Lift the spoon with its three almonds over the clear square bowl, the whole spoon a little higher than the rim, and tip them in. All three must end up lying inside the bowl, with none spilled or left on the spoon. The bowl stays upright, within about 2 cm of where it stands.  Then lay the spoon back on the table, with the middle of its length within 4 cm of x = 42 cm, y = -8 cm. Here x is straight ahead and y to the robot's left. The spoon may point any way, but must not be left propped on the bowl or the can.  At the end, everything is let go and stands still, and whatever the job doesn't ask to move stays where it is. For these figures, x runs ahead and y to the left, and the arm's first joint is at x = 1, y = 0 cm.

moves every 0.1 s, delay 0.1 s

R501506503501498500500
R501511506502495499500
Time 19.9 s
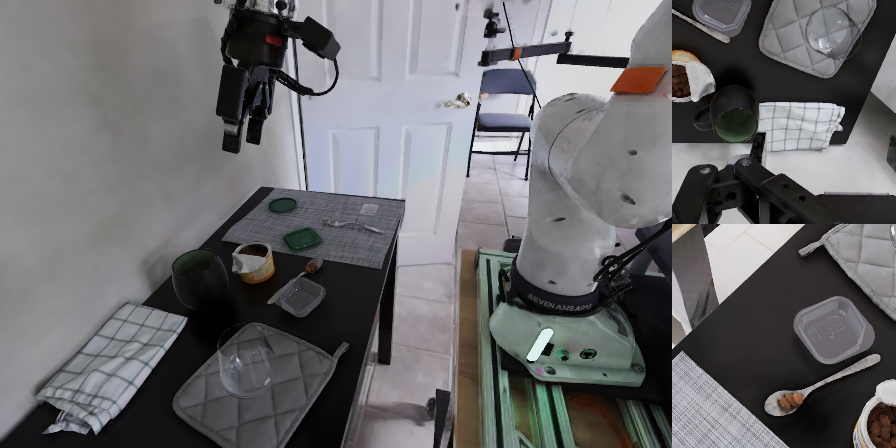C533 R465549374474594480492477403089e599466359

R503524513503490499500
R503534520505485498500
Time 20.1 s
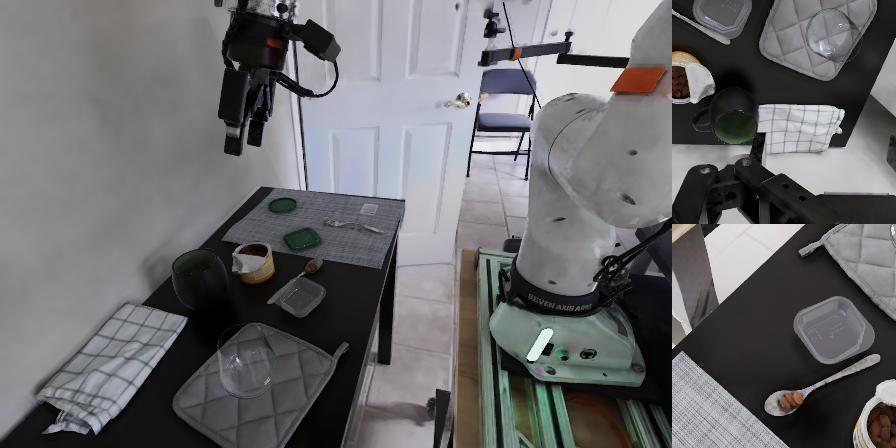C533 R465550374475595480494478403089e598466359

R502533521505486498500
R501537522506484498500
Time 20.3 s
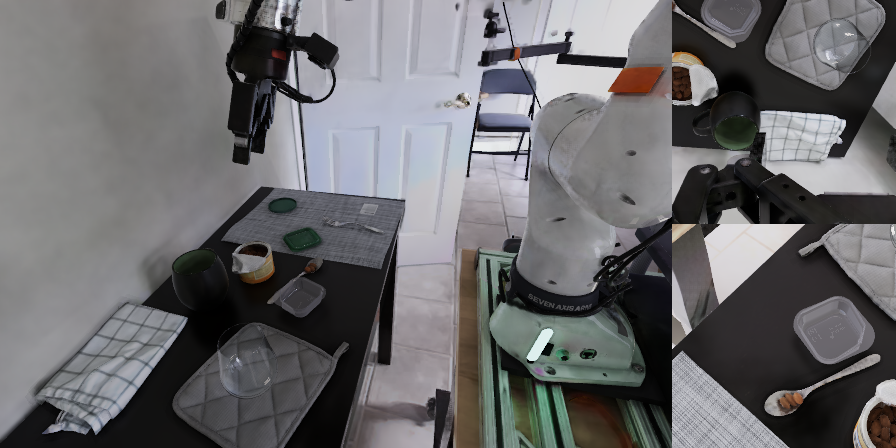C533 R466555376477595480501479402089e596466360

R501538522506483498500
R501535520506483499500
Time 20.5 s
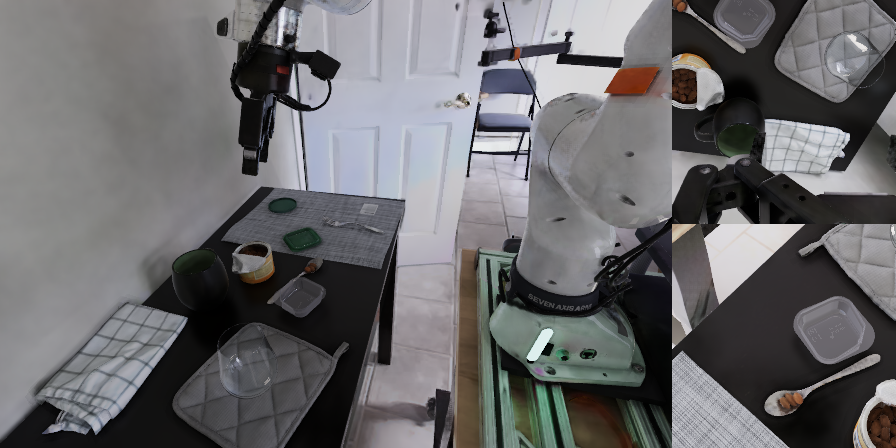C533 R467560379480596481507482402089e593465361

R501538522506483499500
R501540523506481499500
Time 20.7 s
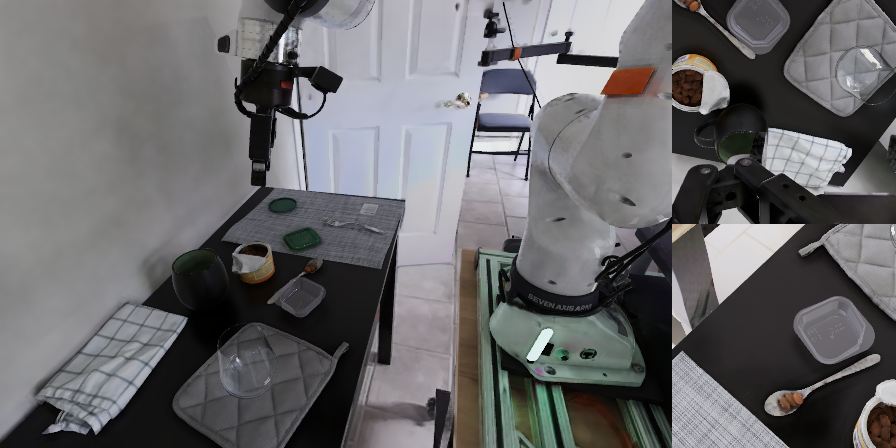C533 R468565382483597481515484402089e590465362

R501536521506483499500
R501538522506482498500
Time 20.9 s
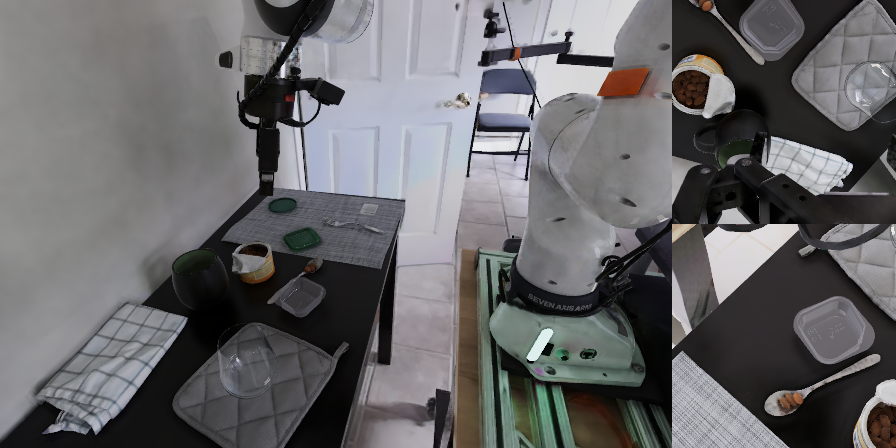C533 R469571385485597483523486404089e587465363

R501540522506481498500
R500536520506483498500
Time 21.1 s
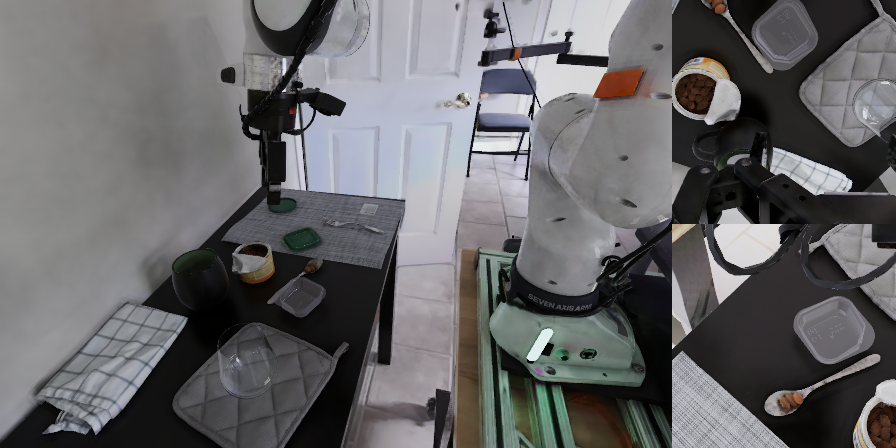C533 R469576388488598484531488406089e583464364

R501538522506482498500
R501540523506481498500
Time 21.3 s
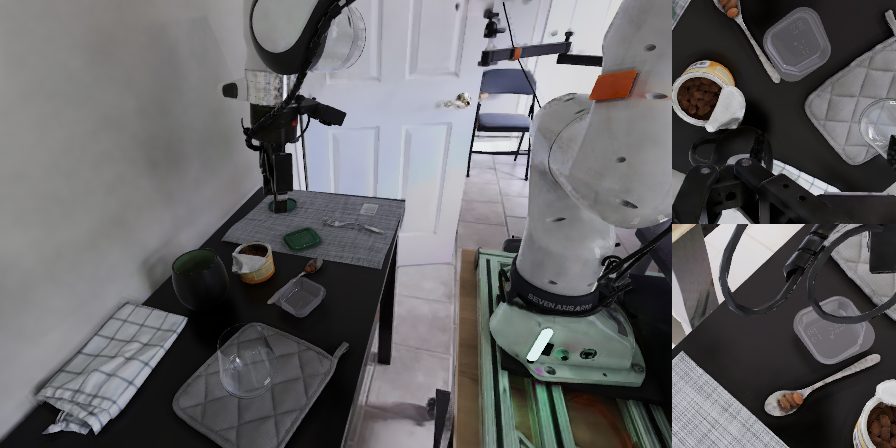C533 R470582391490598485539490408089e579465364

R501536522506483499500
R501539523506483498500
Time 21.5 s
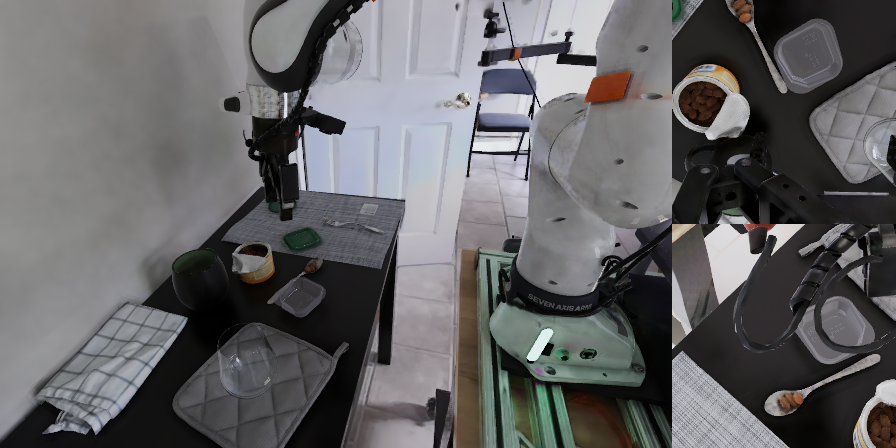C533 R471587394493599487546492412089e575465365

R501540524507482498500
R501537522506483498500
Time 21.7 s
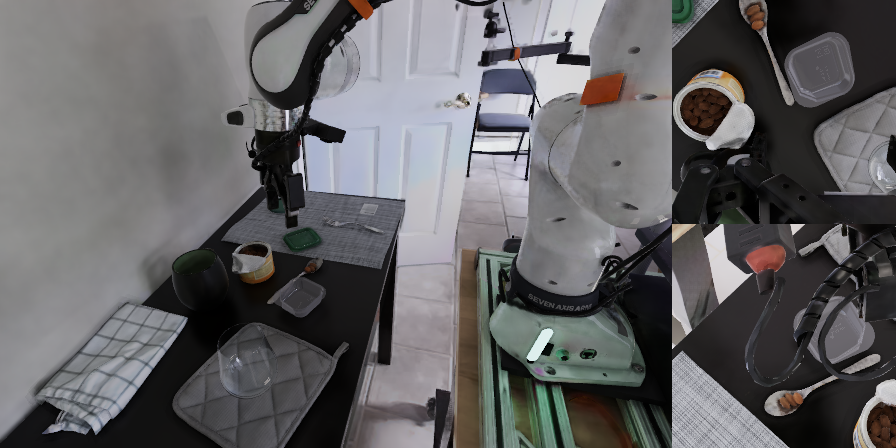C533 R471593397495599489553493416089e570465366

R501537522506483498500
R500535522506483499500
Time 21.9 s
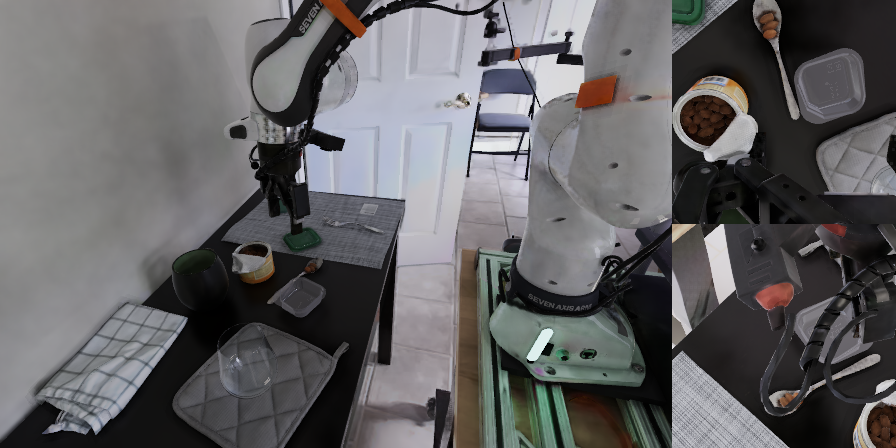C533 R472599399497600491560495420089e566466367

R500531521505484499500
R499524518504488499500
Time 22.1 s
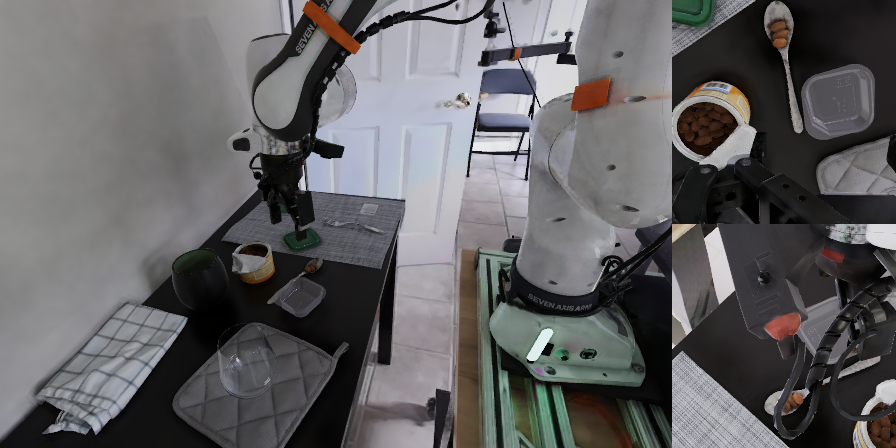C533 R472604401498600493566496425089e562467368

R499520516504490499500
R498516516504491500500
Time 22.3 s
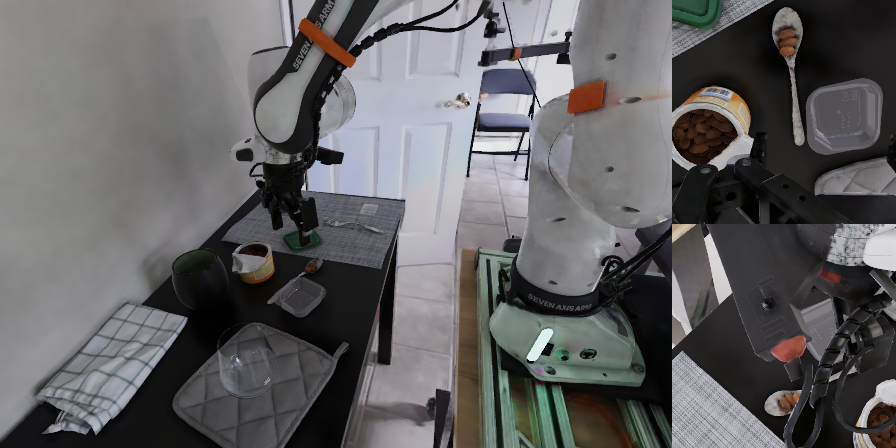C533 R473608403500600495570496429089e559468368

R497513515504492500500
R497511514503493500500
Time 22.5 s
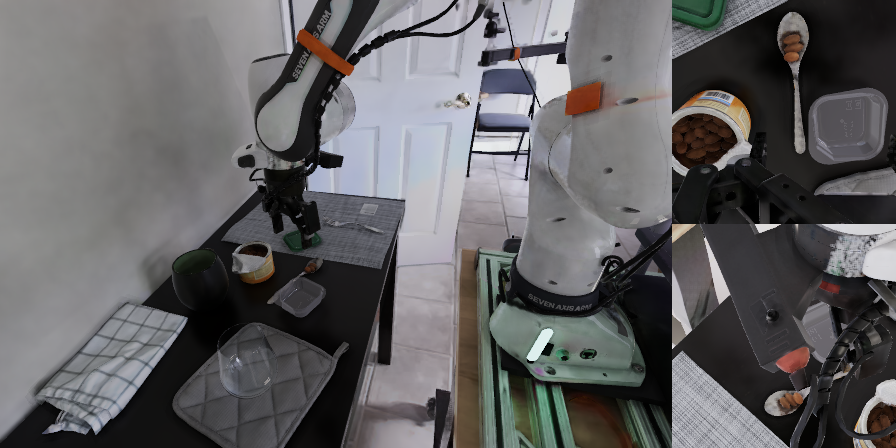C533 R473610404500600496573497431089e556469369

R497510514503494500500
R497508513502495500500
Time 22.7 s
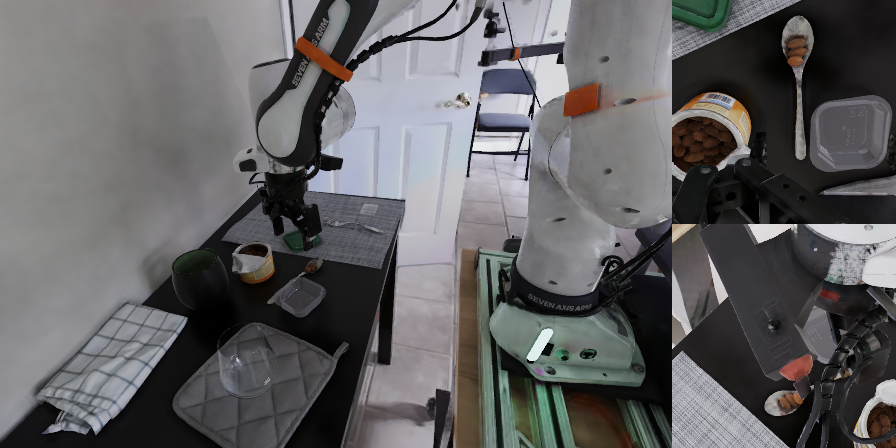C533 R474612405501600497575498433089e555469369

R497507513502495500500
R497507513502495500500
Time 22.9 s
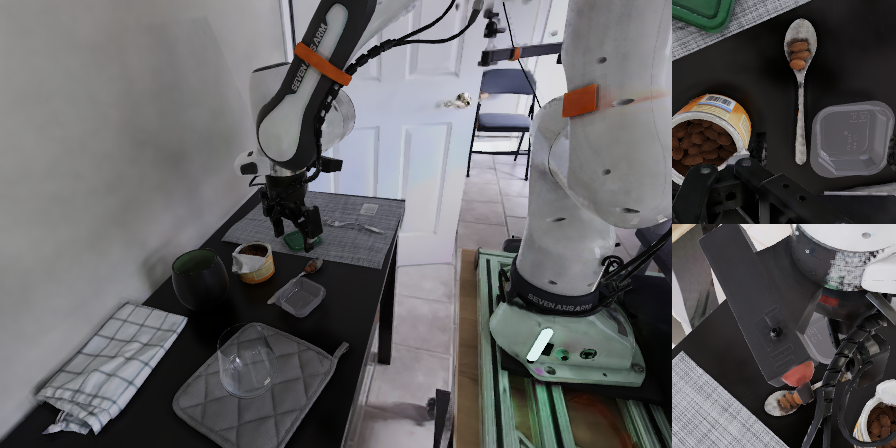C533 R474613405501600498576498435089e554470369

R496507513503495500500
R496505511502496500500
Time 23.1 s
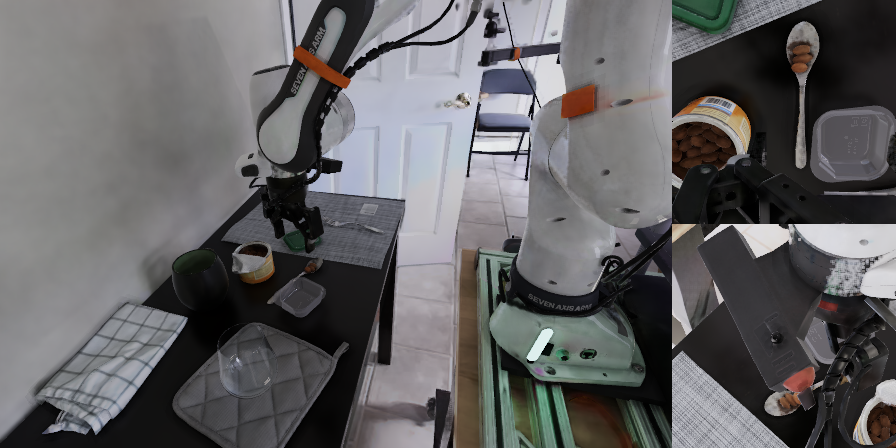C533 R474614406501600498577498436089e553470369

R496503510502497500500
R496500509
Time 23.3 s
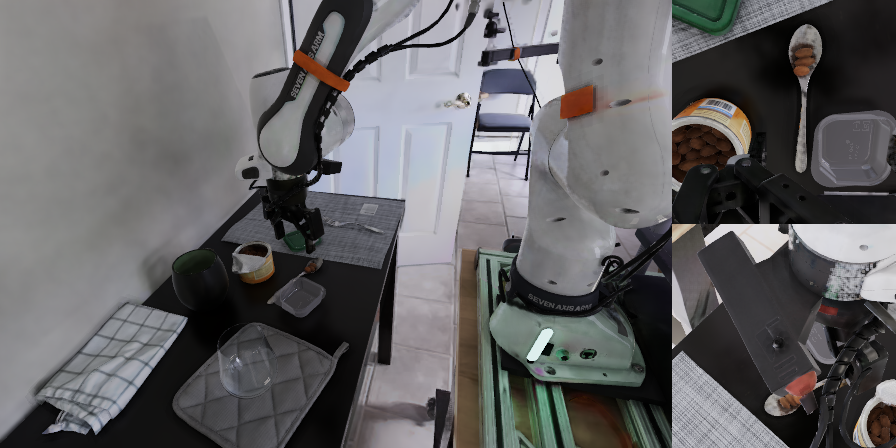C533 R474615407502600499578498437089e552471369

R495499509
R496499508
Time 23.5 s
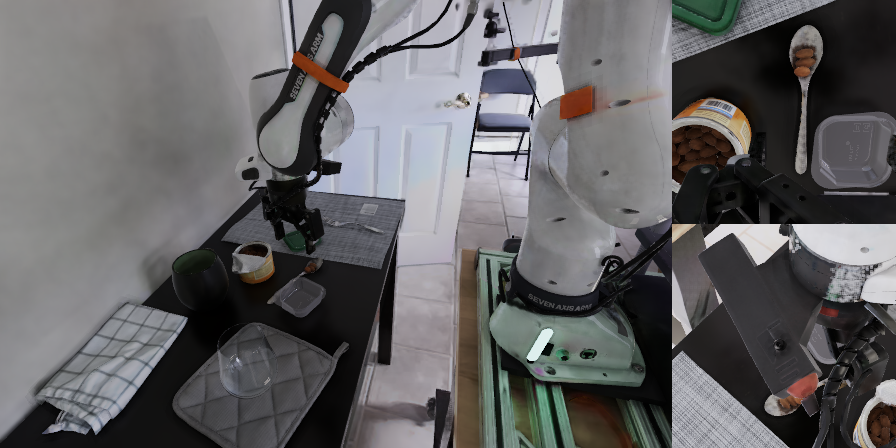C533 R474616407502600499578498438089e552471369

R496499508
R497500507
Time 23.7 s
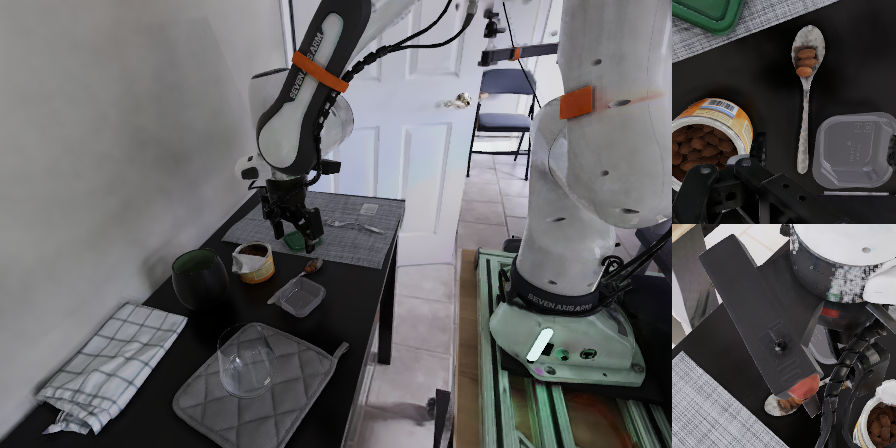C533 R474615407502600499579498438089e552471369

R498500505
R499501503
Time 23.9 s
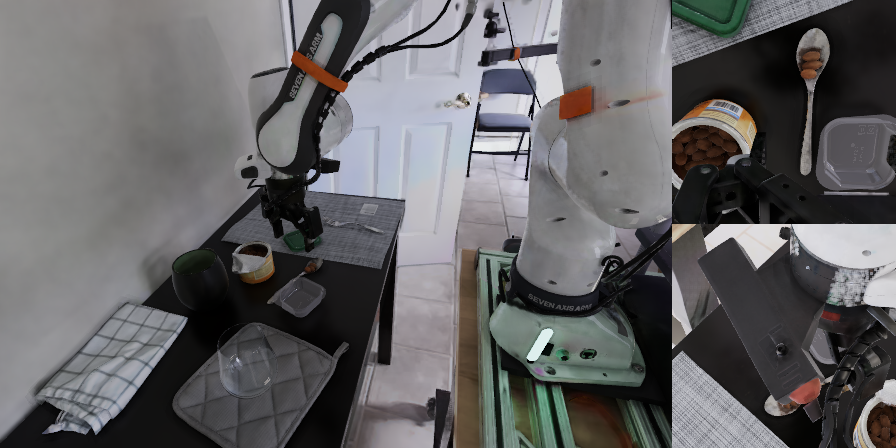C533 R473615408502600500579499439089e551471370

hold
hold
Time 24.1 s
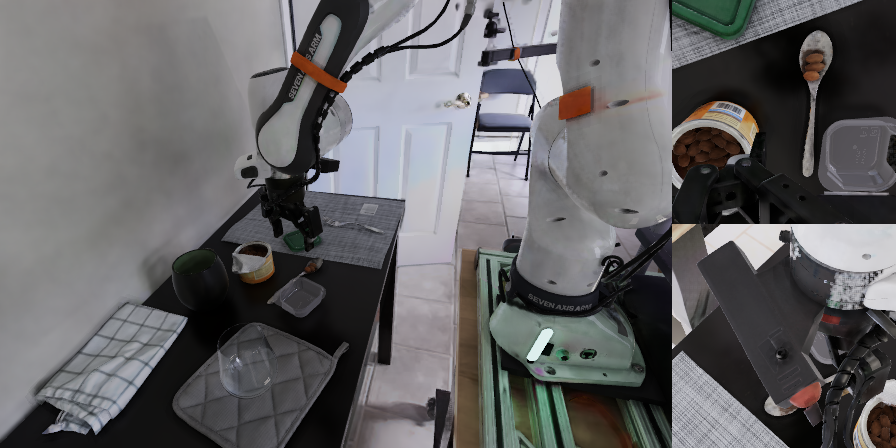C533 R473615409502600500579499439089e551471370

hold
hold
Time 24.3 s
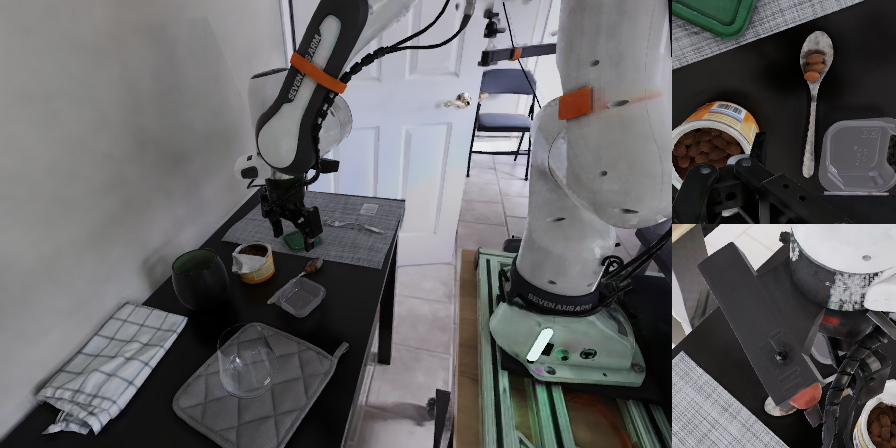C533 R473616409502600500579499439089e551471370

hold
R500501499500500501480
R500503499500500501480
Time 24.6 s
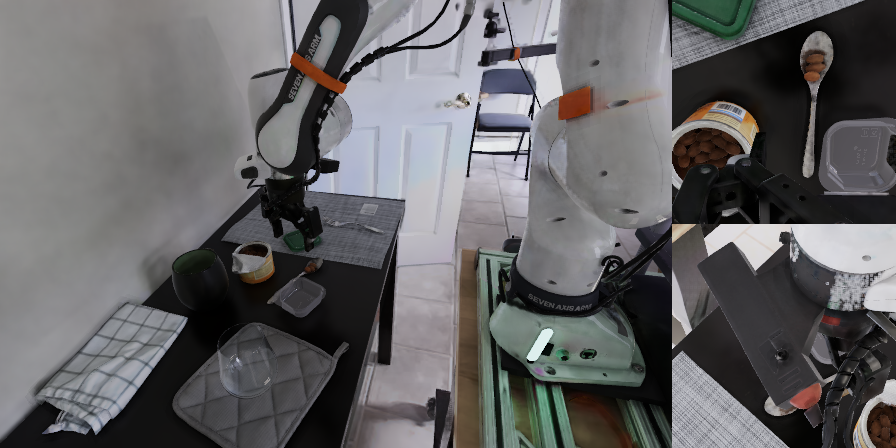C533 R473616409502600500579499439087e551471370

R501510499500500500464
R502516499499501500473
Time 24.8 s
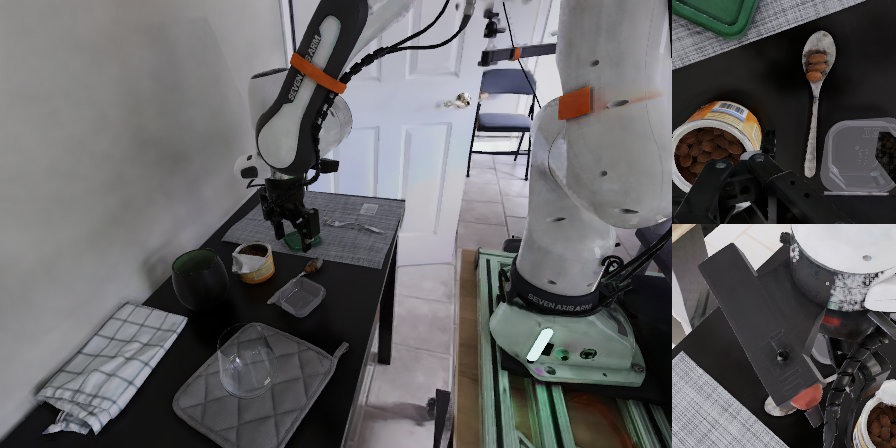C533 R473616409501600500579499439072e551471370

R503525498499501500463
R503531498499501500472
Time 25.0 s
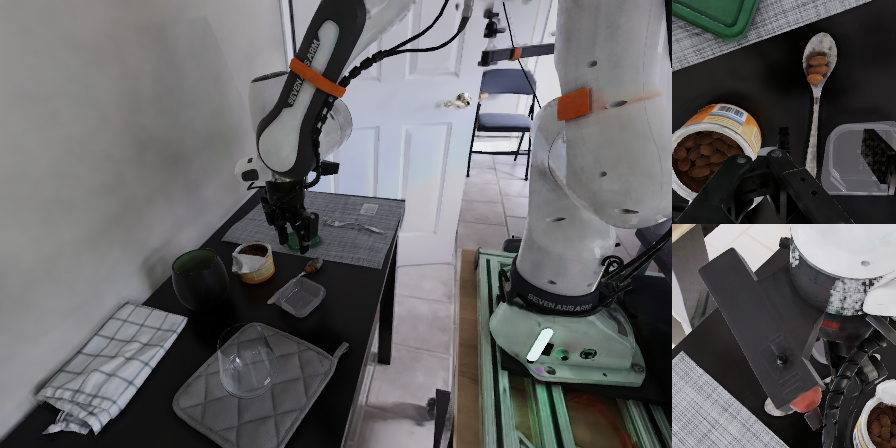C533 R473618410501600501579499439053e549472370

R502536497499501500470
R502536496499501500479
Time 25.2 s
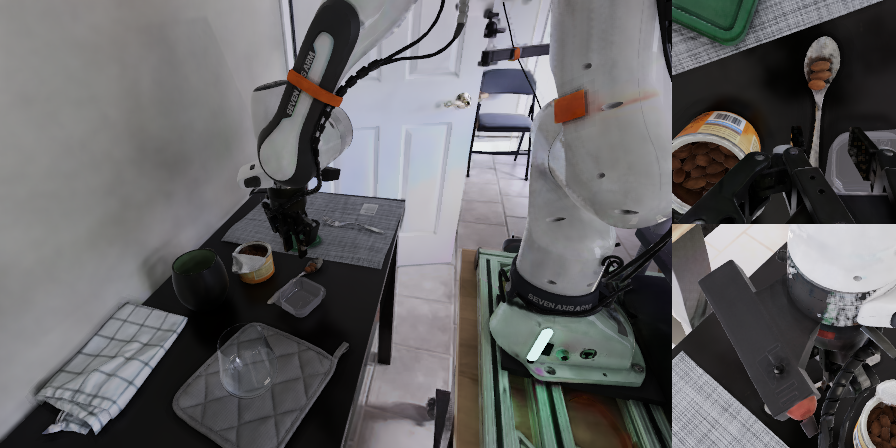C533 R473622410502600501579499439035e546473371

R501529495499501501488
R499524495
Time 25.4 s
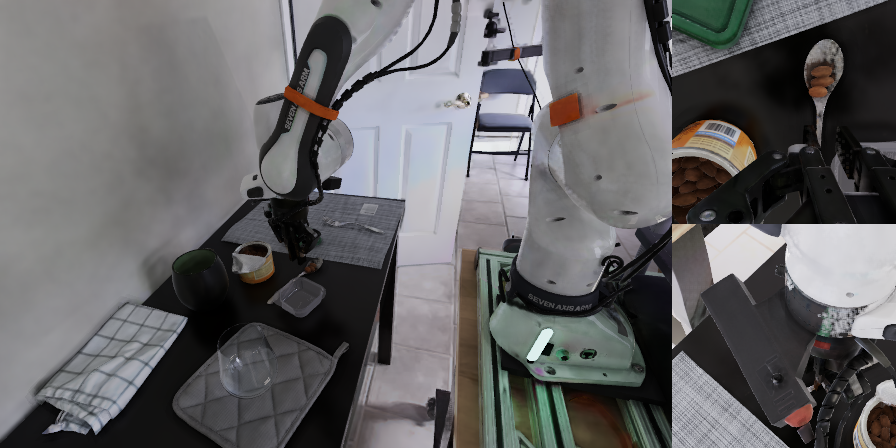C533 R474627410502600501579499439020e542475371

R498519496
R498516496
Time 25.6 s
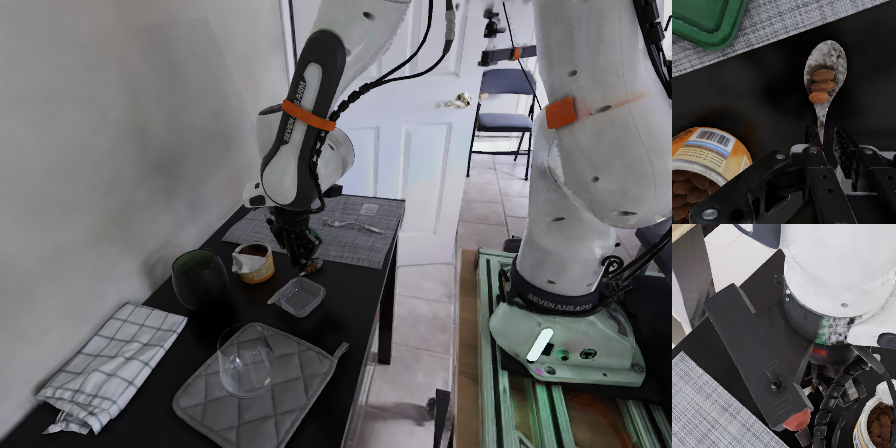C533 R474631410502600502579500439018e540477372

R498513496
R497512496
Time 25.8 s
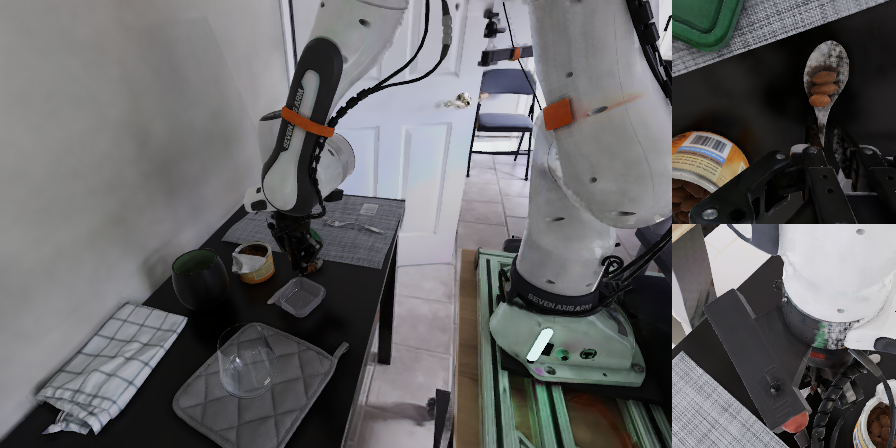C533 R475633410502600502579500439018e538478372

R496511496
R496510496
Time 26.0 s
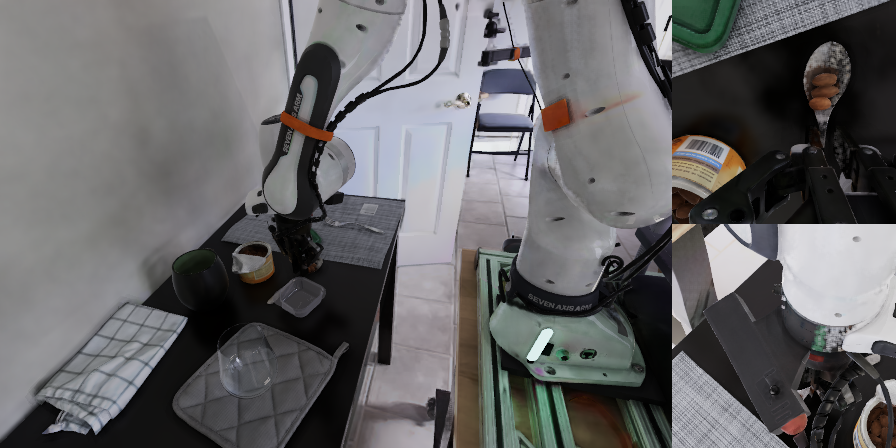C533 R475634410502600502579500439018e537479373

R496509497
R497509497
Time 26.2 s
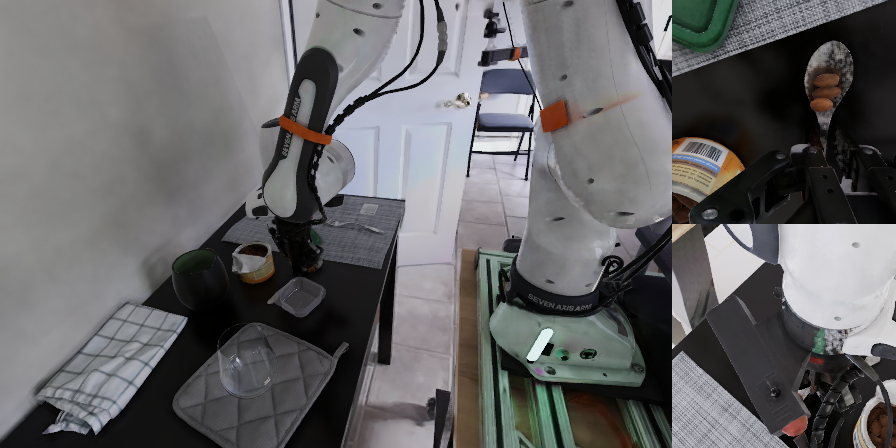C533 R475636410502600502579500439018e536480373

R497506497
R497504496
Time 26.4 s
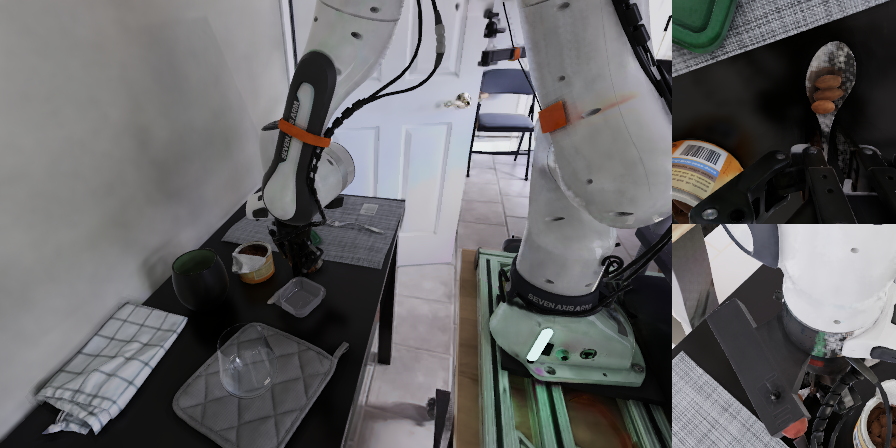C533 R474637410502600502579500439018e535480373

R497502496
R497501496
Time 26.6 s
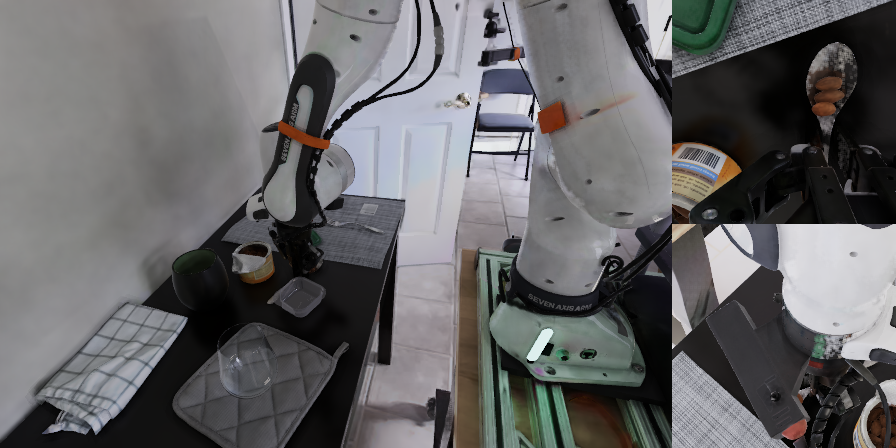C533 R475637410502600502579500439018e535481373

R497501496
R497501496
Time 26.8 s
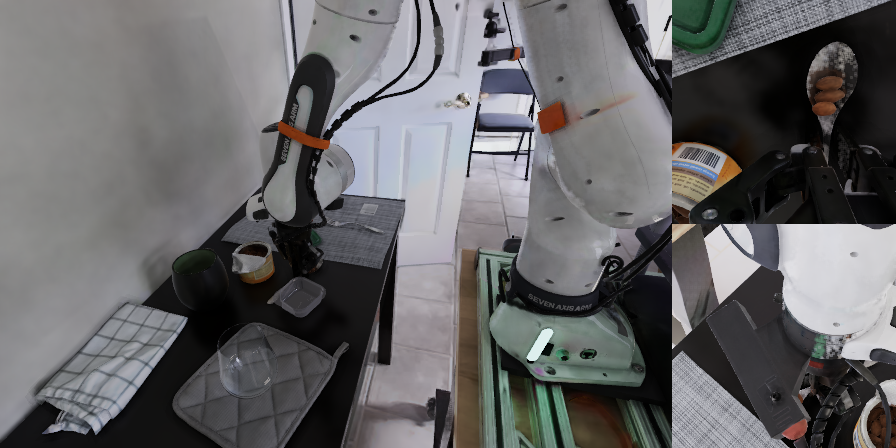C533 R474637410502600502579500439018e535481373

R498501497
R498501498
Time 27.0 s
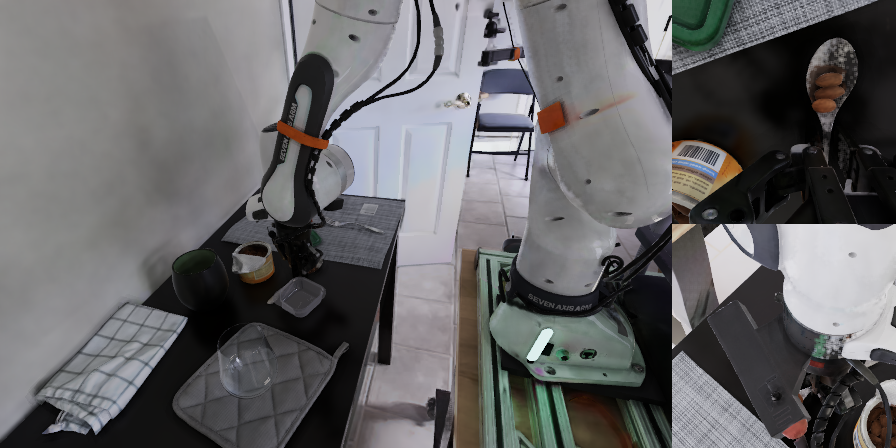C533 R474638409501600501579500439018e535481374

hold
hold
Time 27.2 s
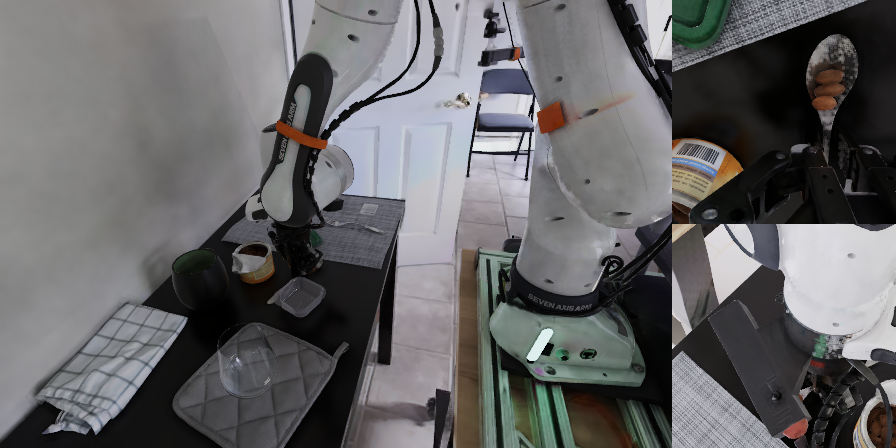C533 R474638409501600500579499438018e534481374

hold
hold
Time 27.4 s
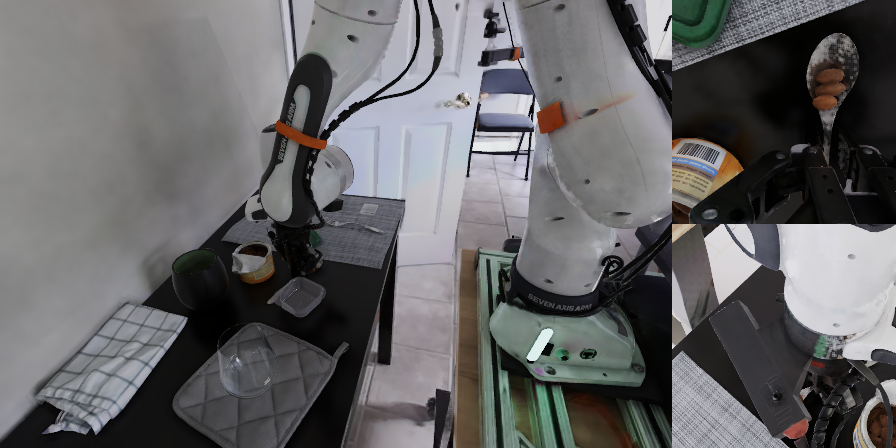C533 R474638409501600500579499438018e534481374

R500500500500500500482
R500500500500500500482
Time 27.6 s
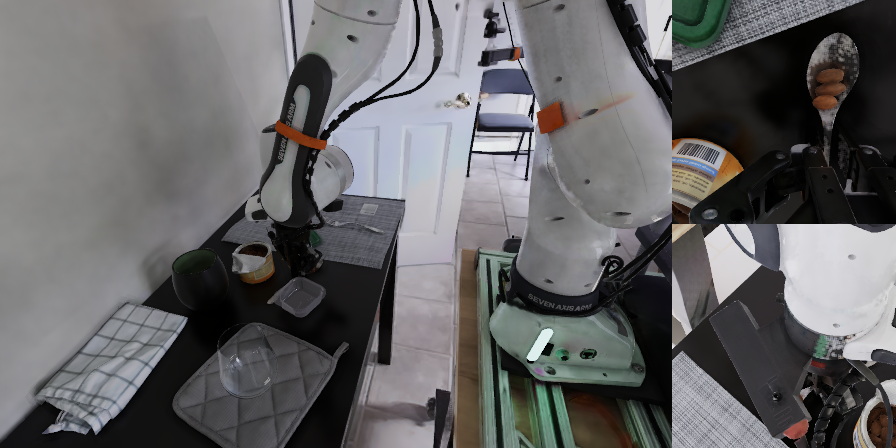C533 R474638409501600500579499438017e534481374

R500500500500500500484
R500500500500500500493
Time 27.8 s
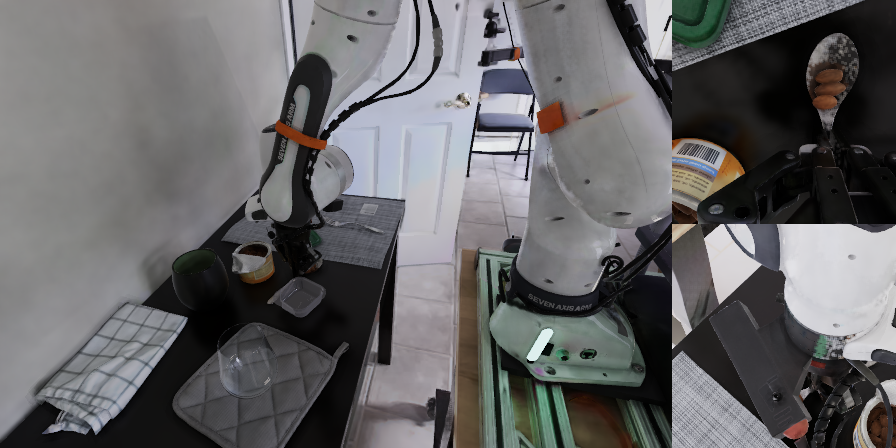C533 R474638409501600500579499438008e534481374

R500500500500500500493
R500500500500500500493
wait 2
R500497500
R500495500
R500487501
R500480501
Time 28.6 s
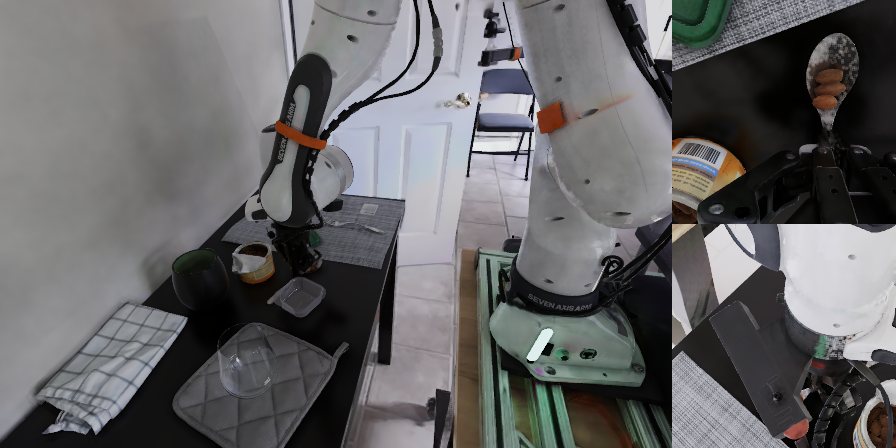C533 R473638409501600500579500438007e534481374

R500470500
R501461499
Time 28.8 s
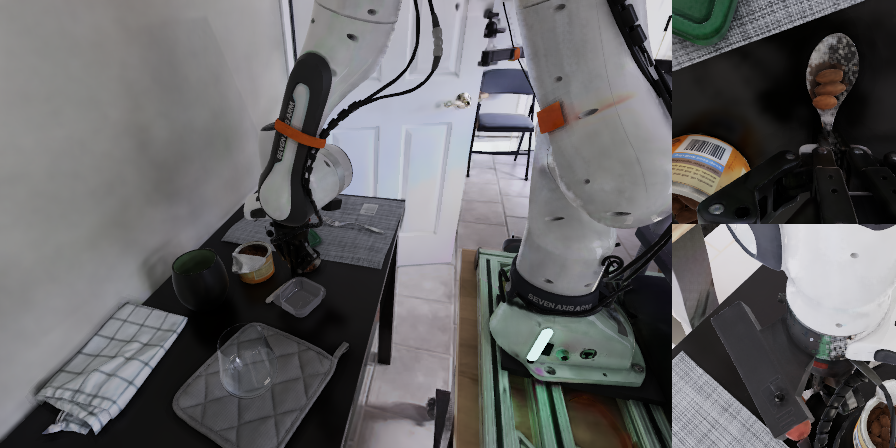C533 R472637409500600501579500438007e535481374

R501457489499501498493
R499457479499503498493
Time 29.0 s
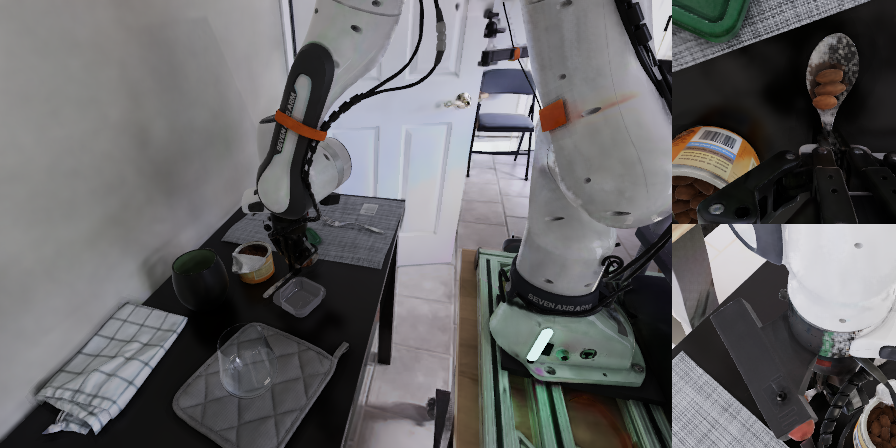C533 R471633410499600500579501439007e537479373

R498467464499505497493
R498478454500506497493
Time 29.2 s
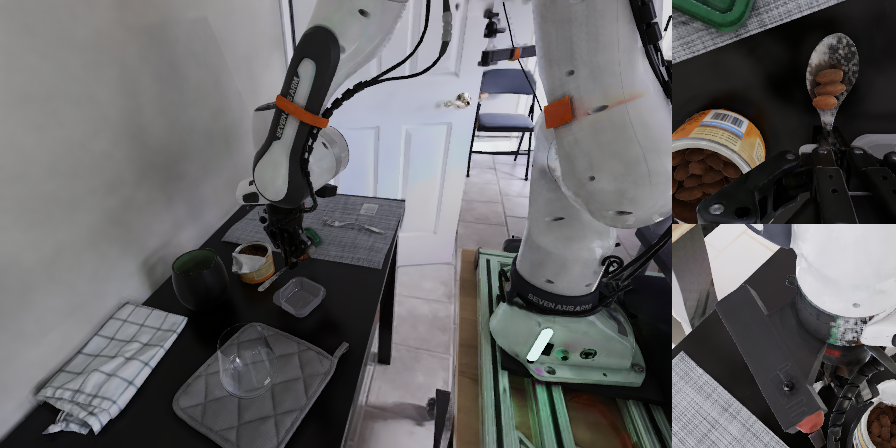C533 R469627408499600500579501438007e540477372

R503487461500506497493
R504493460500506497493
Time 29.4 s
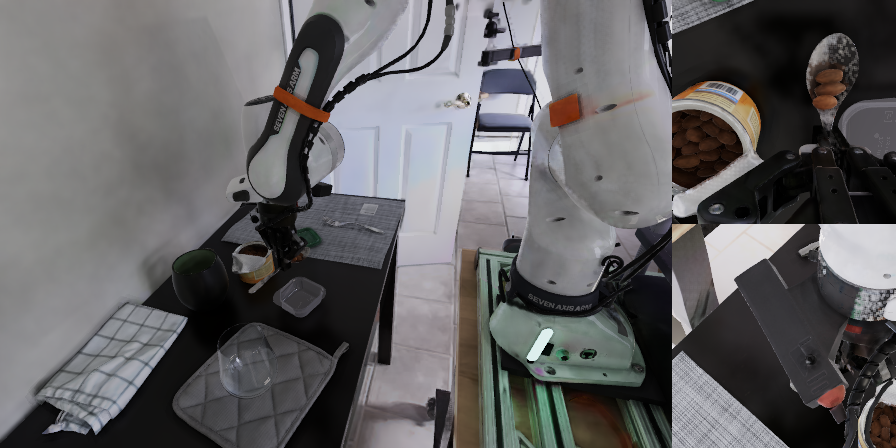C533 R467625402499600499577501437007e542475369

R505495463500506497493
R505495468501505498493
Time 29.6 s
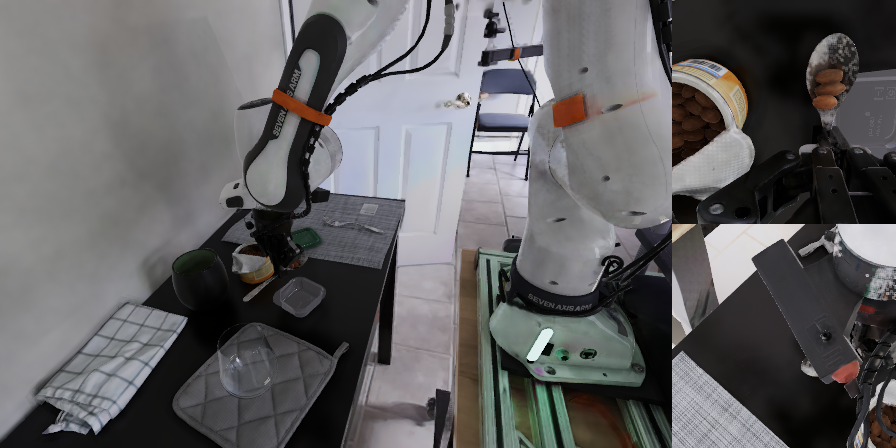C533 R466625396499600499576500435007e542475367

R505495469501505498493
R505495473501505498493
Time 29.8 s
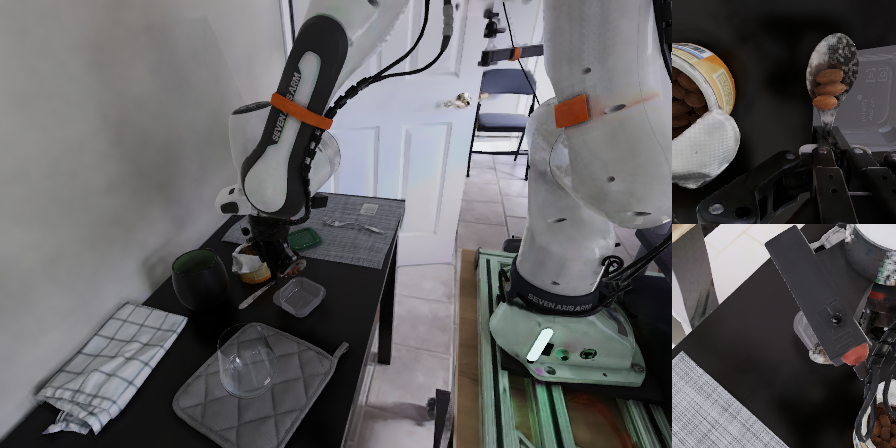C533 R465625392500600499575500433007e542475366

R505494476501504498493
R505494481501504499493
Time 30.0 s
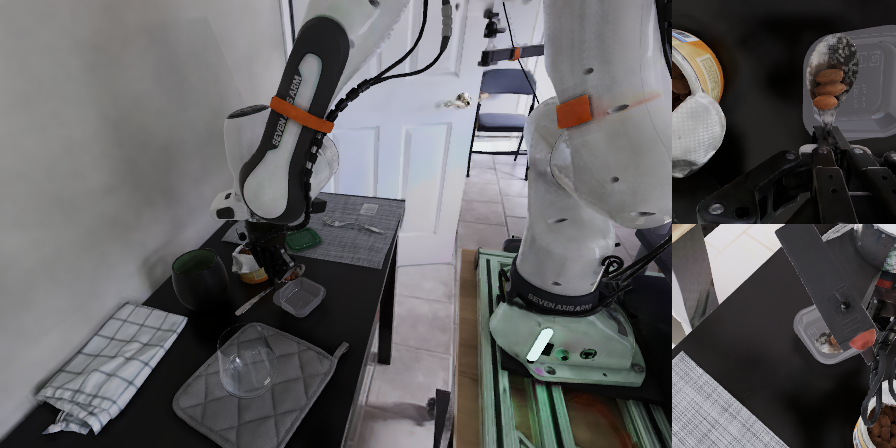C533 R465626388500600499574499432007e542475365

R506494484501503499493
R506494486501503499493
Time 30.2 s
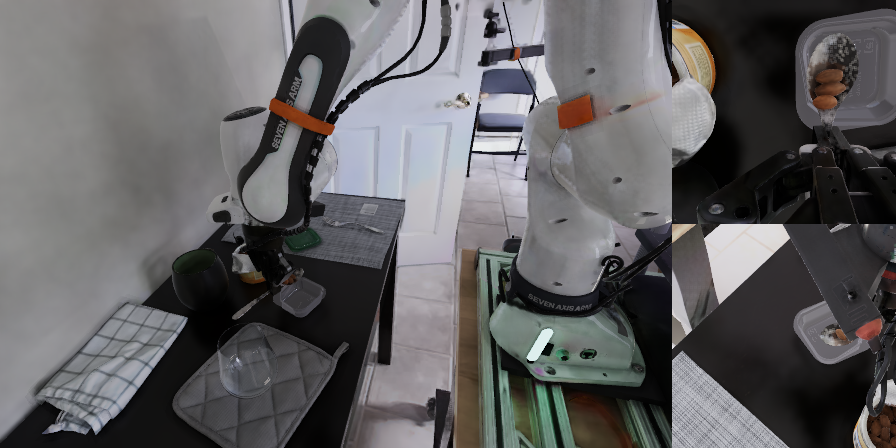C533 R464626385500600499573499431007e542475364

R506494487501503499493
R506494487501503499493
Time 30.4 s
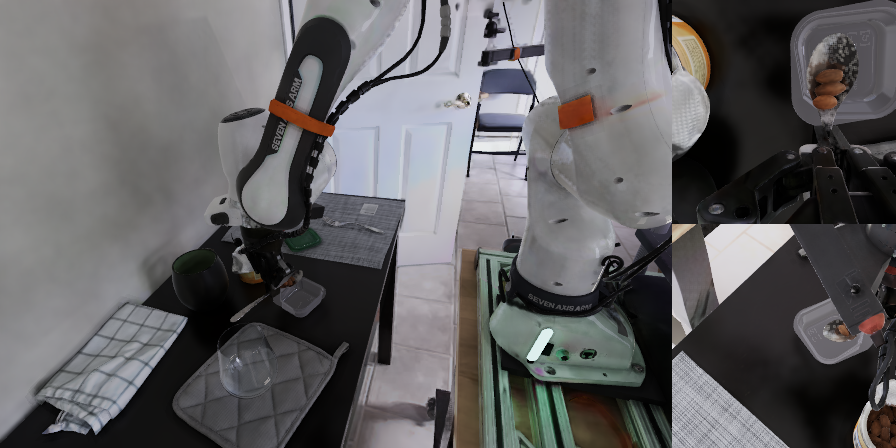C533 R464626384500600499572499431007e542475364

R506494488
R506495489
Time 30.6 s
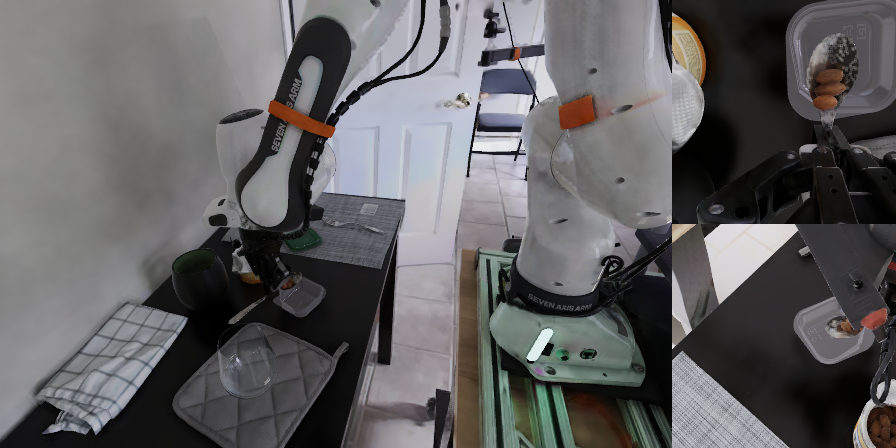C533 R464626382500600499572499430007e541475363

R506495489
R507495492
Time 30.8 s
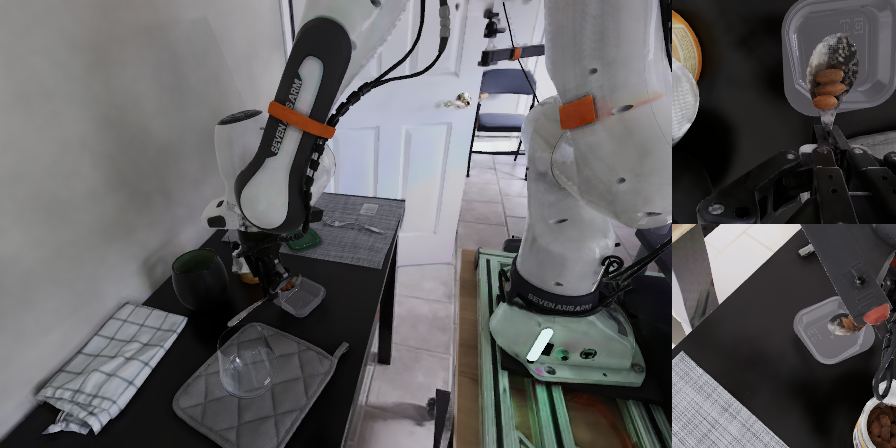C533 R463626381500600499572499430007e541475363

R507495494
R508495496
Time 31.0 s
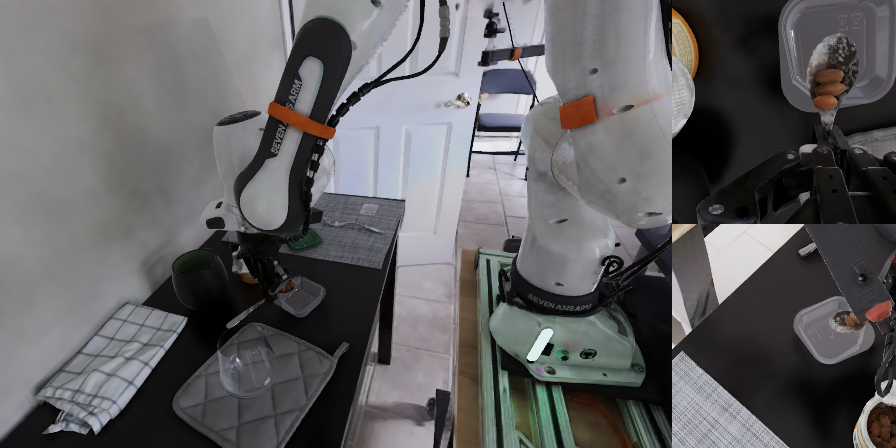C533 R463626380500600499572499430007e541475363

R508495497
R508495497
R508495497
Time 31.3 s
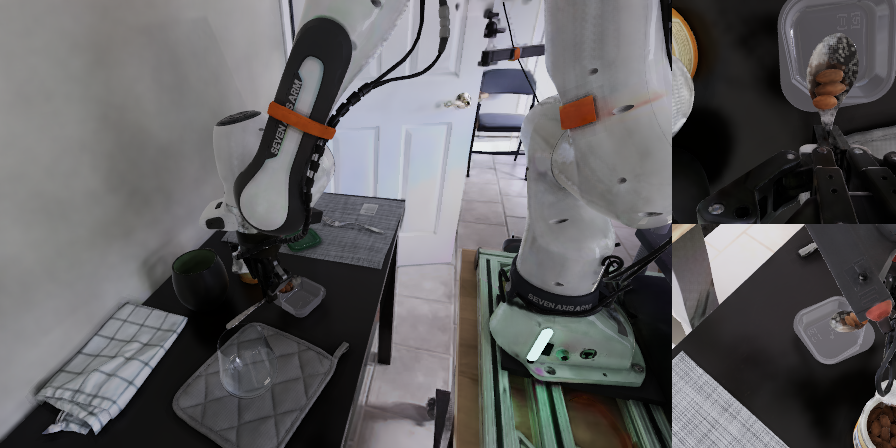C533 R463626380500600499571499430007e541475363

R507494497
R506494498
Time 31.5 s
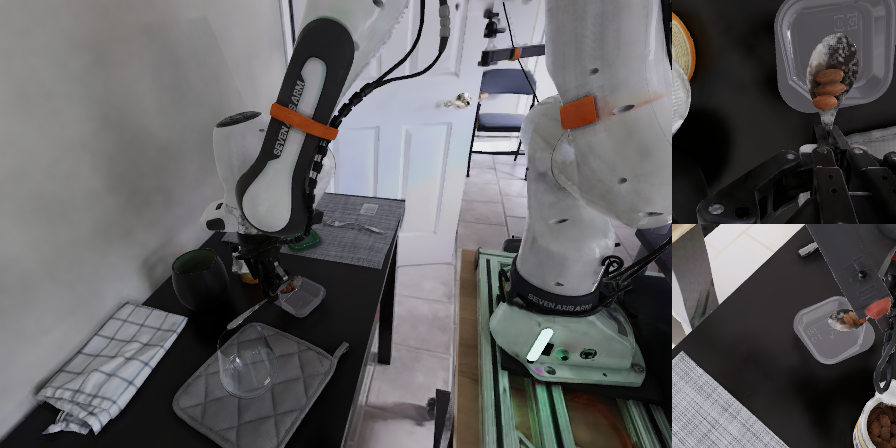C533 R464626380501600499571499430007e542475363

R504495499
R503497501
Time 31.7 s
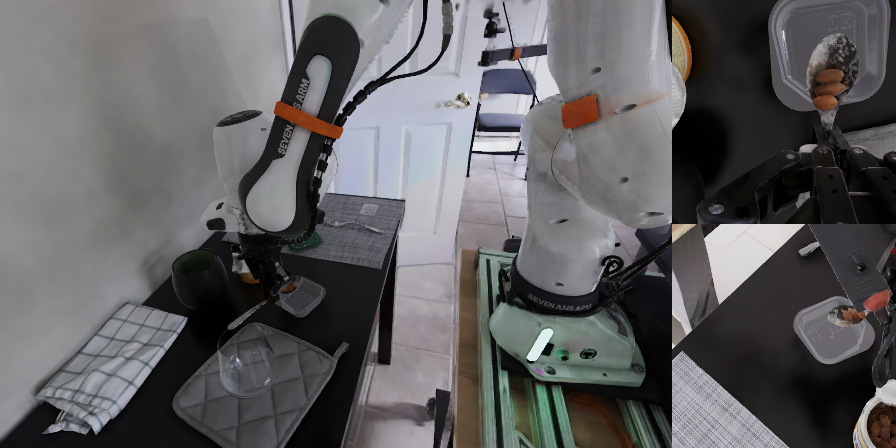C533 R465625379500600500571500429007e543474362

R502499502
hold
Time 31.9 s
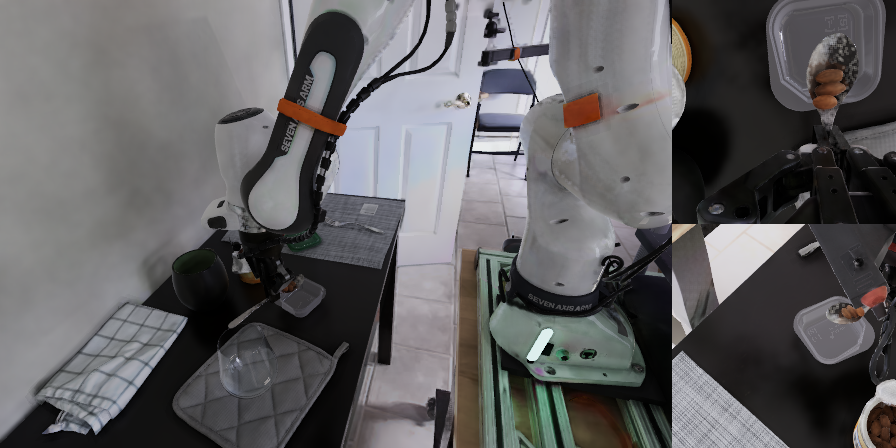C533 R465624379500600500571500429007e544474362

hold
hold
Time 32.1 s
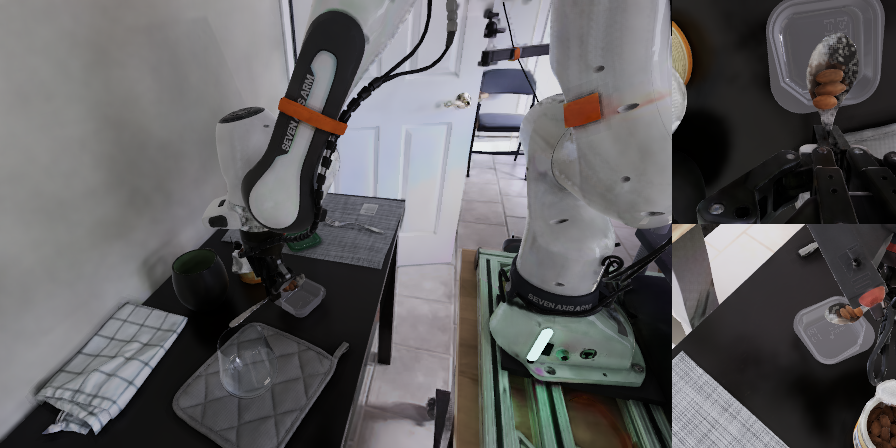C533 R465624380500600500570500429007e544474362

hold
hold
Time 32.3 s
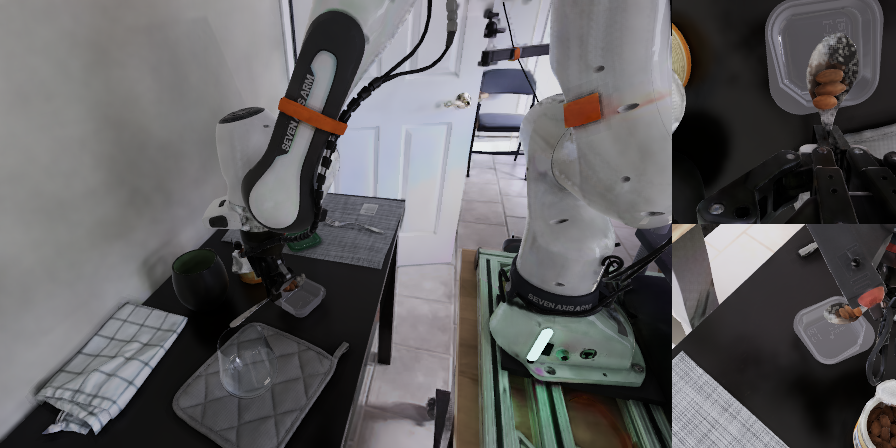C533 R466624380501600500570499429007e544474362

R498501500
R498501500
R498501500
R498501500
R498500500499500501493
R498499500498500502493
R498497500495500505493
R497494499492500508493
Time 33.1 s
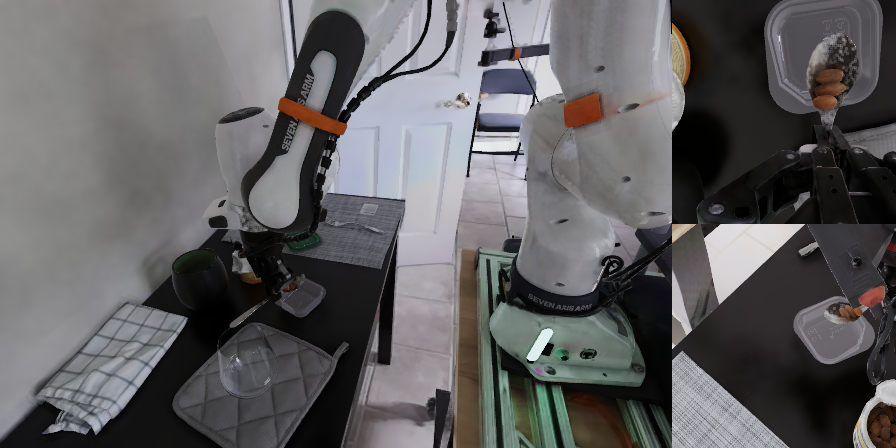C533 R465624379501600499570499429007e544474362

R496491499489500512493
R497488499487500516493
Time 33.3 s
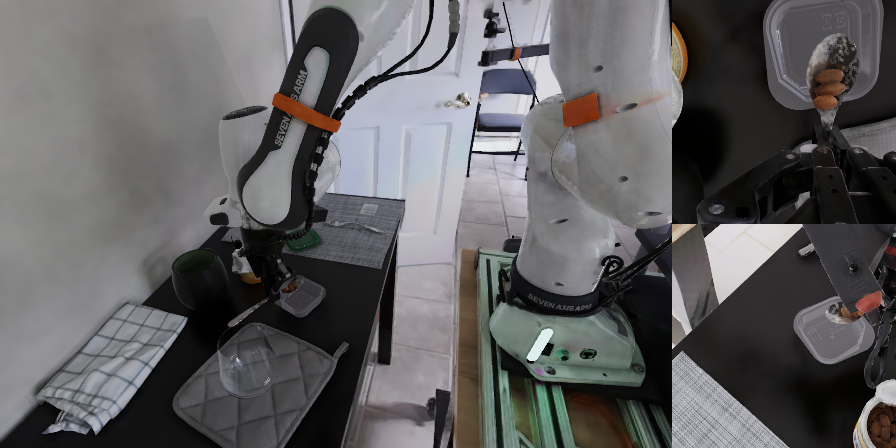C533 R465624379498600495570498429007e544473363

R499488499485500519493
R501487500485500520493
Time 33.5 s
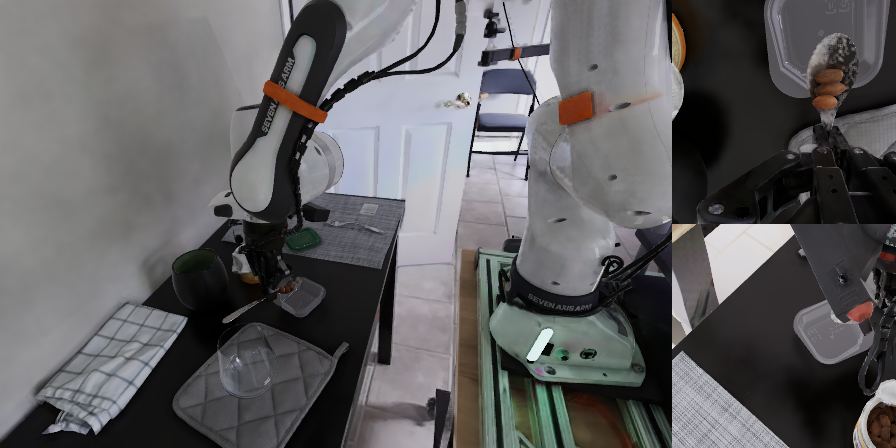C533 R463622378491599486570496429007e545473365

R502488501486500520493
R502489503487500519493
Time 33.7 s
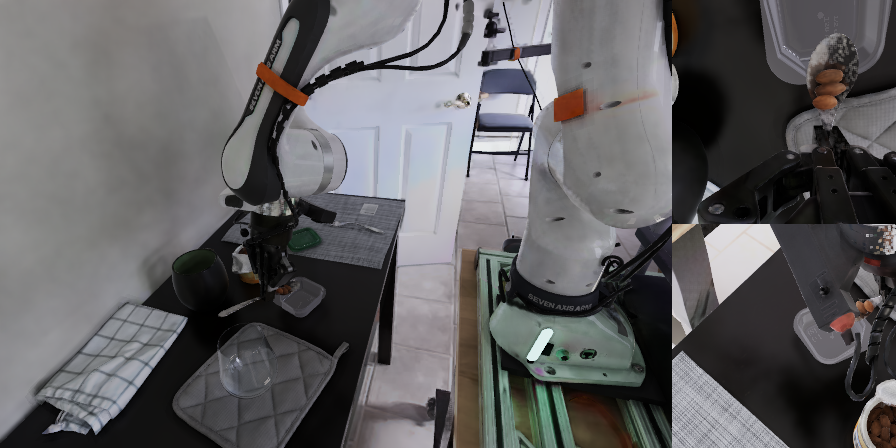C533 R462621377482596477570496429007e547472366

R503490502487500519493
R503490501486499519493
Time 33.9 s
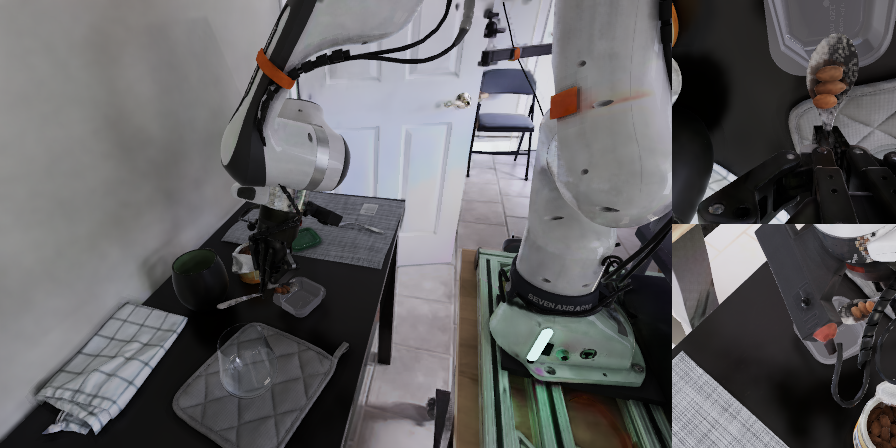C533 R462620377473591470570497429007e548472368

R503489502486500519493
R504489503486500519493
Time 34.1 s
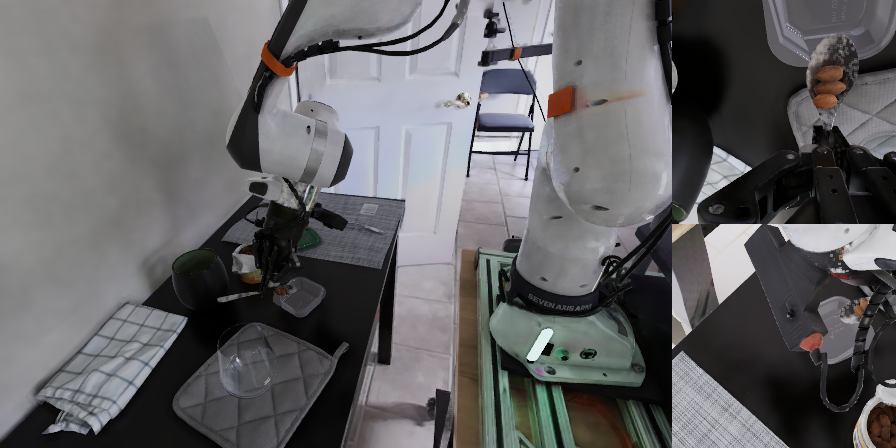C533 R462618376465586462571497429007e549472369

R506489505485501519493
R509490507485501518493
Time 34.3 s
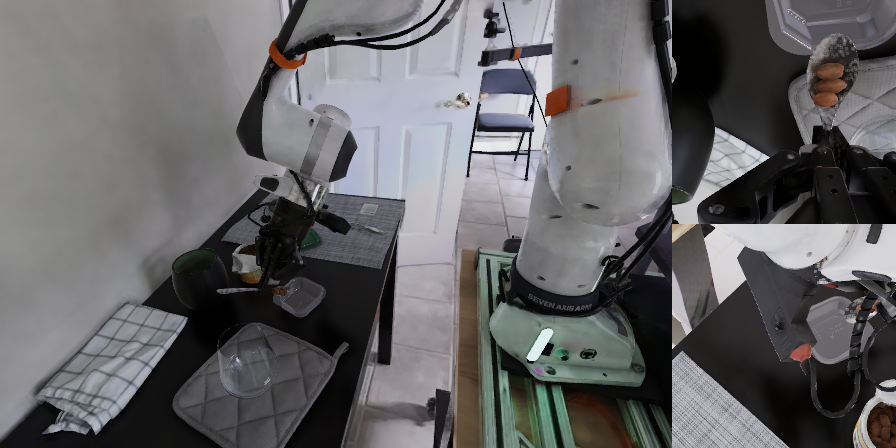C533 R461616376458579455571498430007e549472372

R512491510486501518493
R513493512486502518493
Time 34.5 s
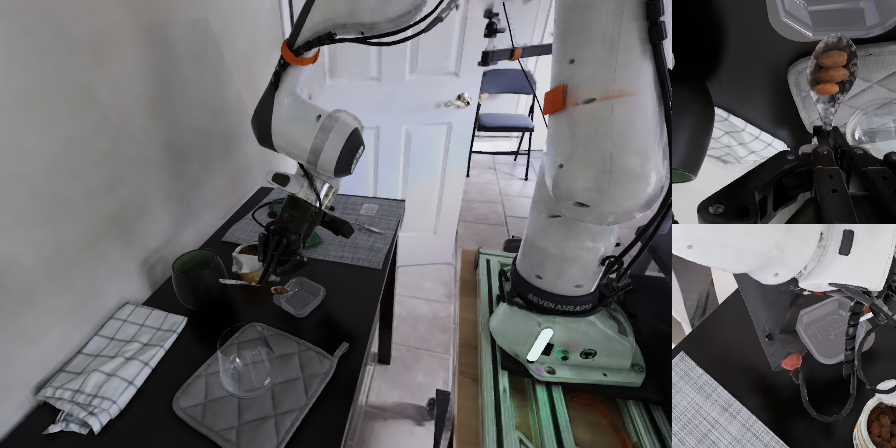C533 R461614376451570448572498430007e550472374

R513496511487502516493
R513499511487502515493
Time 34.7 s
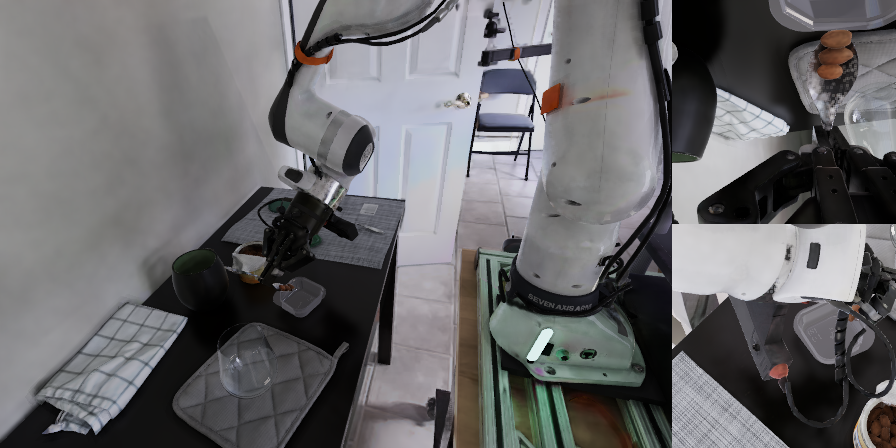C533 R463611377445561443572499431007e551472377

R511501510489502513493
R510503509490502511493
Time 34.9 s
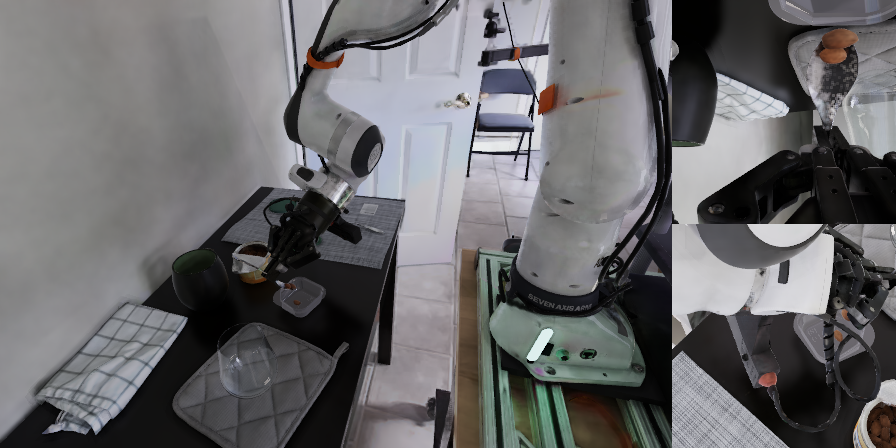C533 R464609378441552438572499431007e551473380

R507504508492503509493
R505505507494502508493
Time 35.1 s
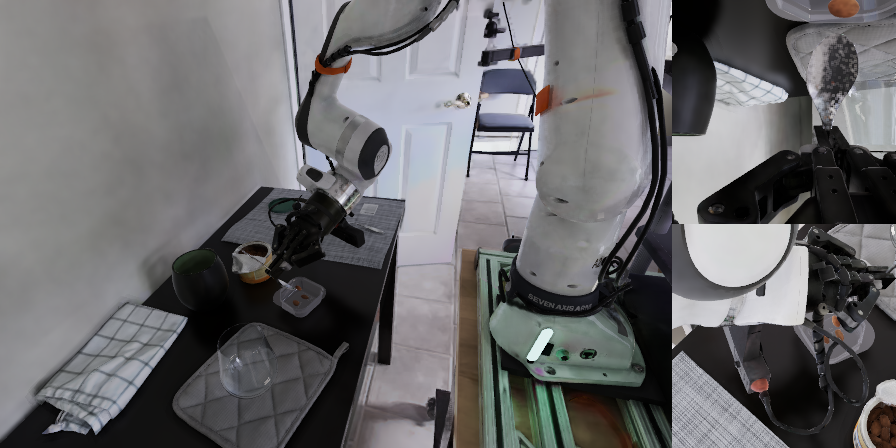C533 R466609379438545436572499431007e550475383

R503506507496502506493
R502507506498502504493
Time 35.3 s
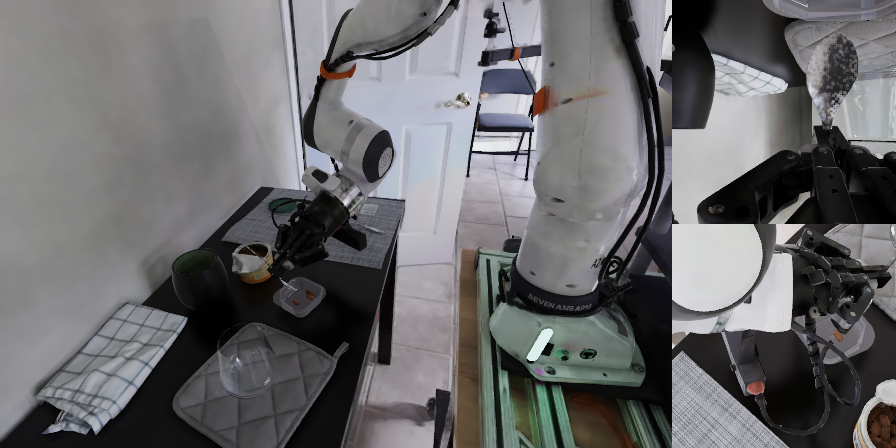C533 R466608379437541434572499431007e549476385

R501507506499502502493
R501507505
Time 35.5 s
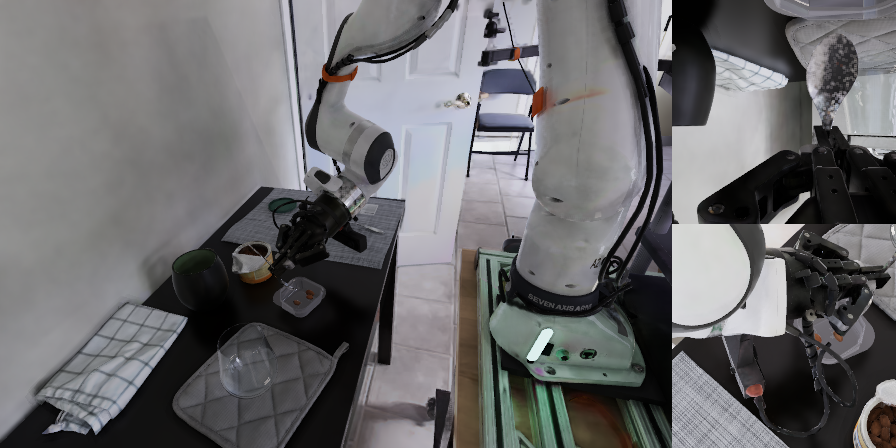C533 R467608380436539433572500431007e549476386

R501507505
R502507505
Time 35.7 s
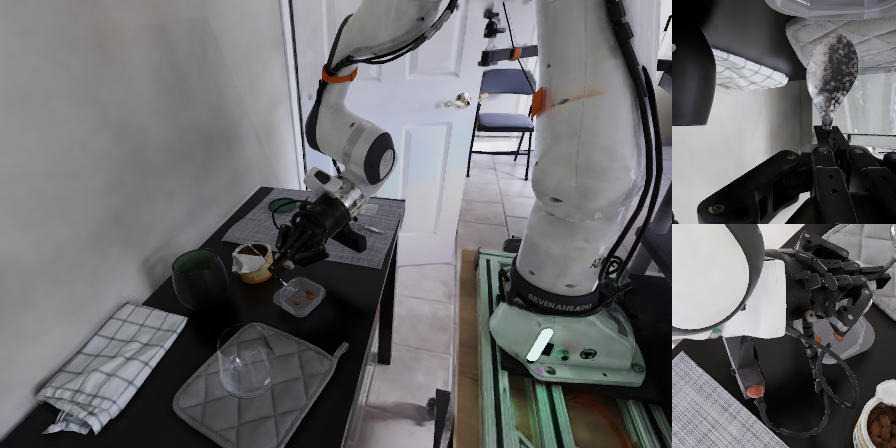C533 R466608380436538433572500431007e548476386

R502507504
R501505503
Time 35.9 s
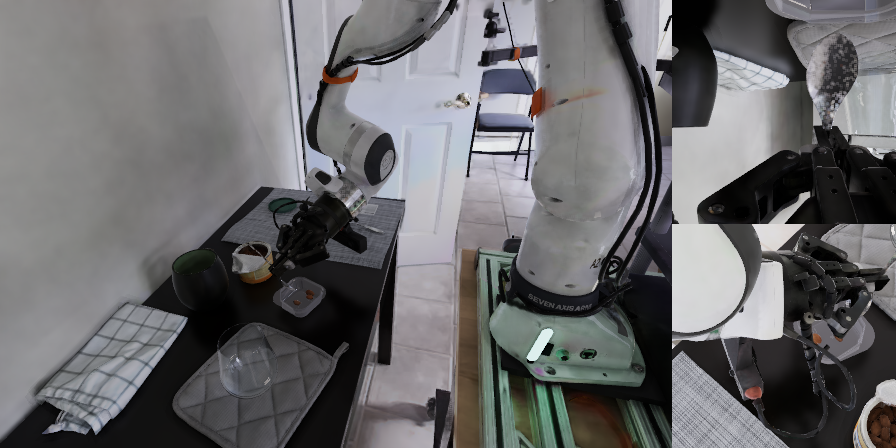C533 R467609380436538434572500430007e548477387

R500503501
hold
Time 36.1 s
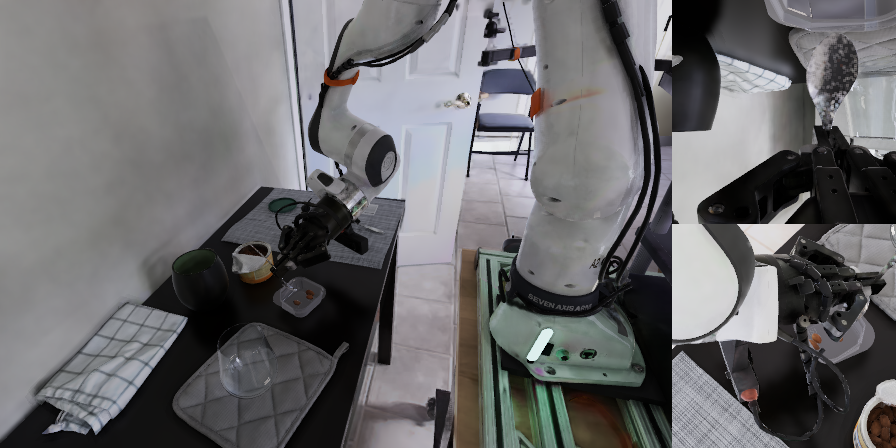C533 R467610381435538434571500429007e548477387

hold
R499499499
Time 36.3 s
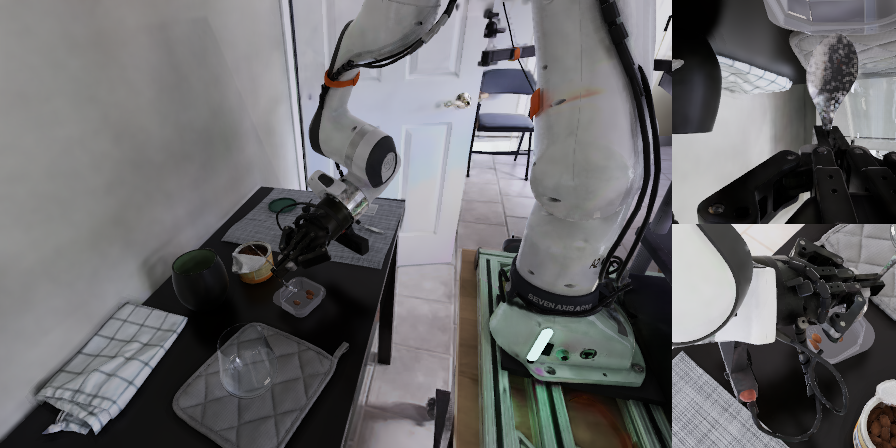C533 R467610381435538435571500429007e548477388

R499499499
hold
hold
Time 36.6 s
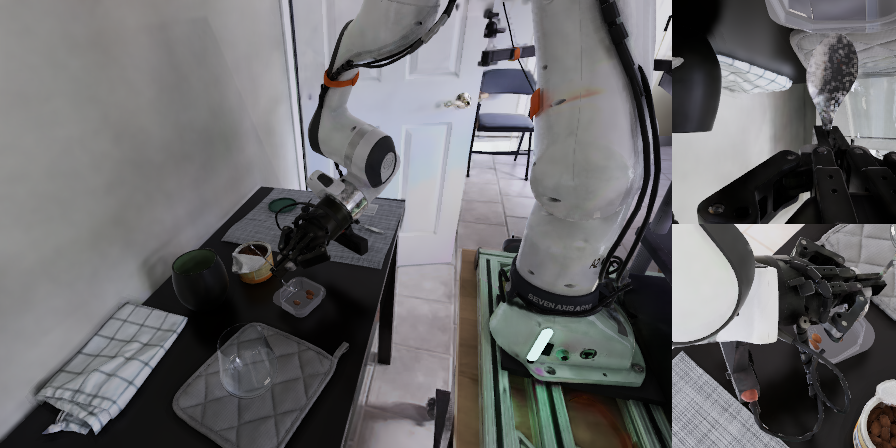C533 R467610381435538434571500429007e548477388

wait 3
R502499501501501498493
R503499502501502497493
R506498506503504493493
R510497510504506490493
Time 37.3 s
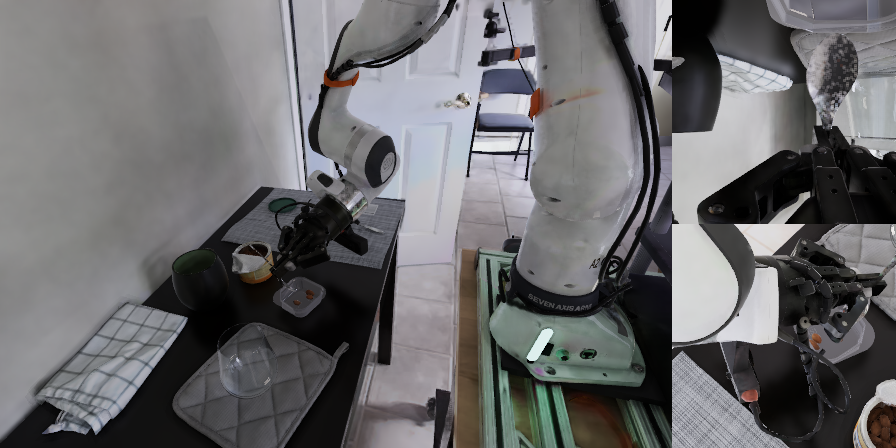C533 R467610381434538435571500429007e548477388

R515495514506509485493
R520492515508511481493
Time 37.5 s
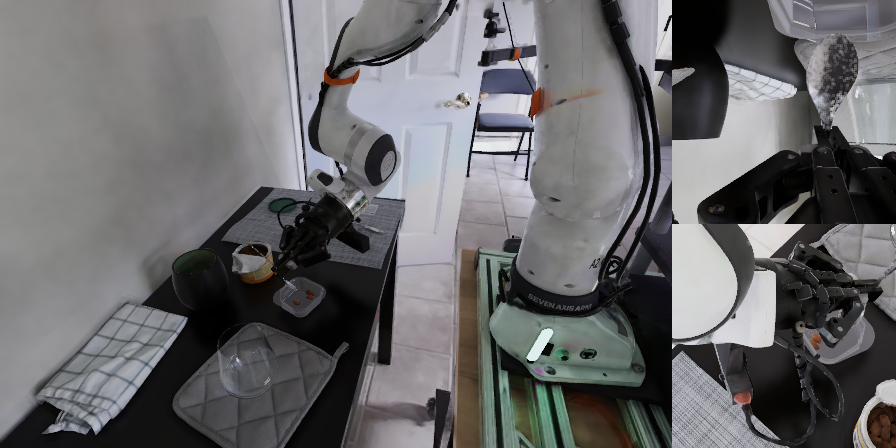C533 R467611384434542438568499427007e549476387

R523491516509512478493
R525491515509512477493
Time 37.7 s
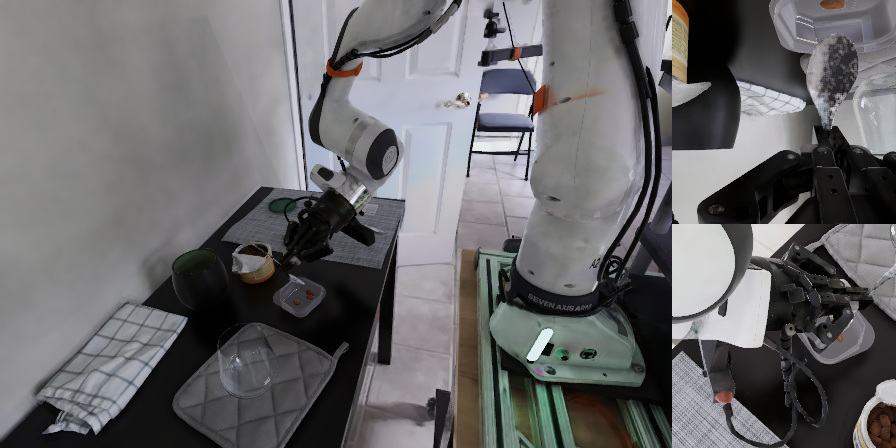C533 R469612388435550443564496423007e552474384

R527492514510512476493
R528495515510512476493
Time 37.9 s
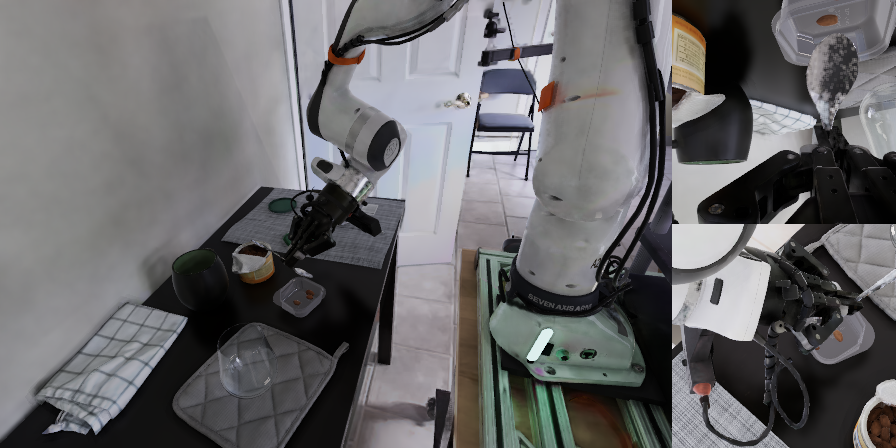C533 R472611391437559450558493419007e556471379

R528498515510512476493
R528500516509513477493
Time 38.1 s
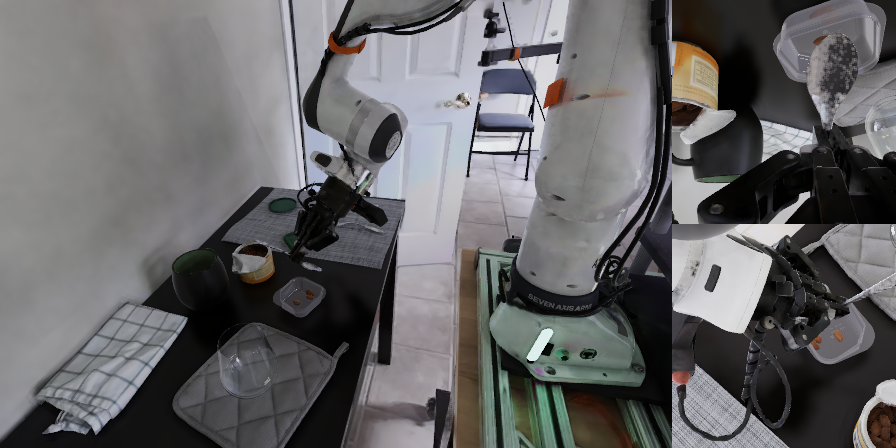C533 R475612395443571458551490414007e560469375

R527501517510513477493
R527503517510513477493
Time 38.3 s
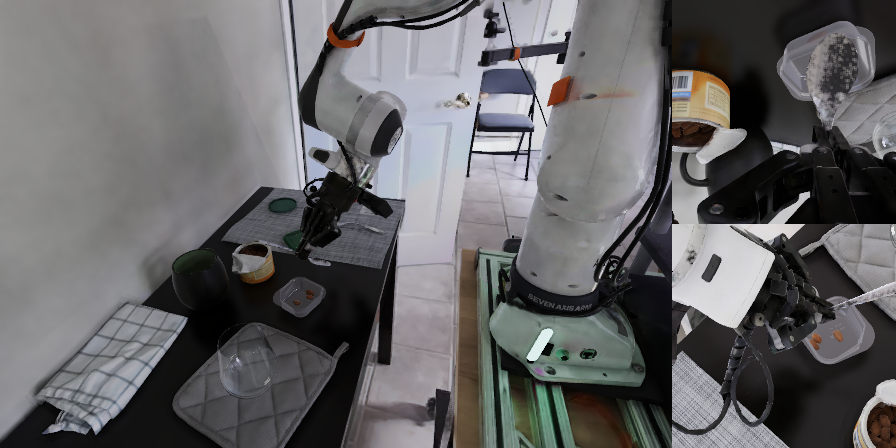C533 R478612397448577463546489412007e562468373

R526504518510513477493
R525505518510513477493
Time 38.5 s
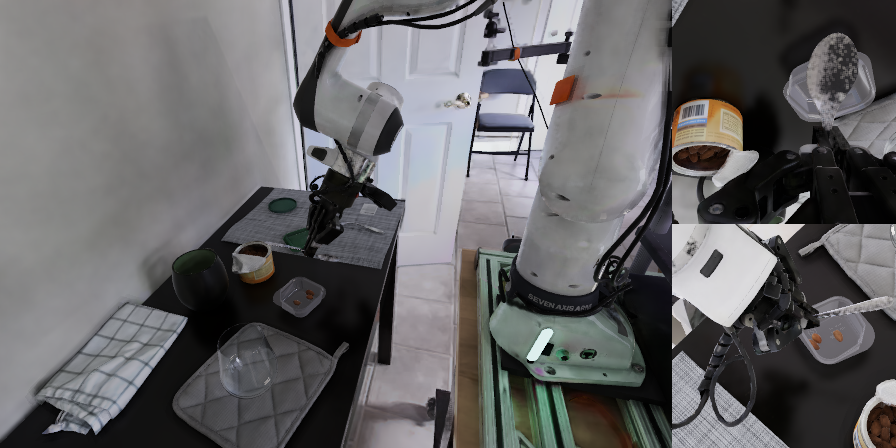C533 R481614401455584470539488409007e563467371

R523507518510514478493
R522509517511514478493
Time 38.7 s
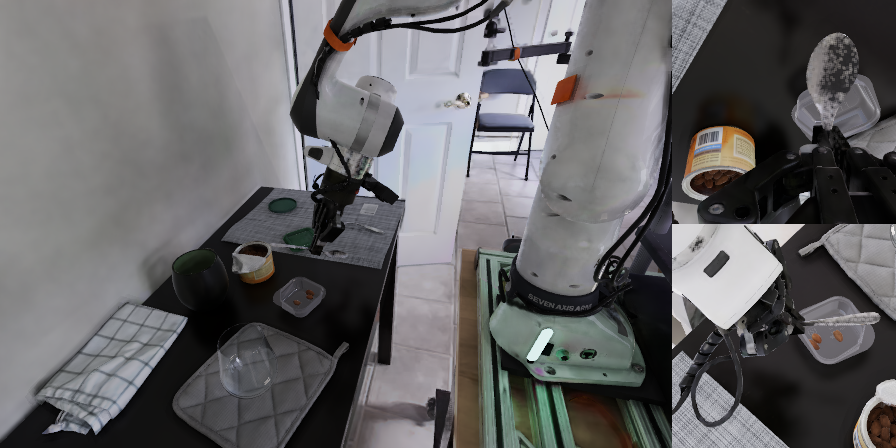C533 R485615404464590476532488406007e563467370

R519512515511514479493
R517516513511514479493
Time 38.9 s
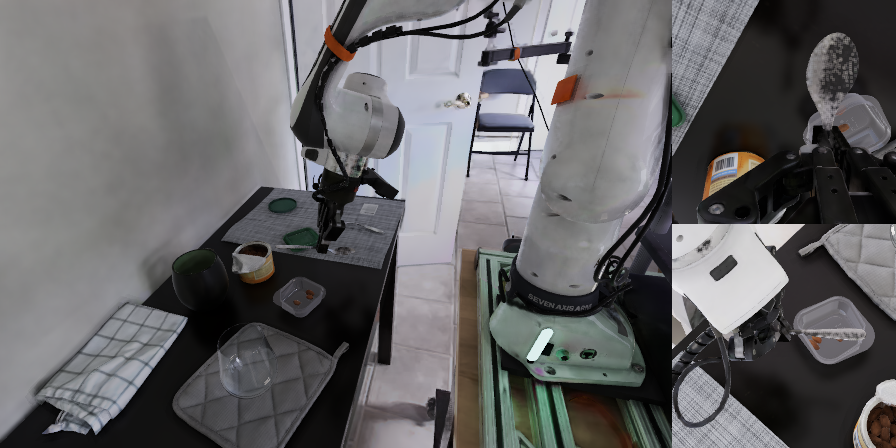C533 R488617407474595483525489404007e563467370

R513520510510513481493
R511523509509513482493
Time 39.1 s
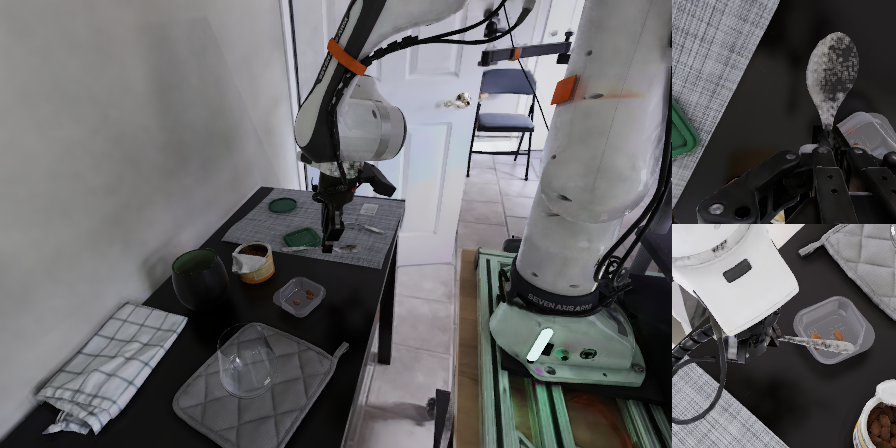C533 R491618409483598489518492402007e562467370

R509527509508511485493
R505529510507510488493
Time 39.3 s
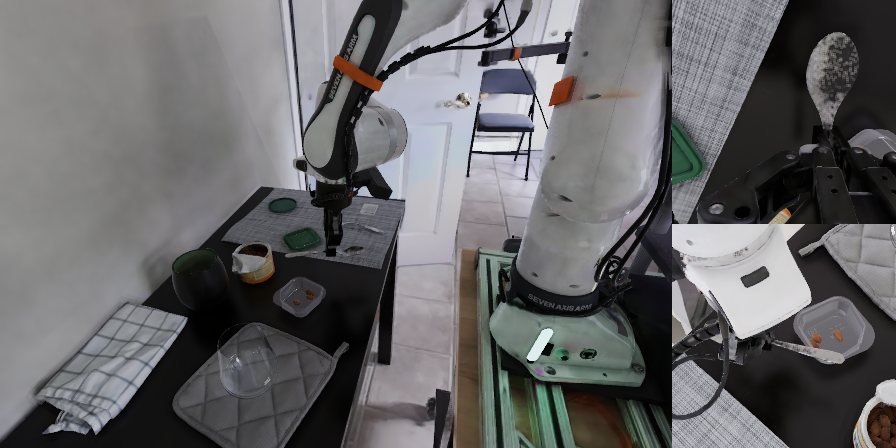C533 R493622409492600494512495401007e560468372

R499523508505507493493
R496523506503504496493
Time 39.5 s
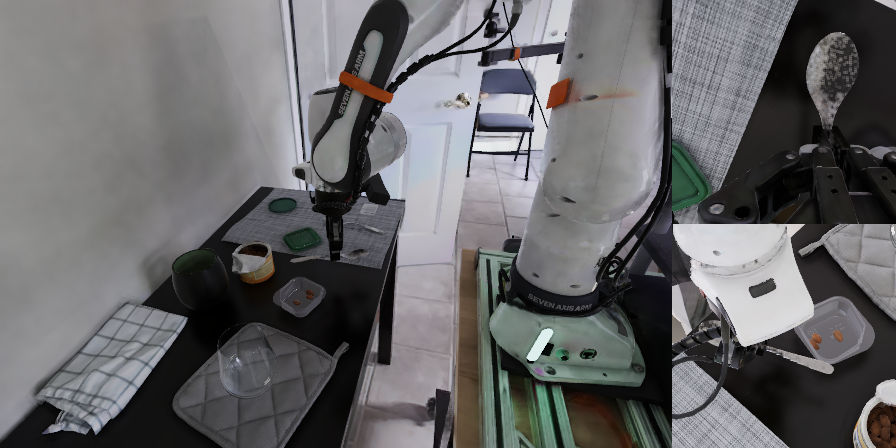C533 R495625410498600497508497400007e558469374

R495521505502502498493
R495520504
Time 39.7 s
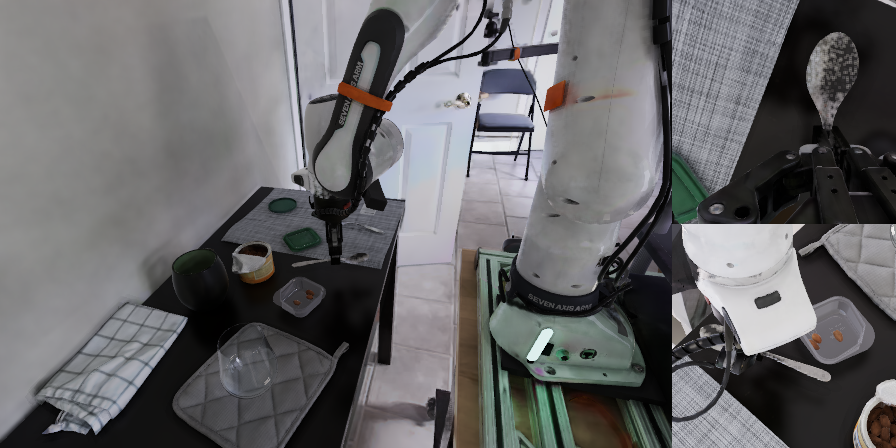C533 R495628411500600498506498400007e555471376

R496518504
R496516504
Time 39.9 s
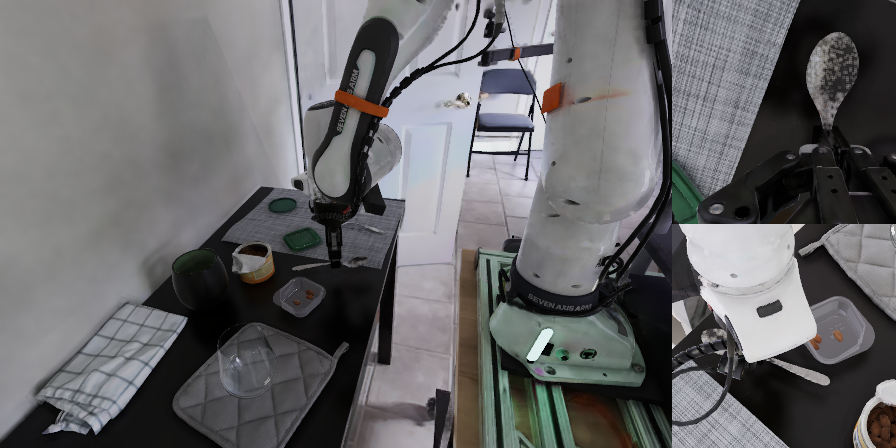C533 R495631411501600498505497400007e552472377

R496514504
R496512504
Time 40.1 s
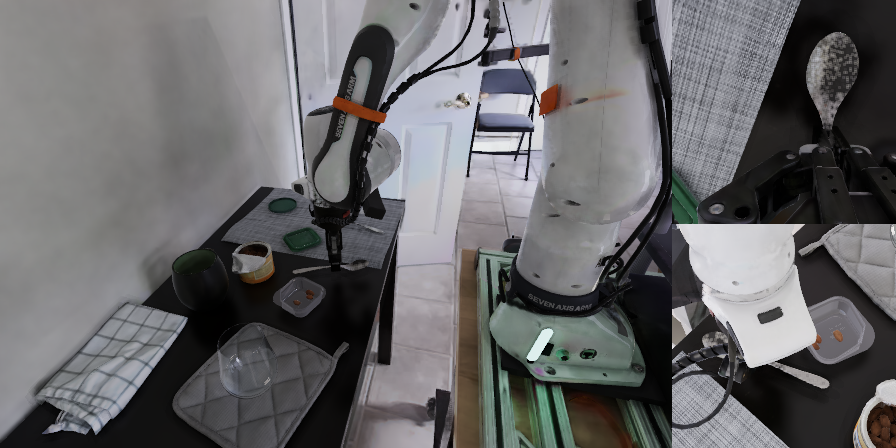C533 R495633411501600497505497400007e550473378

R496510503
R496509503
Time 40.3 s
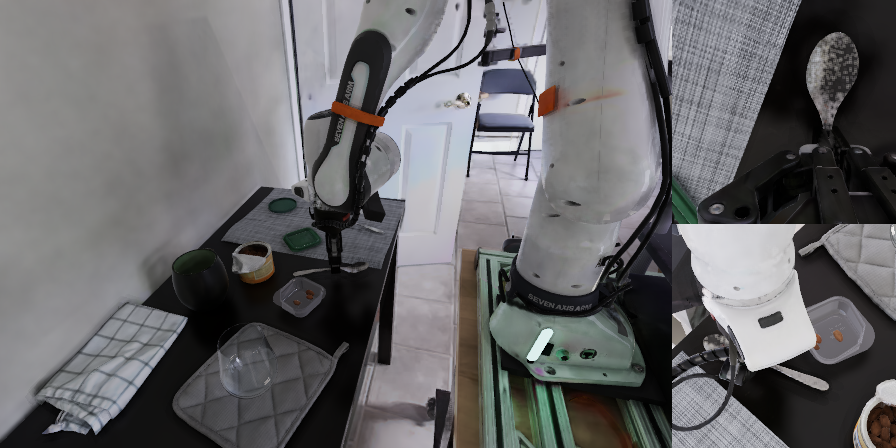C533 R495634411501600498505497400007e549474379

R496509503
R496507503
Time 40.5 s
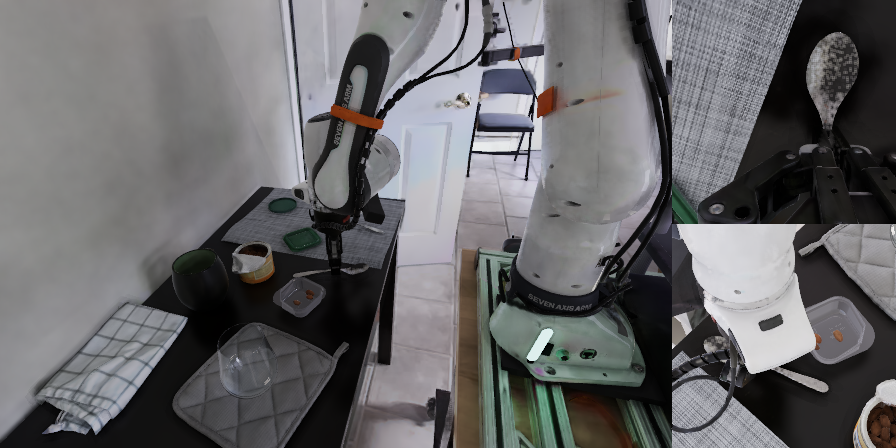C533 R495636411501600498505497400007e548475380

R496505503
R496503503
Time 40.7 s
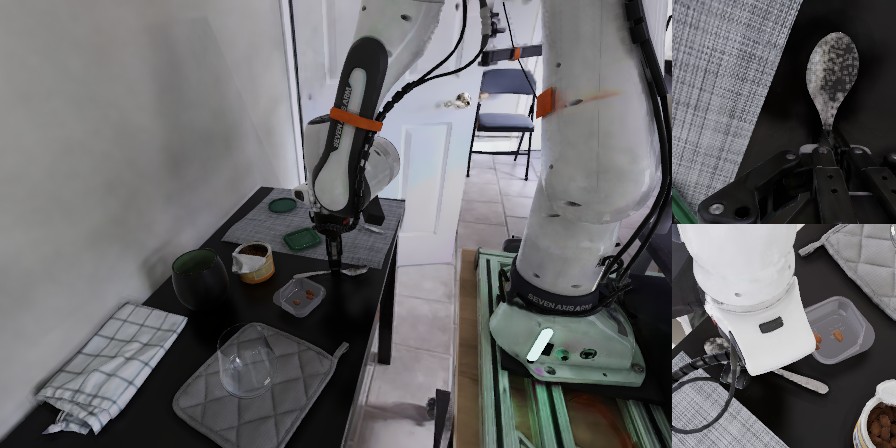C533 R495636411501600498505497400007e547475380

R497502503
R497501502
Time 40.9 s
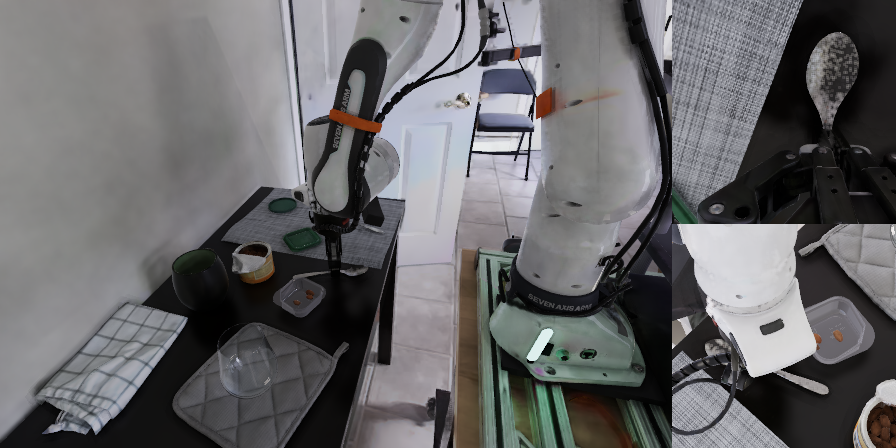C533 R494637411501600498505498400007e547475380

R499501501
hold
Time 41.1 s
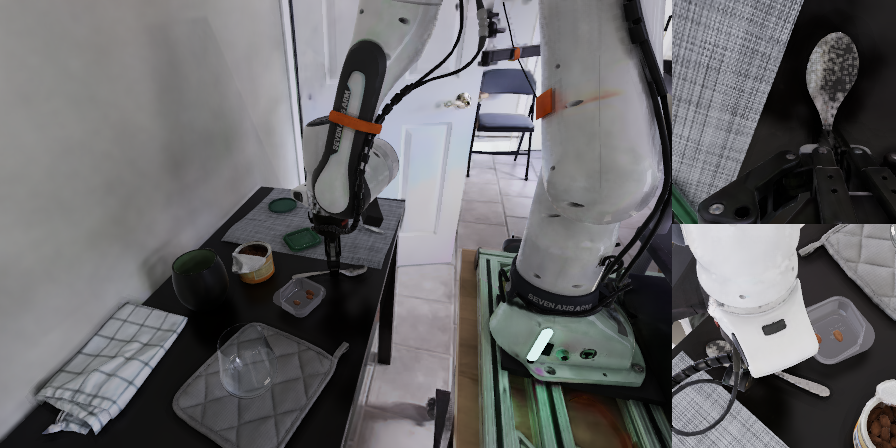C533 R494637411501600499505499400007e546475380

hold
R501499501500500500519
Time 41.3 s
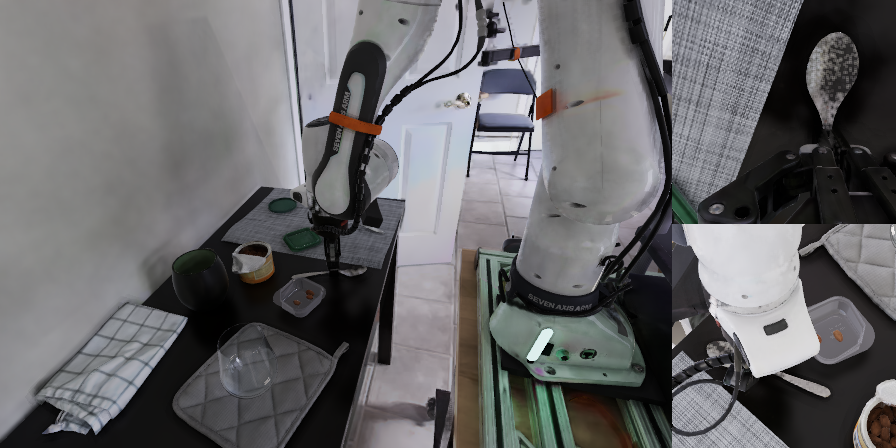C533 R494637411501600499505499400007e546476380

R500499500500500500519
R500496500500500500525
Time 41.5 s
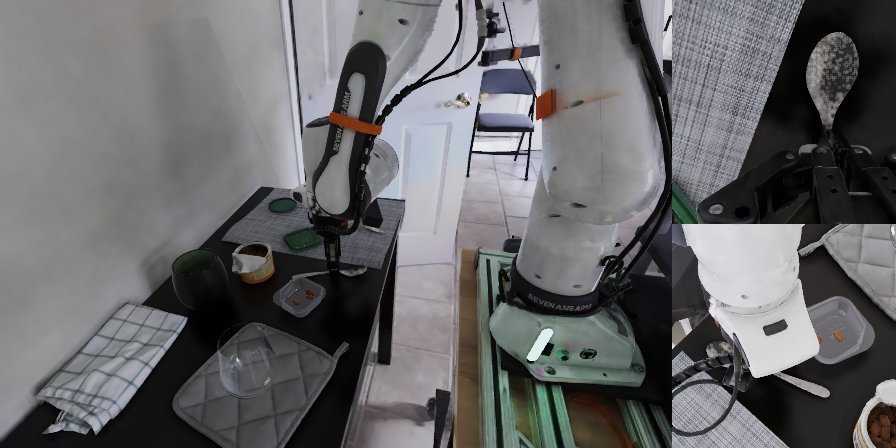C533 R494637412501600499505499400012e546476380

R500493500500500500517
R501485499500500500515
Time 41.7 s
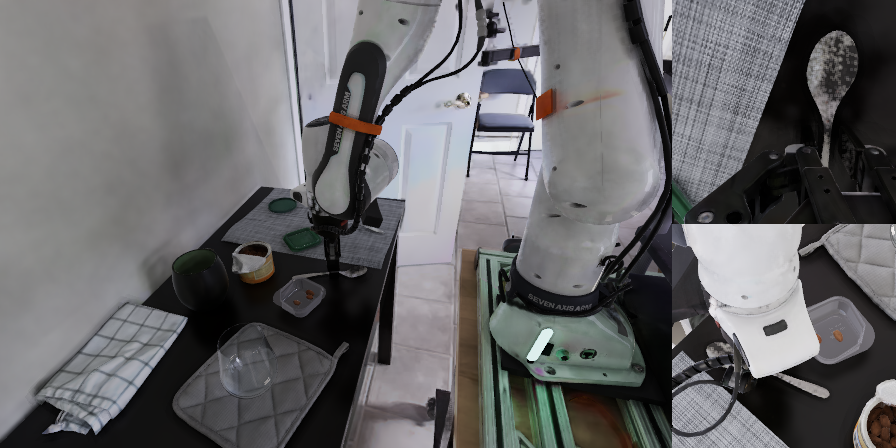C533 R493637412501600499505499400029e546476380

R501477499500500500507
R502463498499500500518
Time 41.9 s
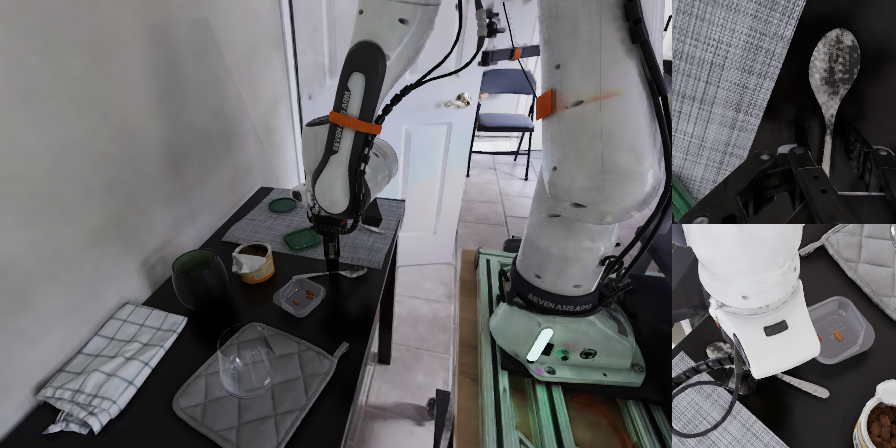C533 R493636412500600500505500400040e547475379

R504452496499500499512
R506442496499500499522
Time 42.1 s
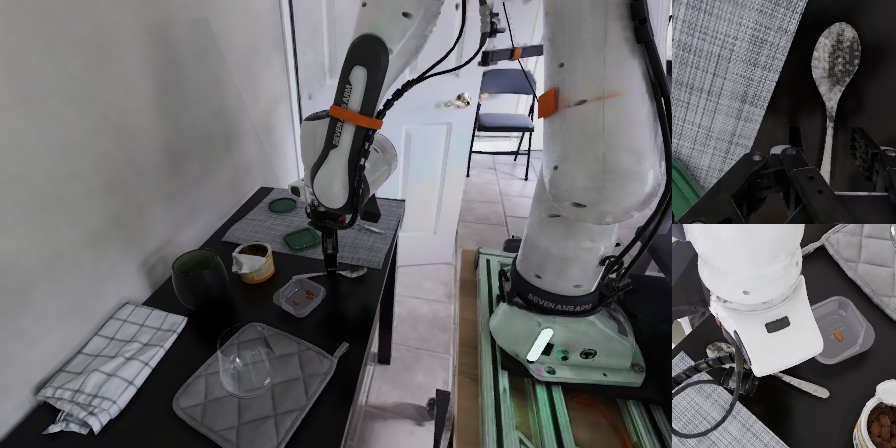C533 R492633413500600500505500400047e549474378

R508435495499500499513
R510437493499500499524
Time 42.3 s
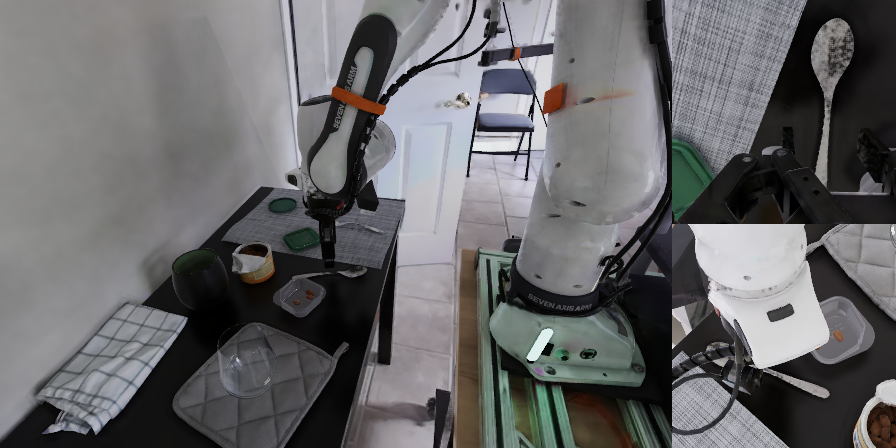C533 R491626413500600500505500400056e554471375

R511441492499500499516
R512454491499500499521
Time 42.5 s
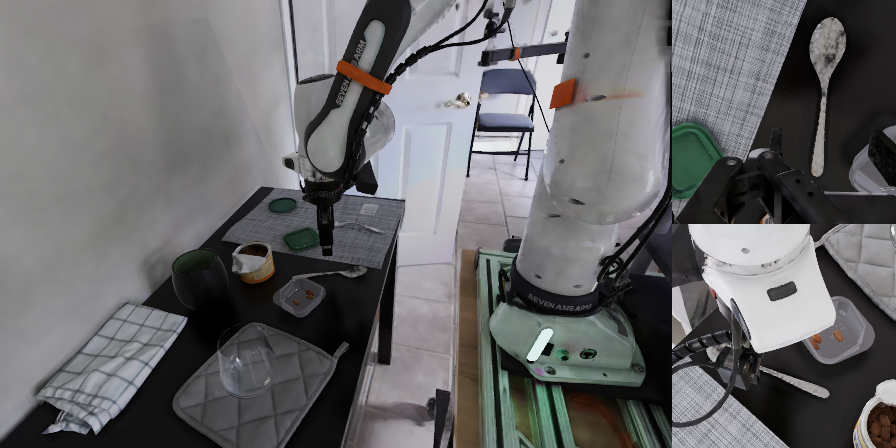C533 R491617414500600500505500400071e561468372

R512467491499500499513
R512480492499500499512
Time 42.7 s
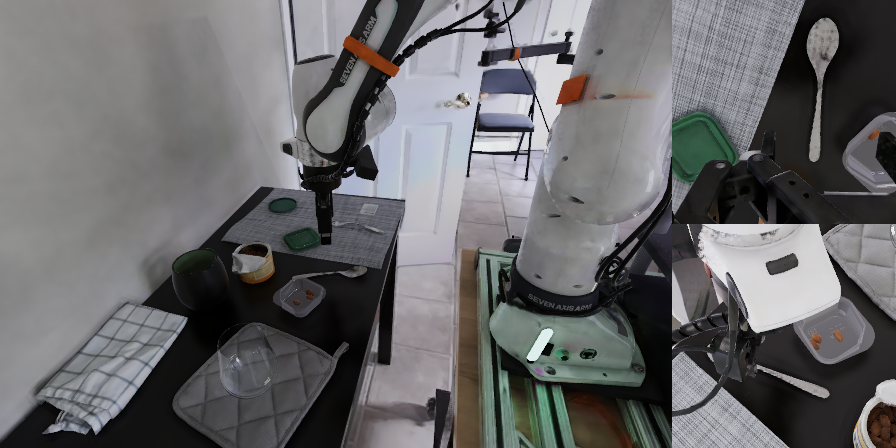C533 R491611414499600500505500400081e567466369

R512490492
R511495492
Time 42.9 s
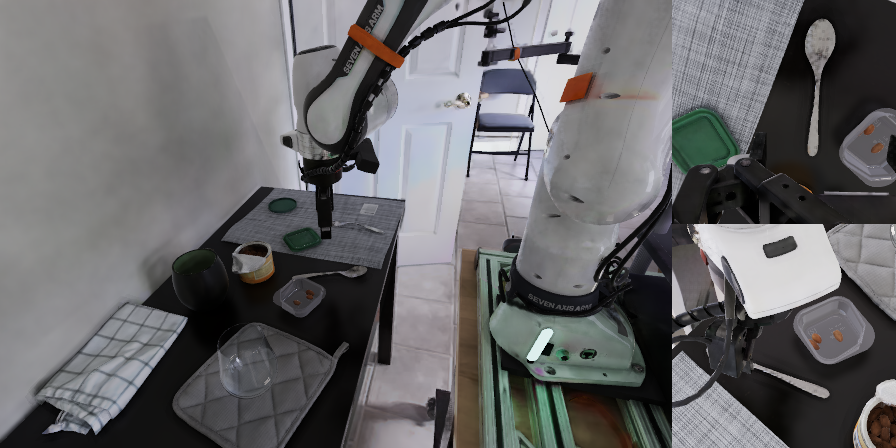C533 R491608413499600500505500400089e569466367

R511496493
R510496493
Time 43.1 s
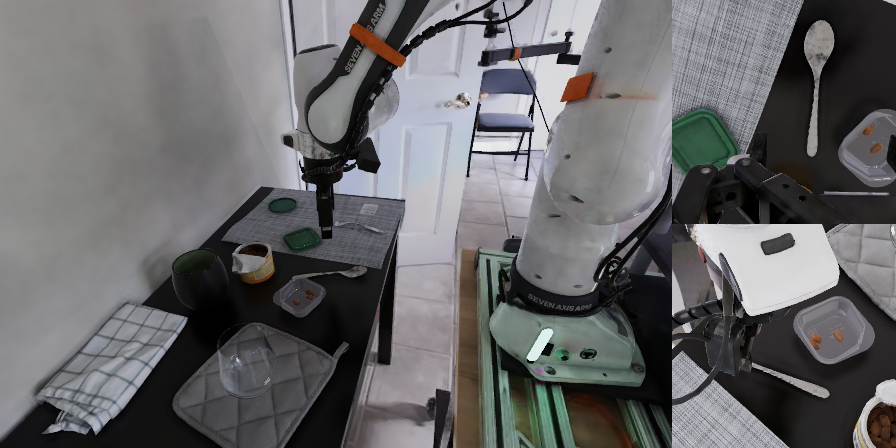C533 R491608413499600500504500400089e570466367

R509496494
R508495494
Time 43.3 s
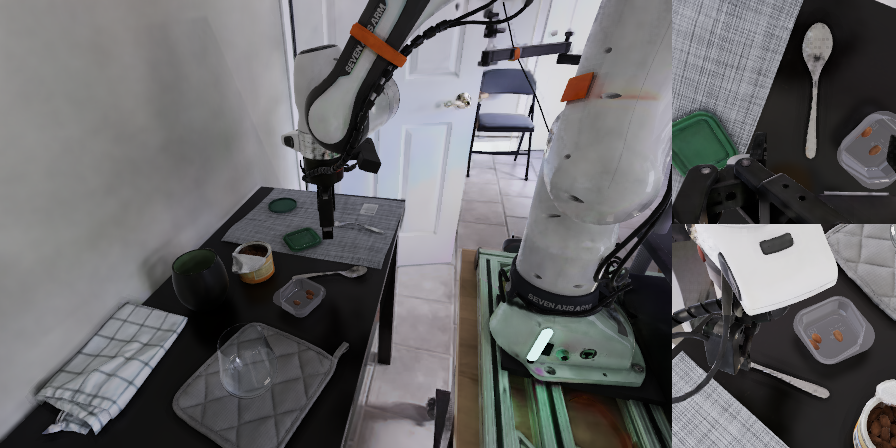C533 R492608413500600500504500400089e570466367

R506496496
R503497497
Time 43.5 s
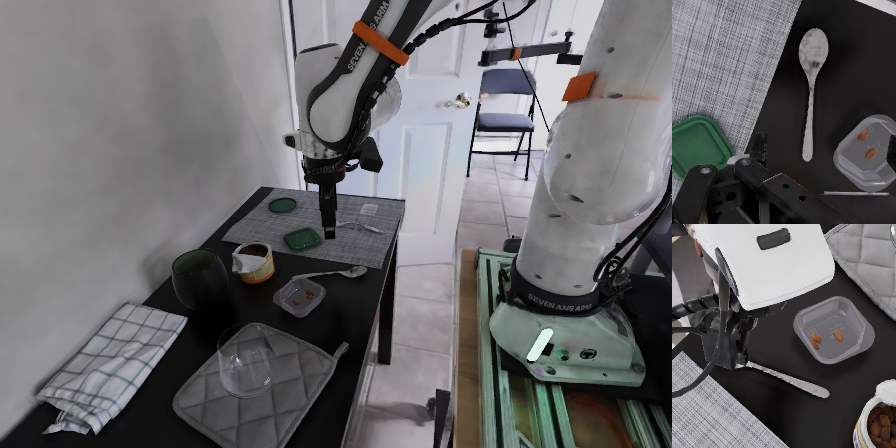C533 R493607412501600499504499400089e571465366

R501499499
hold
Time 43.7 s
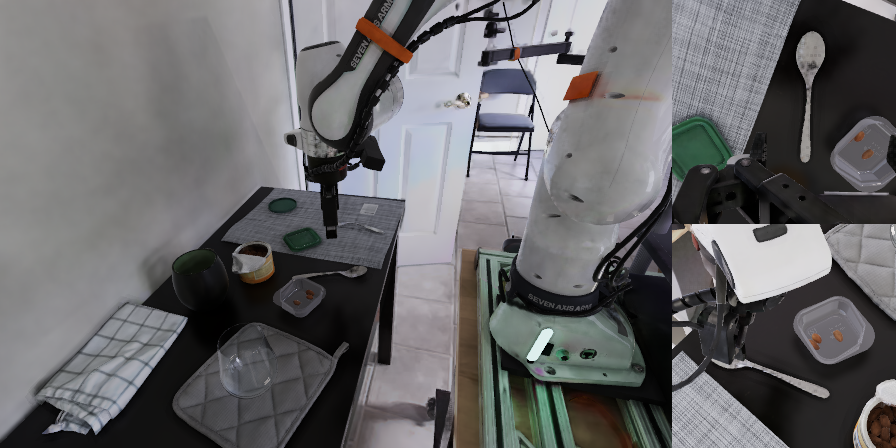C533 R494607412500600499505499400089e572465366

hold
hold
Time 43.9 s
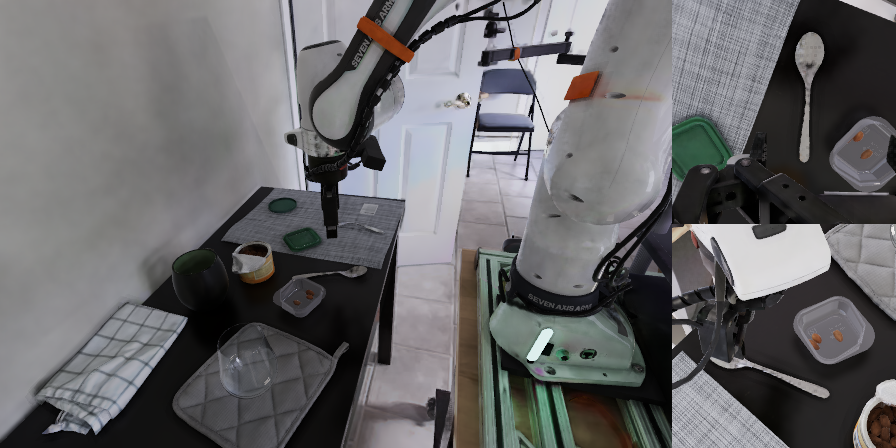C533 R494607411501600499505499400089e572465366

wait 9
R498500501
R498500501
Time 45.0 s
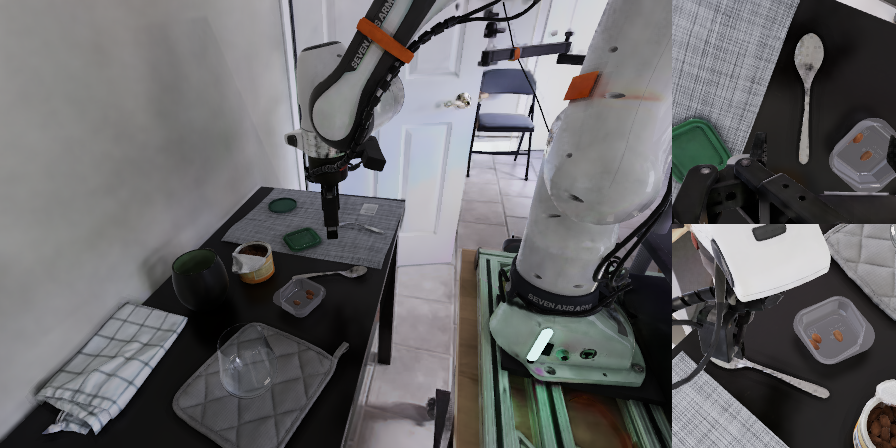C533 R494607411501600499505499400089e572465366

R498499501
hold
hold
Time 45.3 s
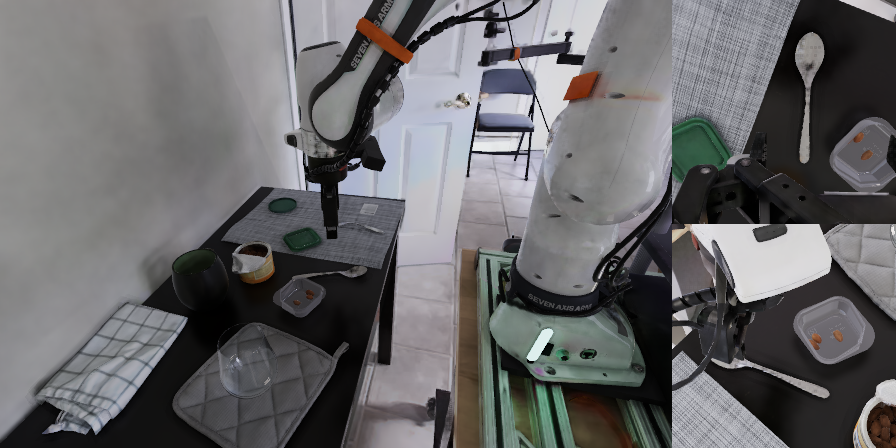C533 R494607411501600499505499400089e572465366

hold
hold
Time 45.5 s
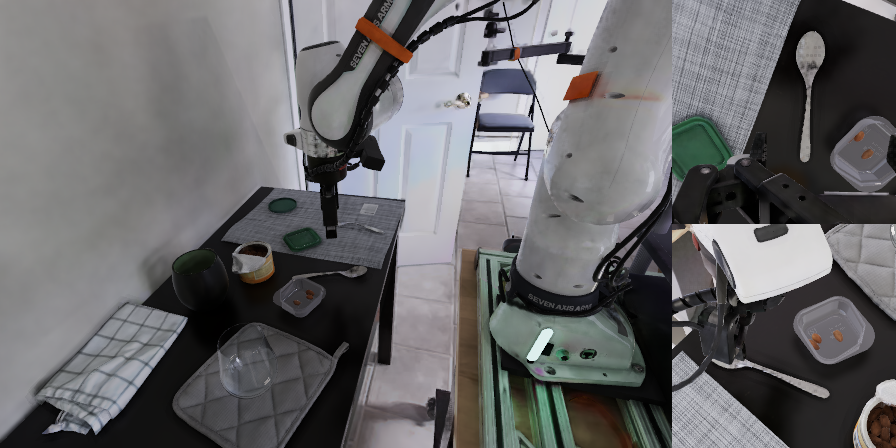C533 R494607412501600499505499400089e572465366

done
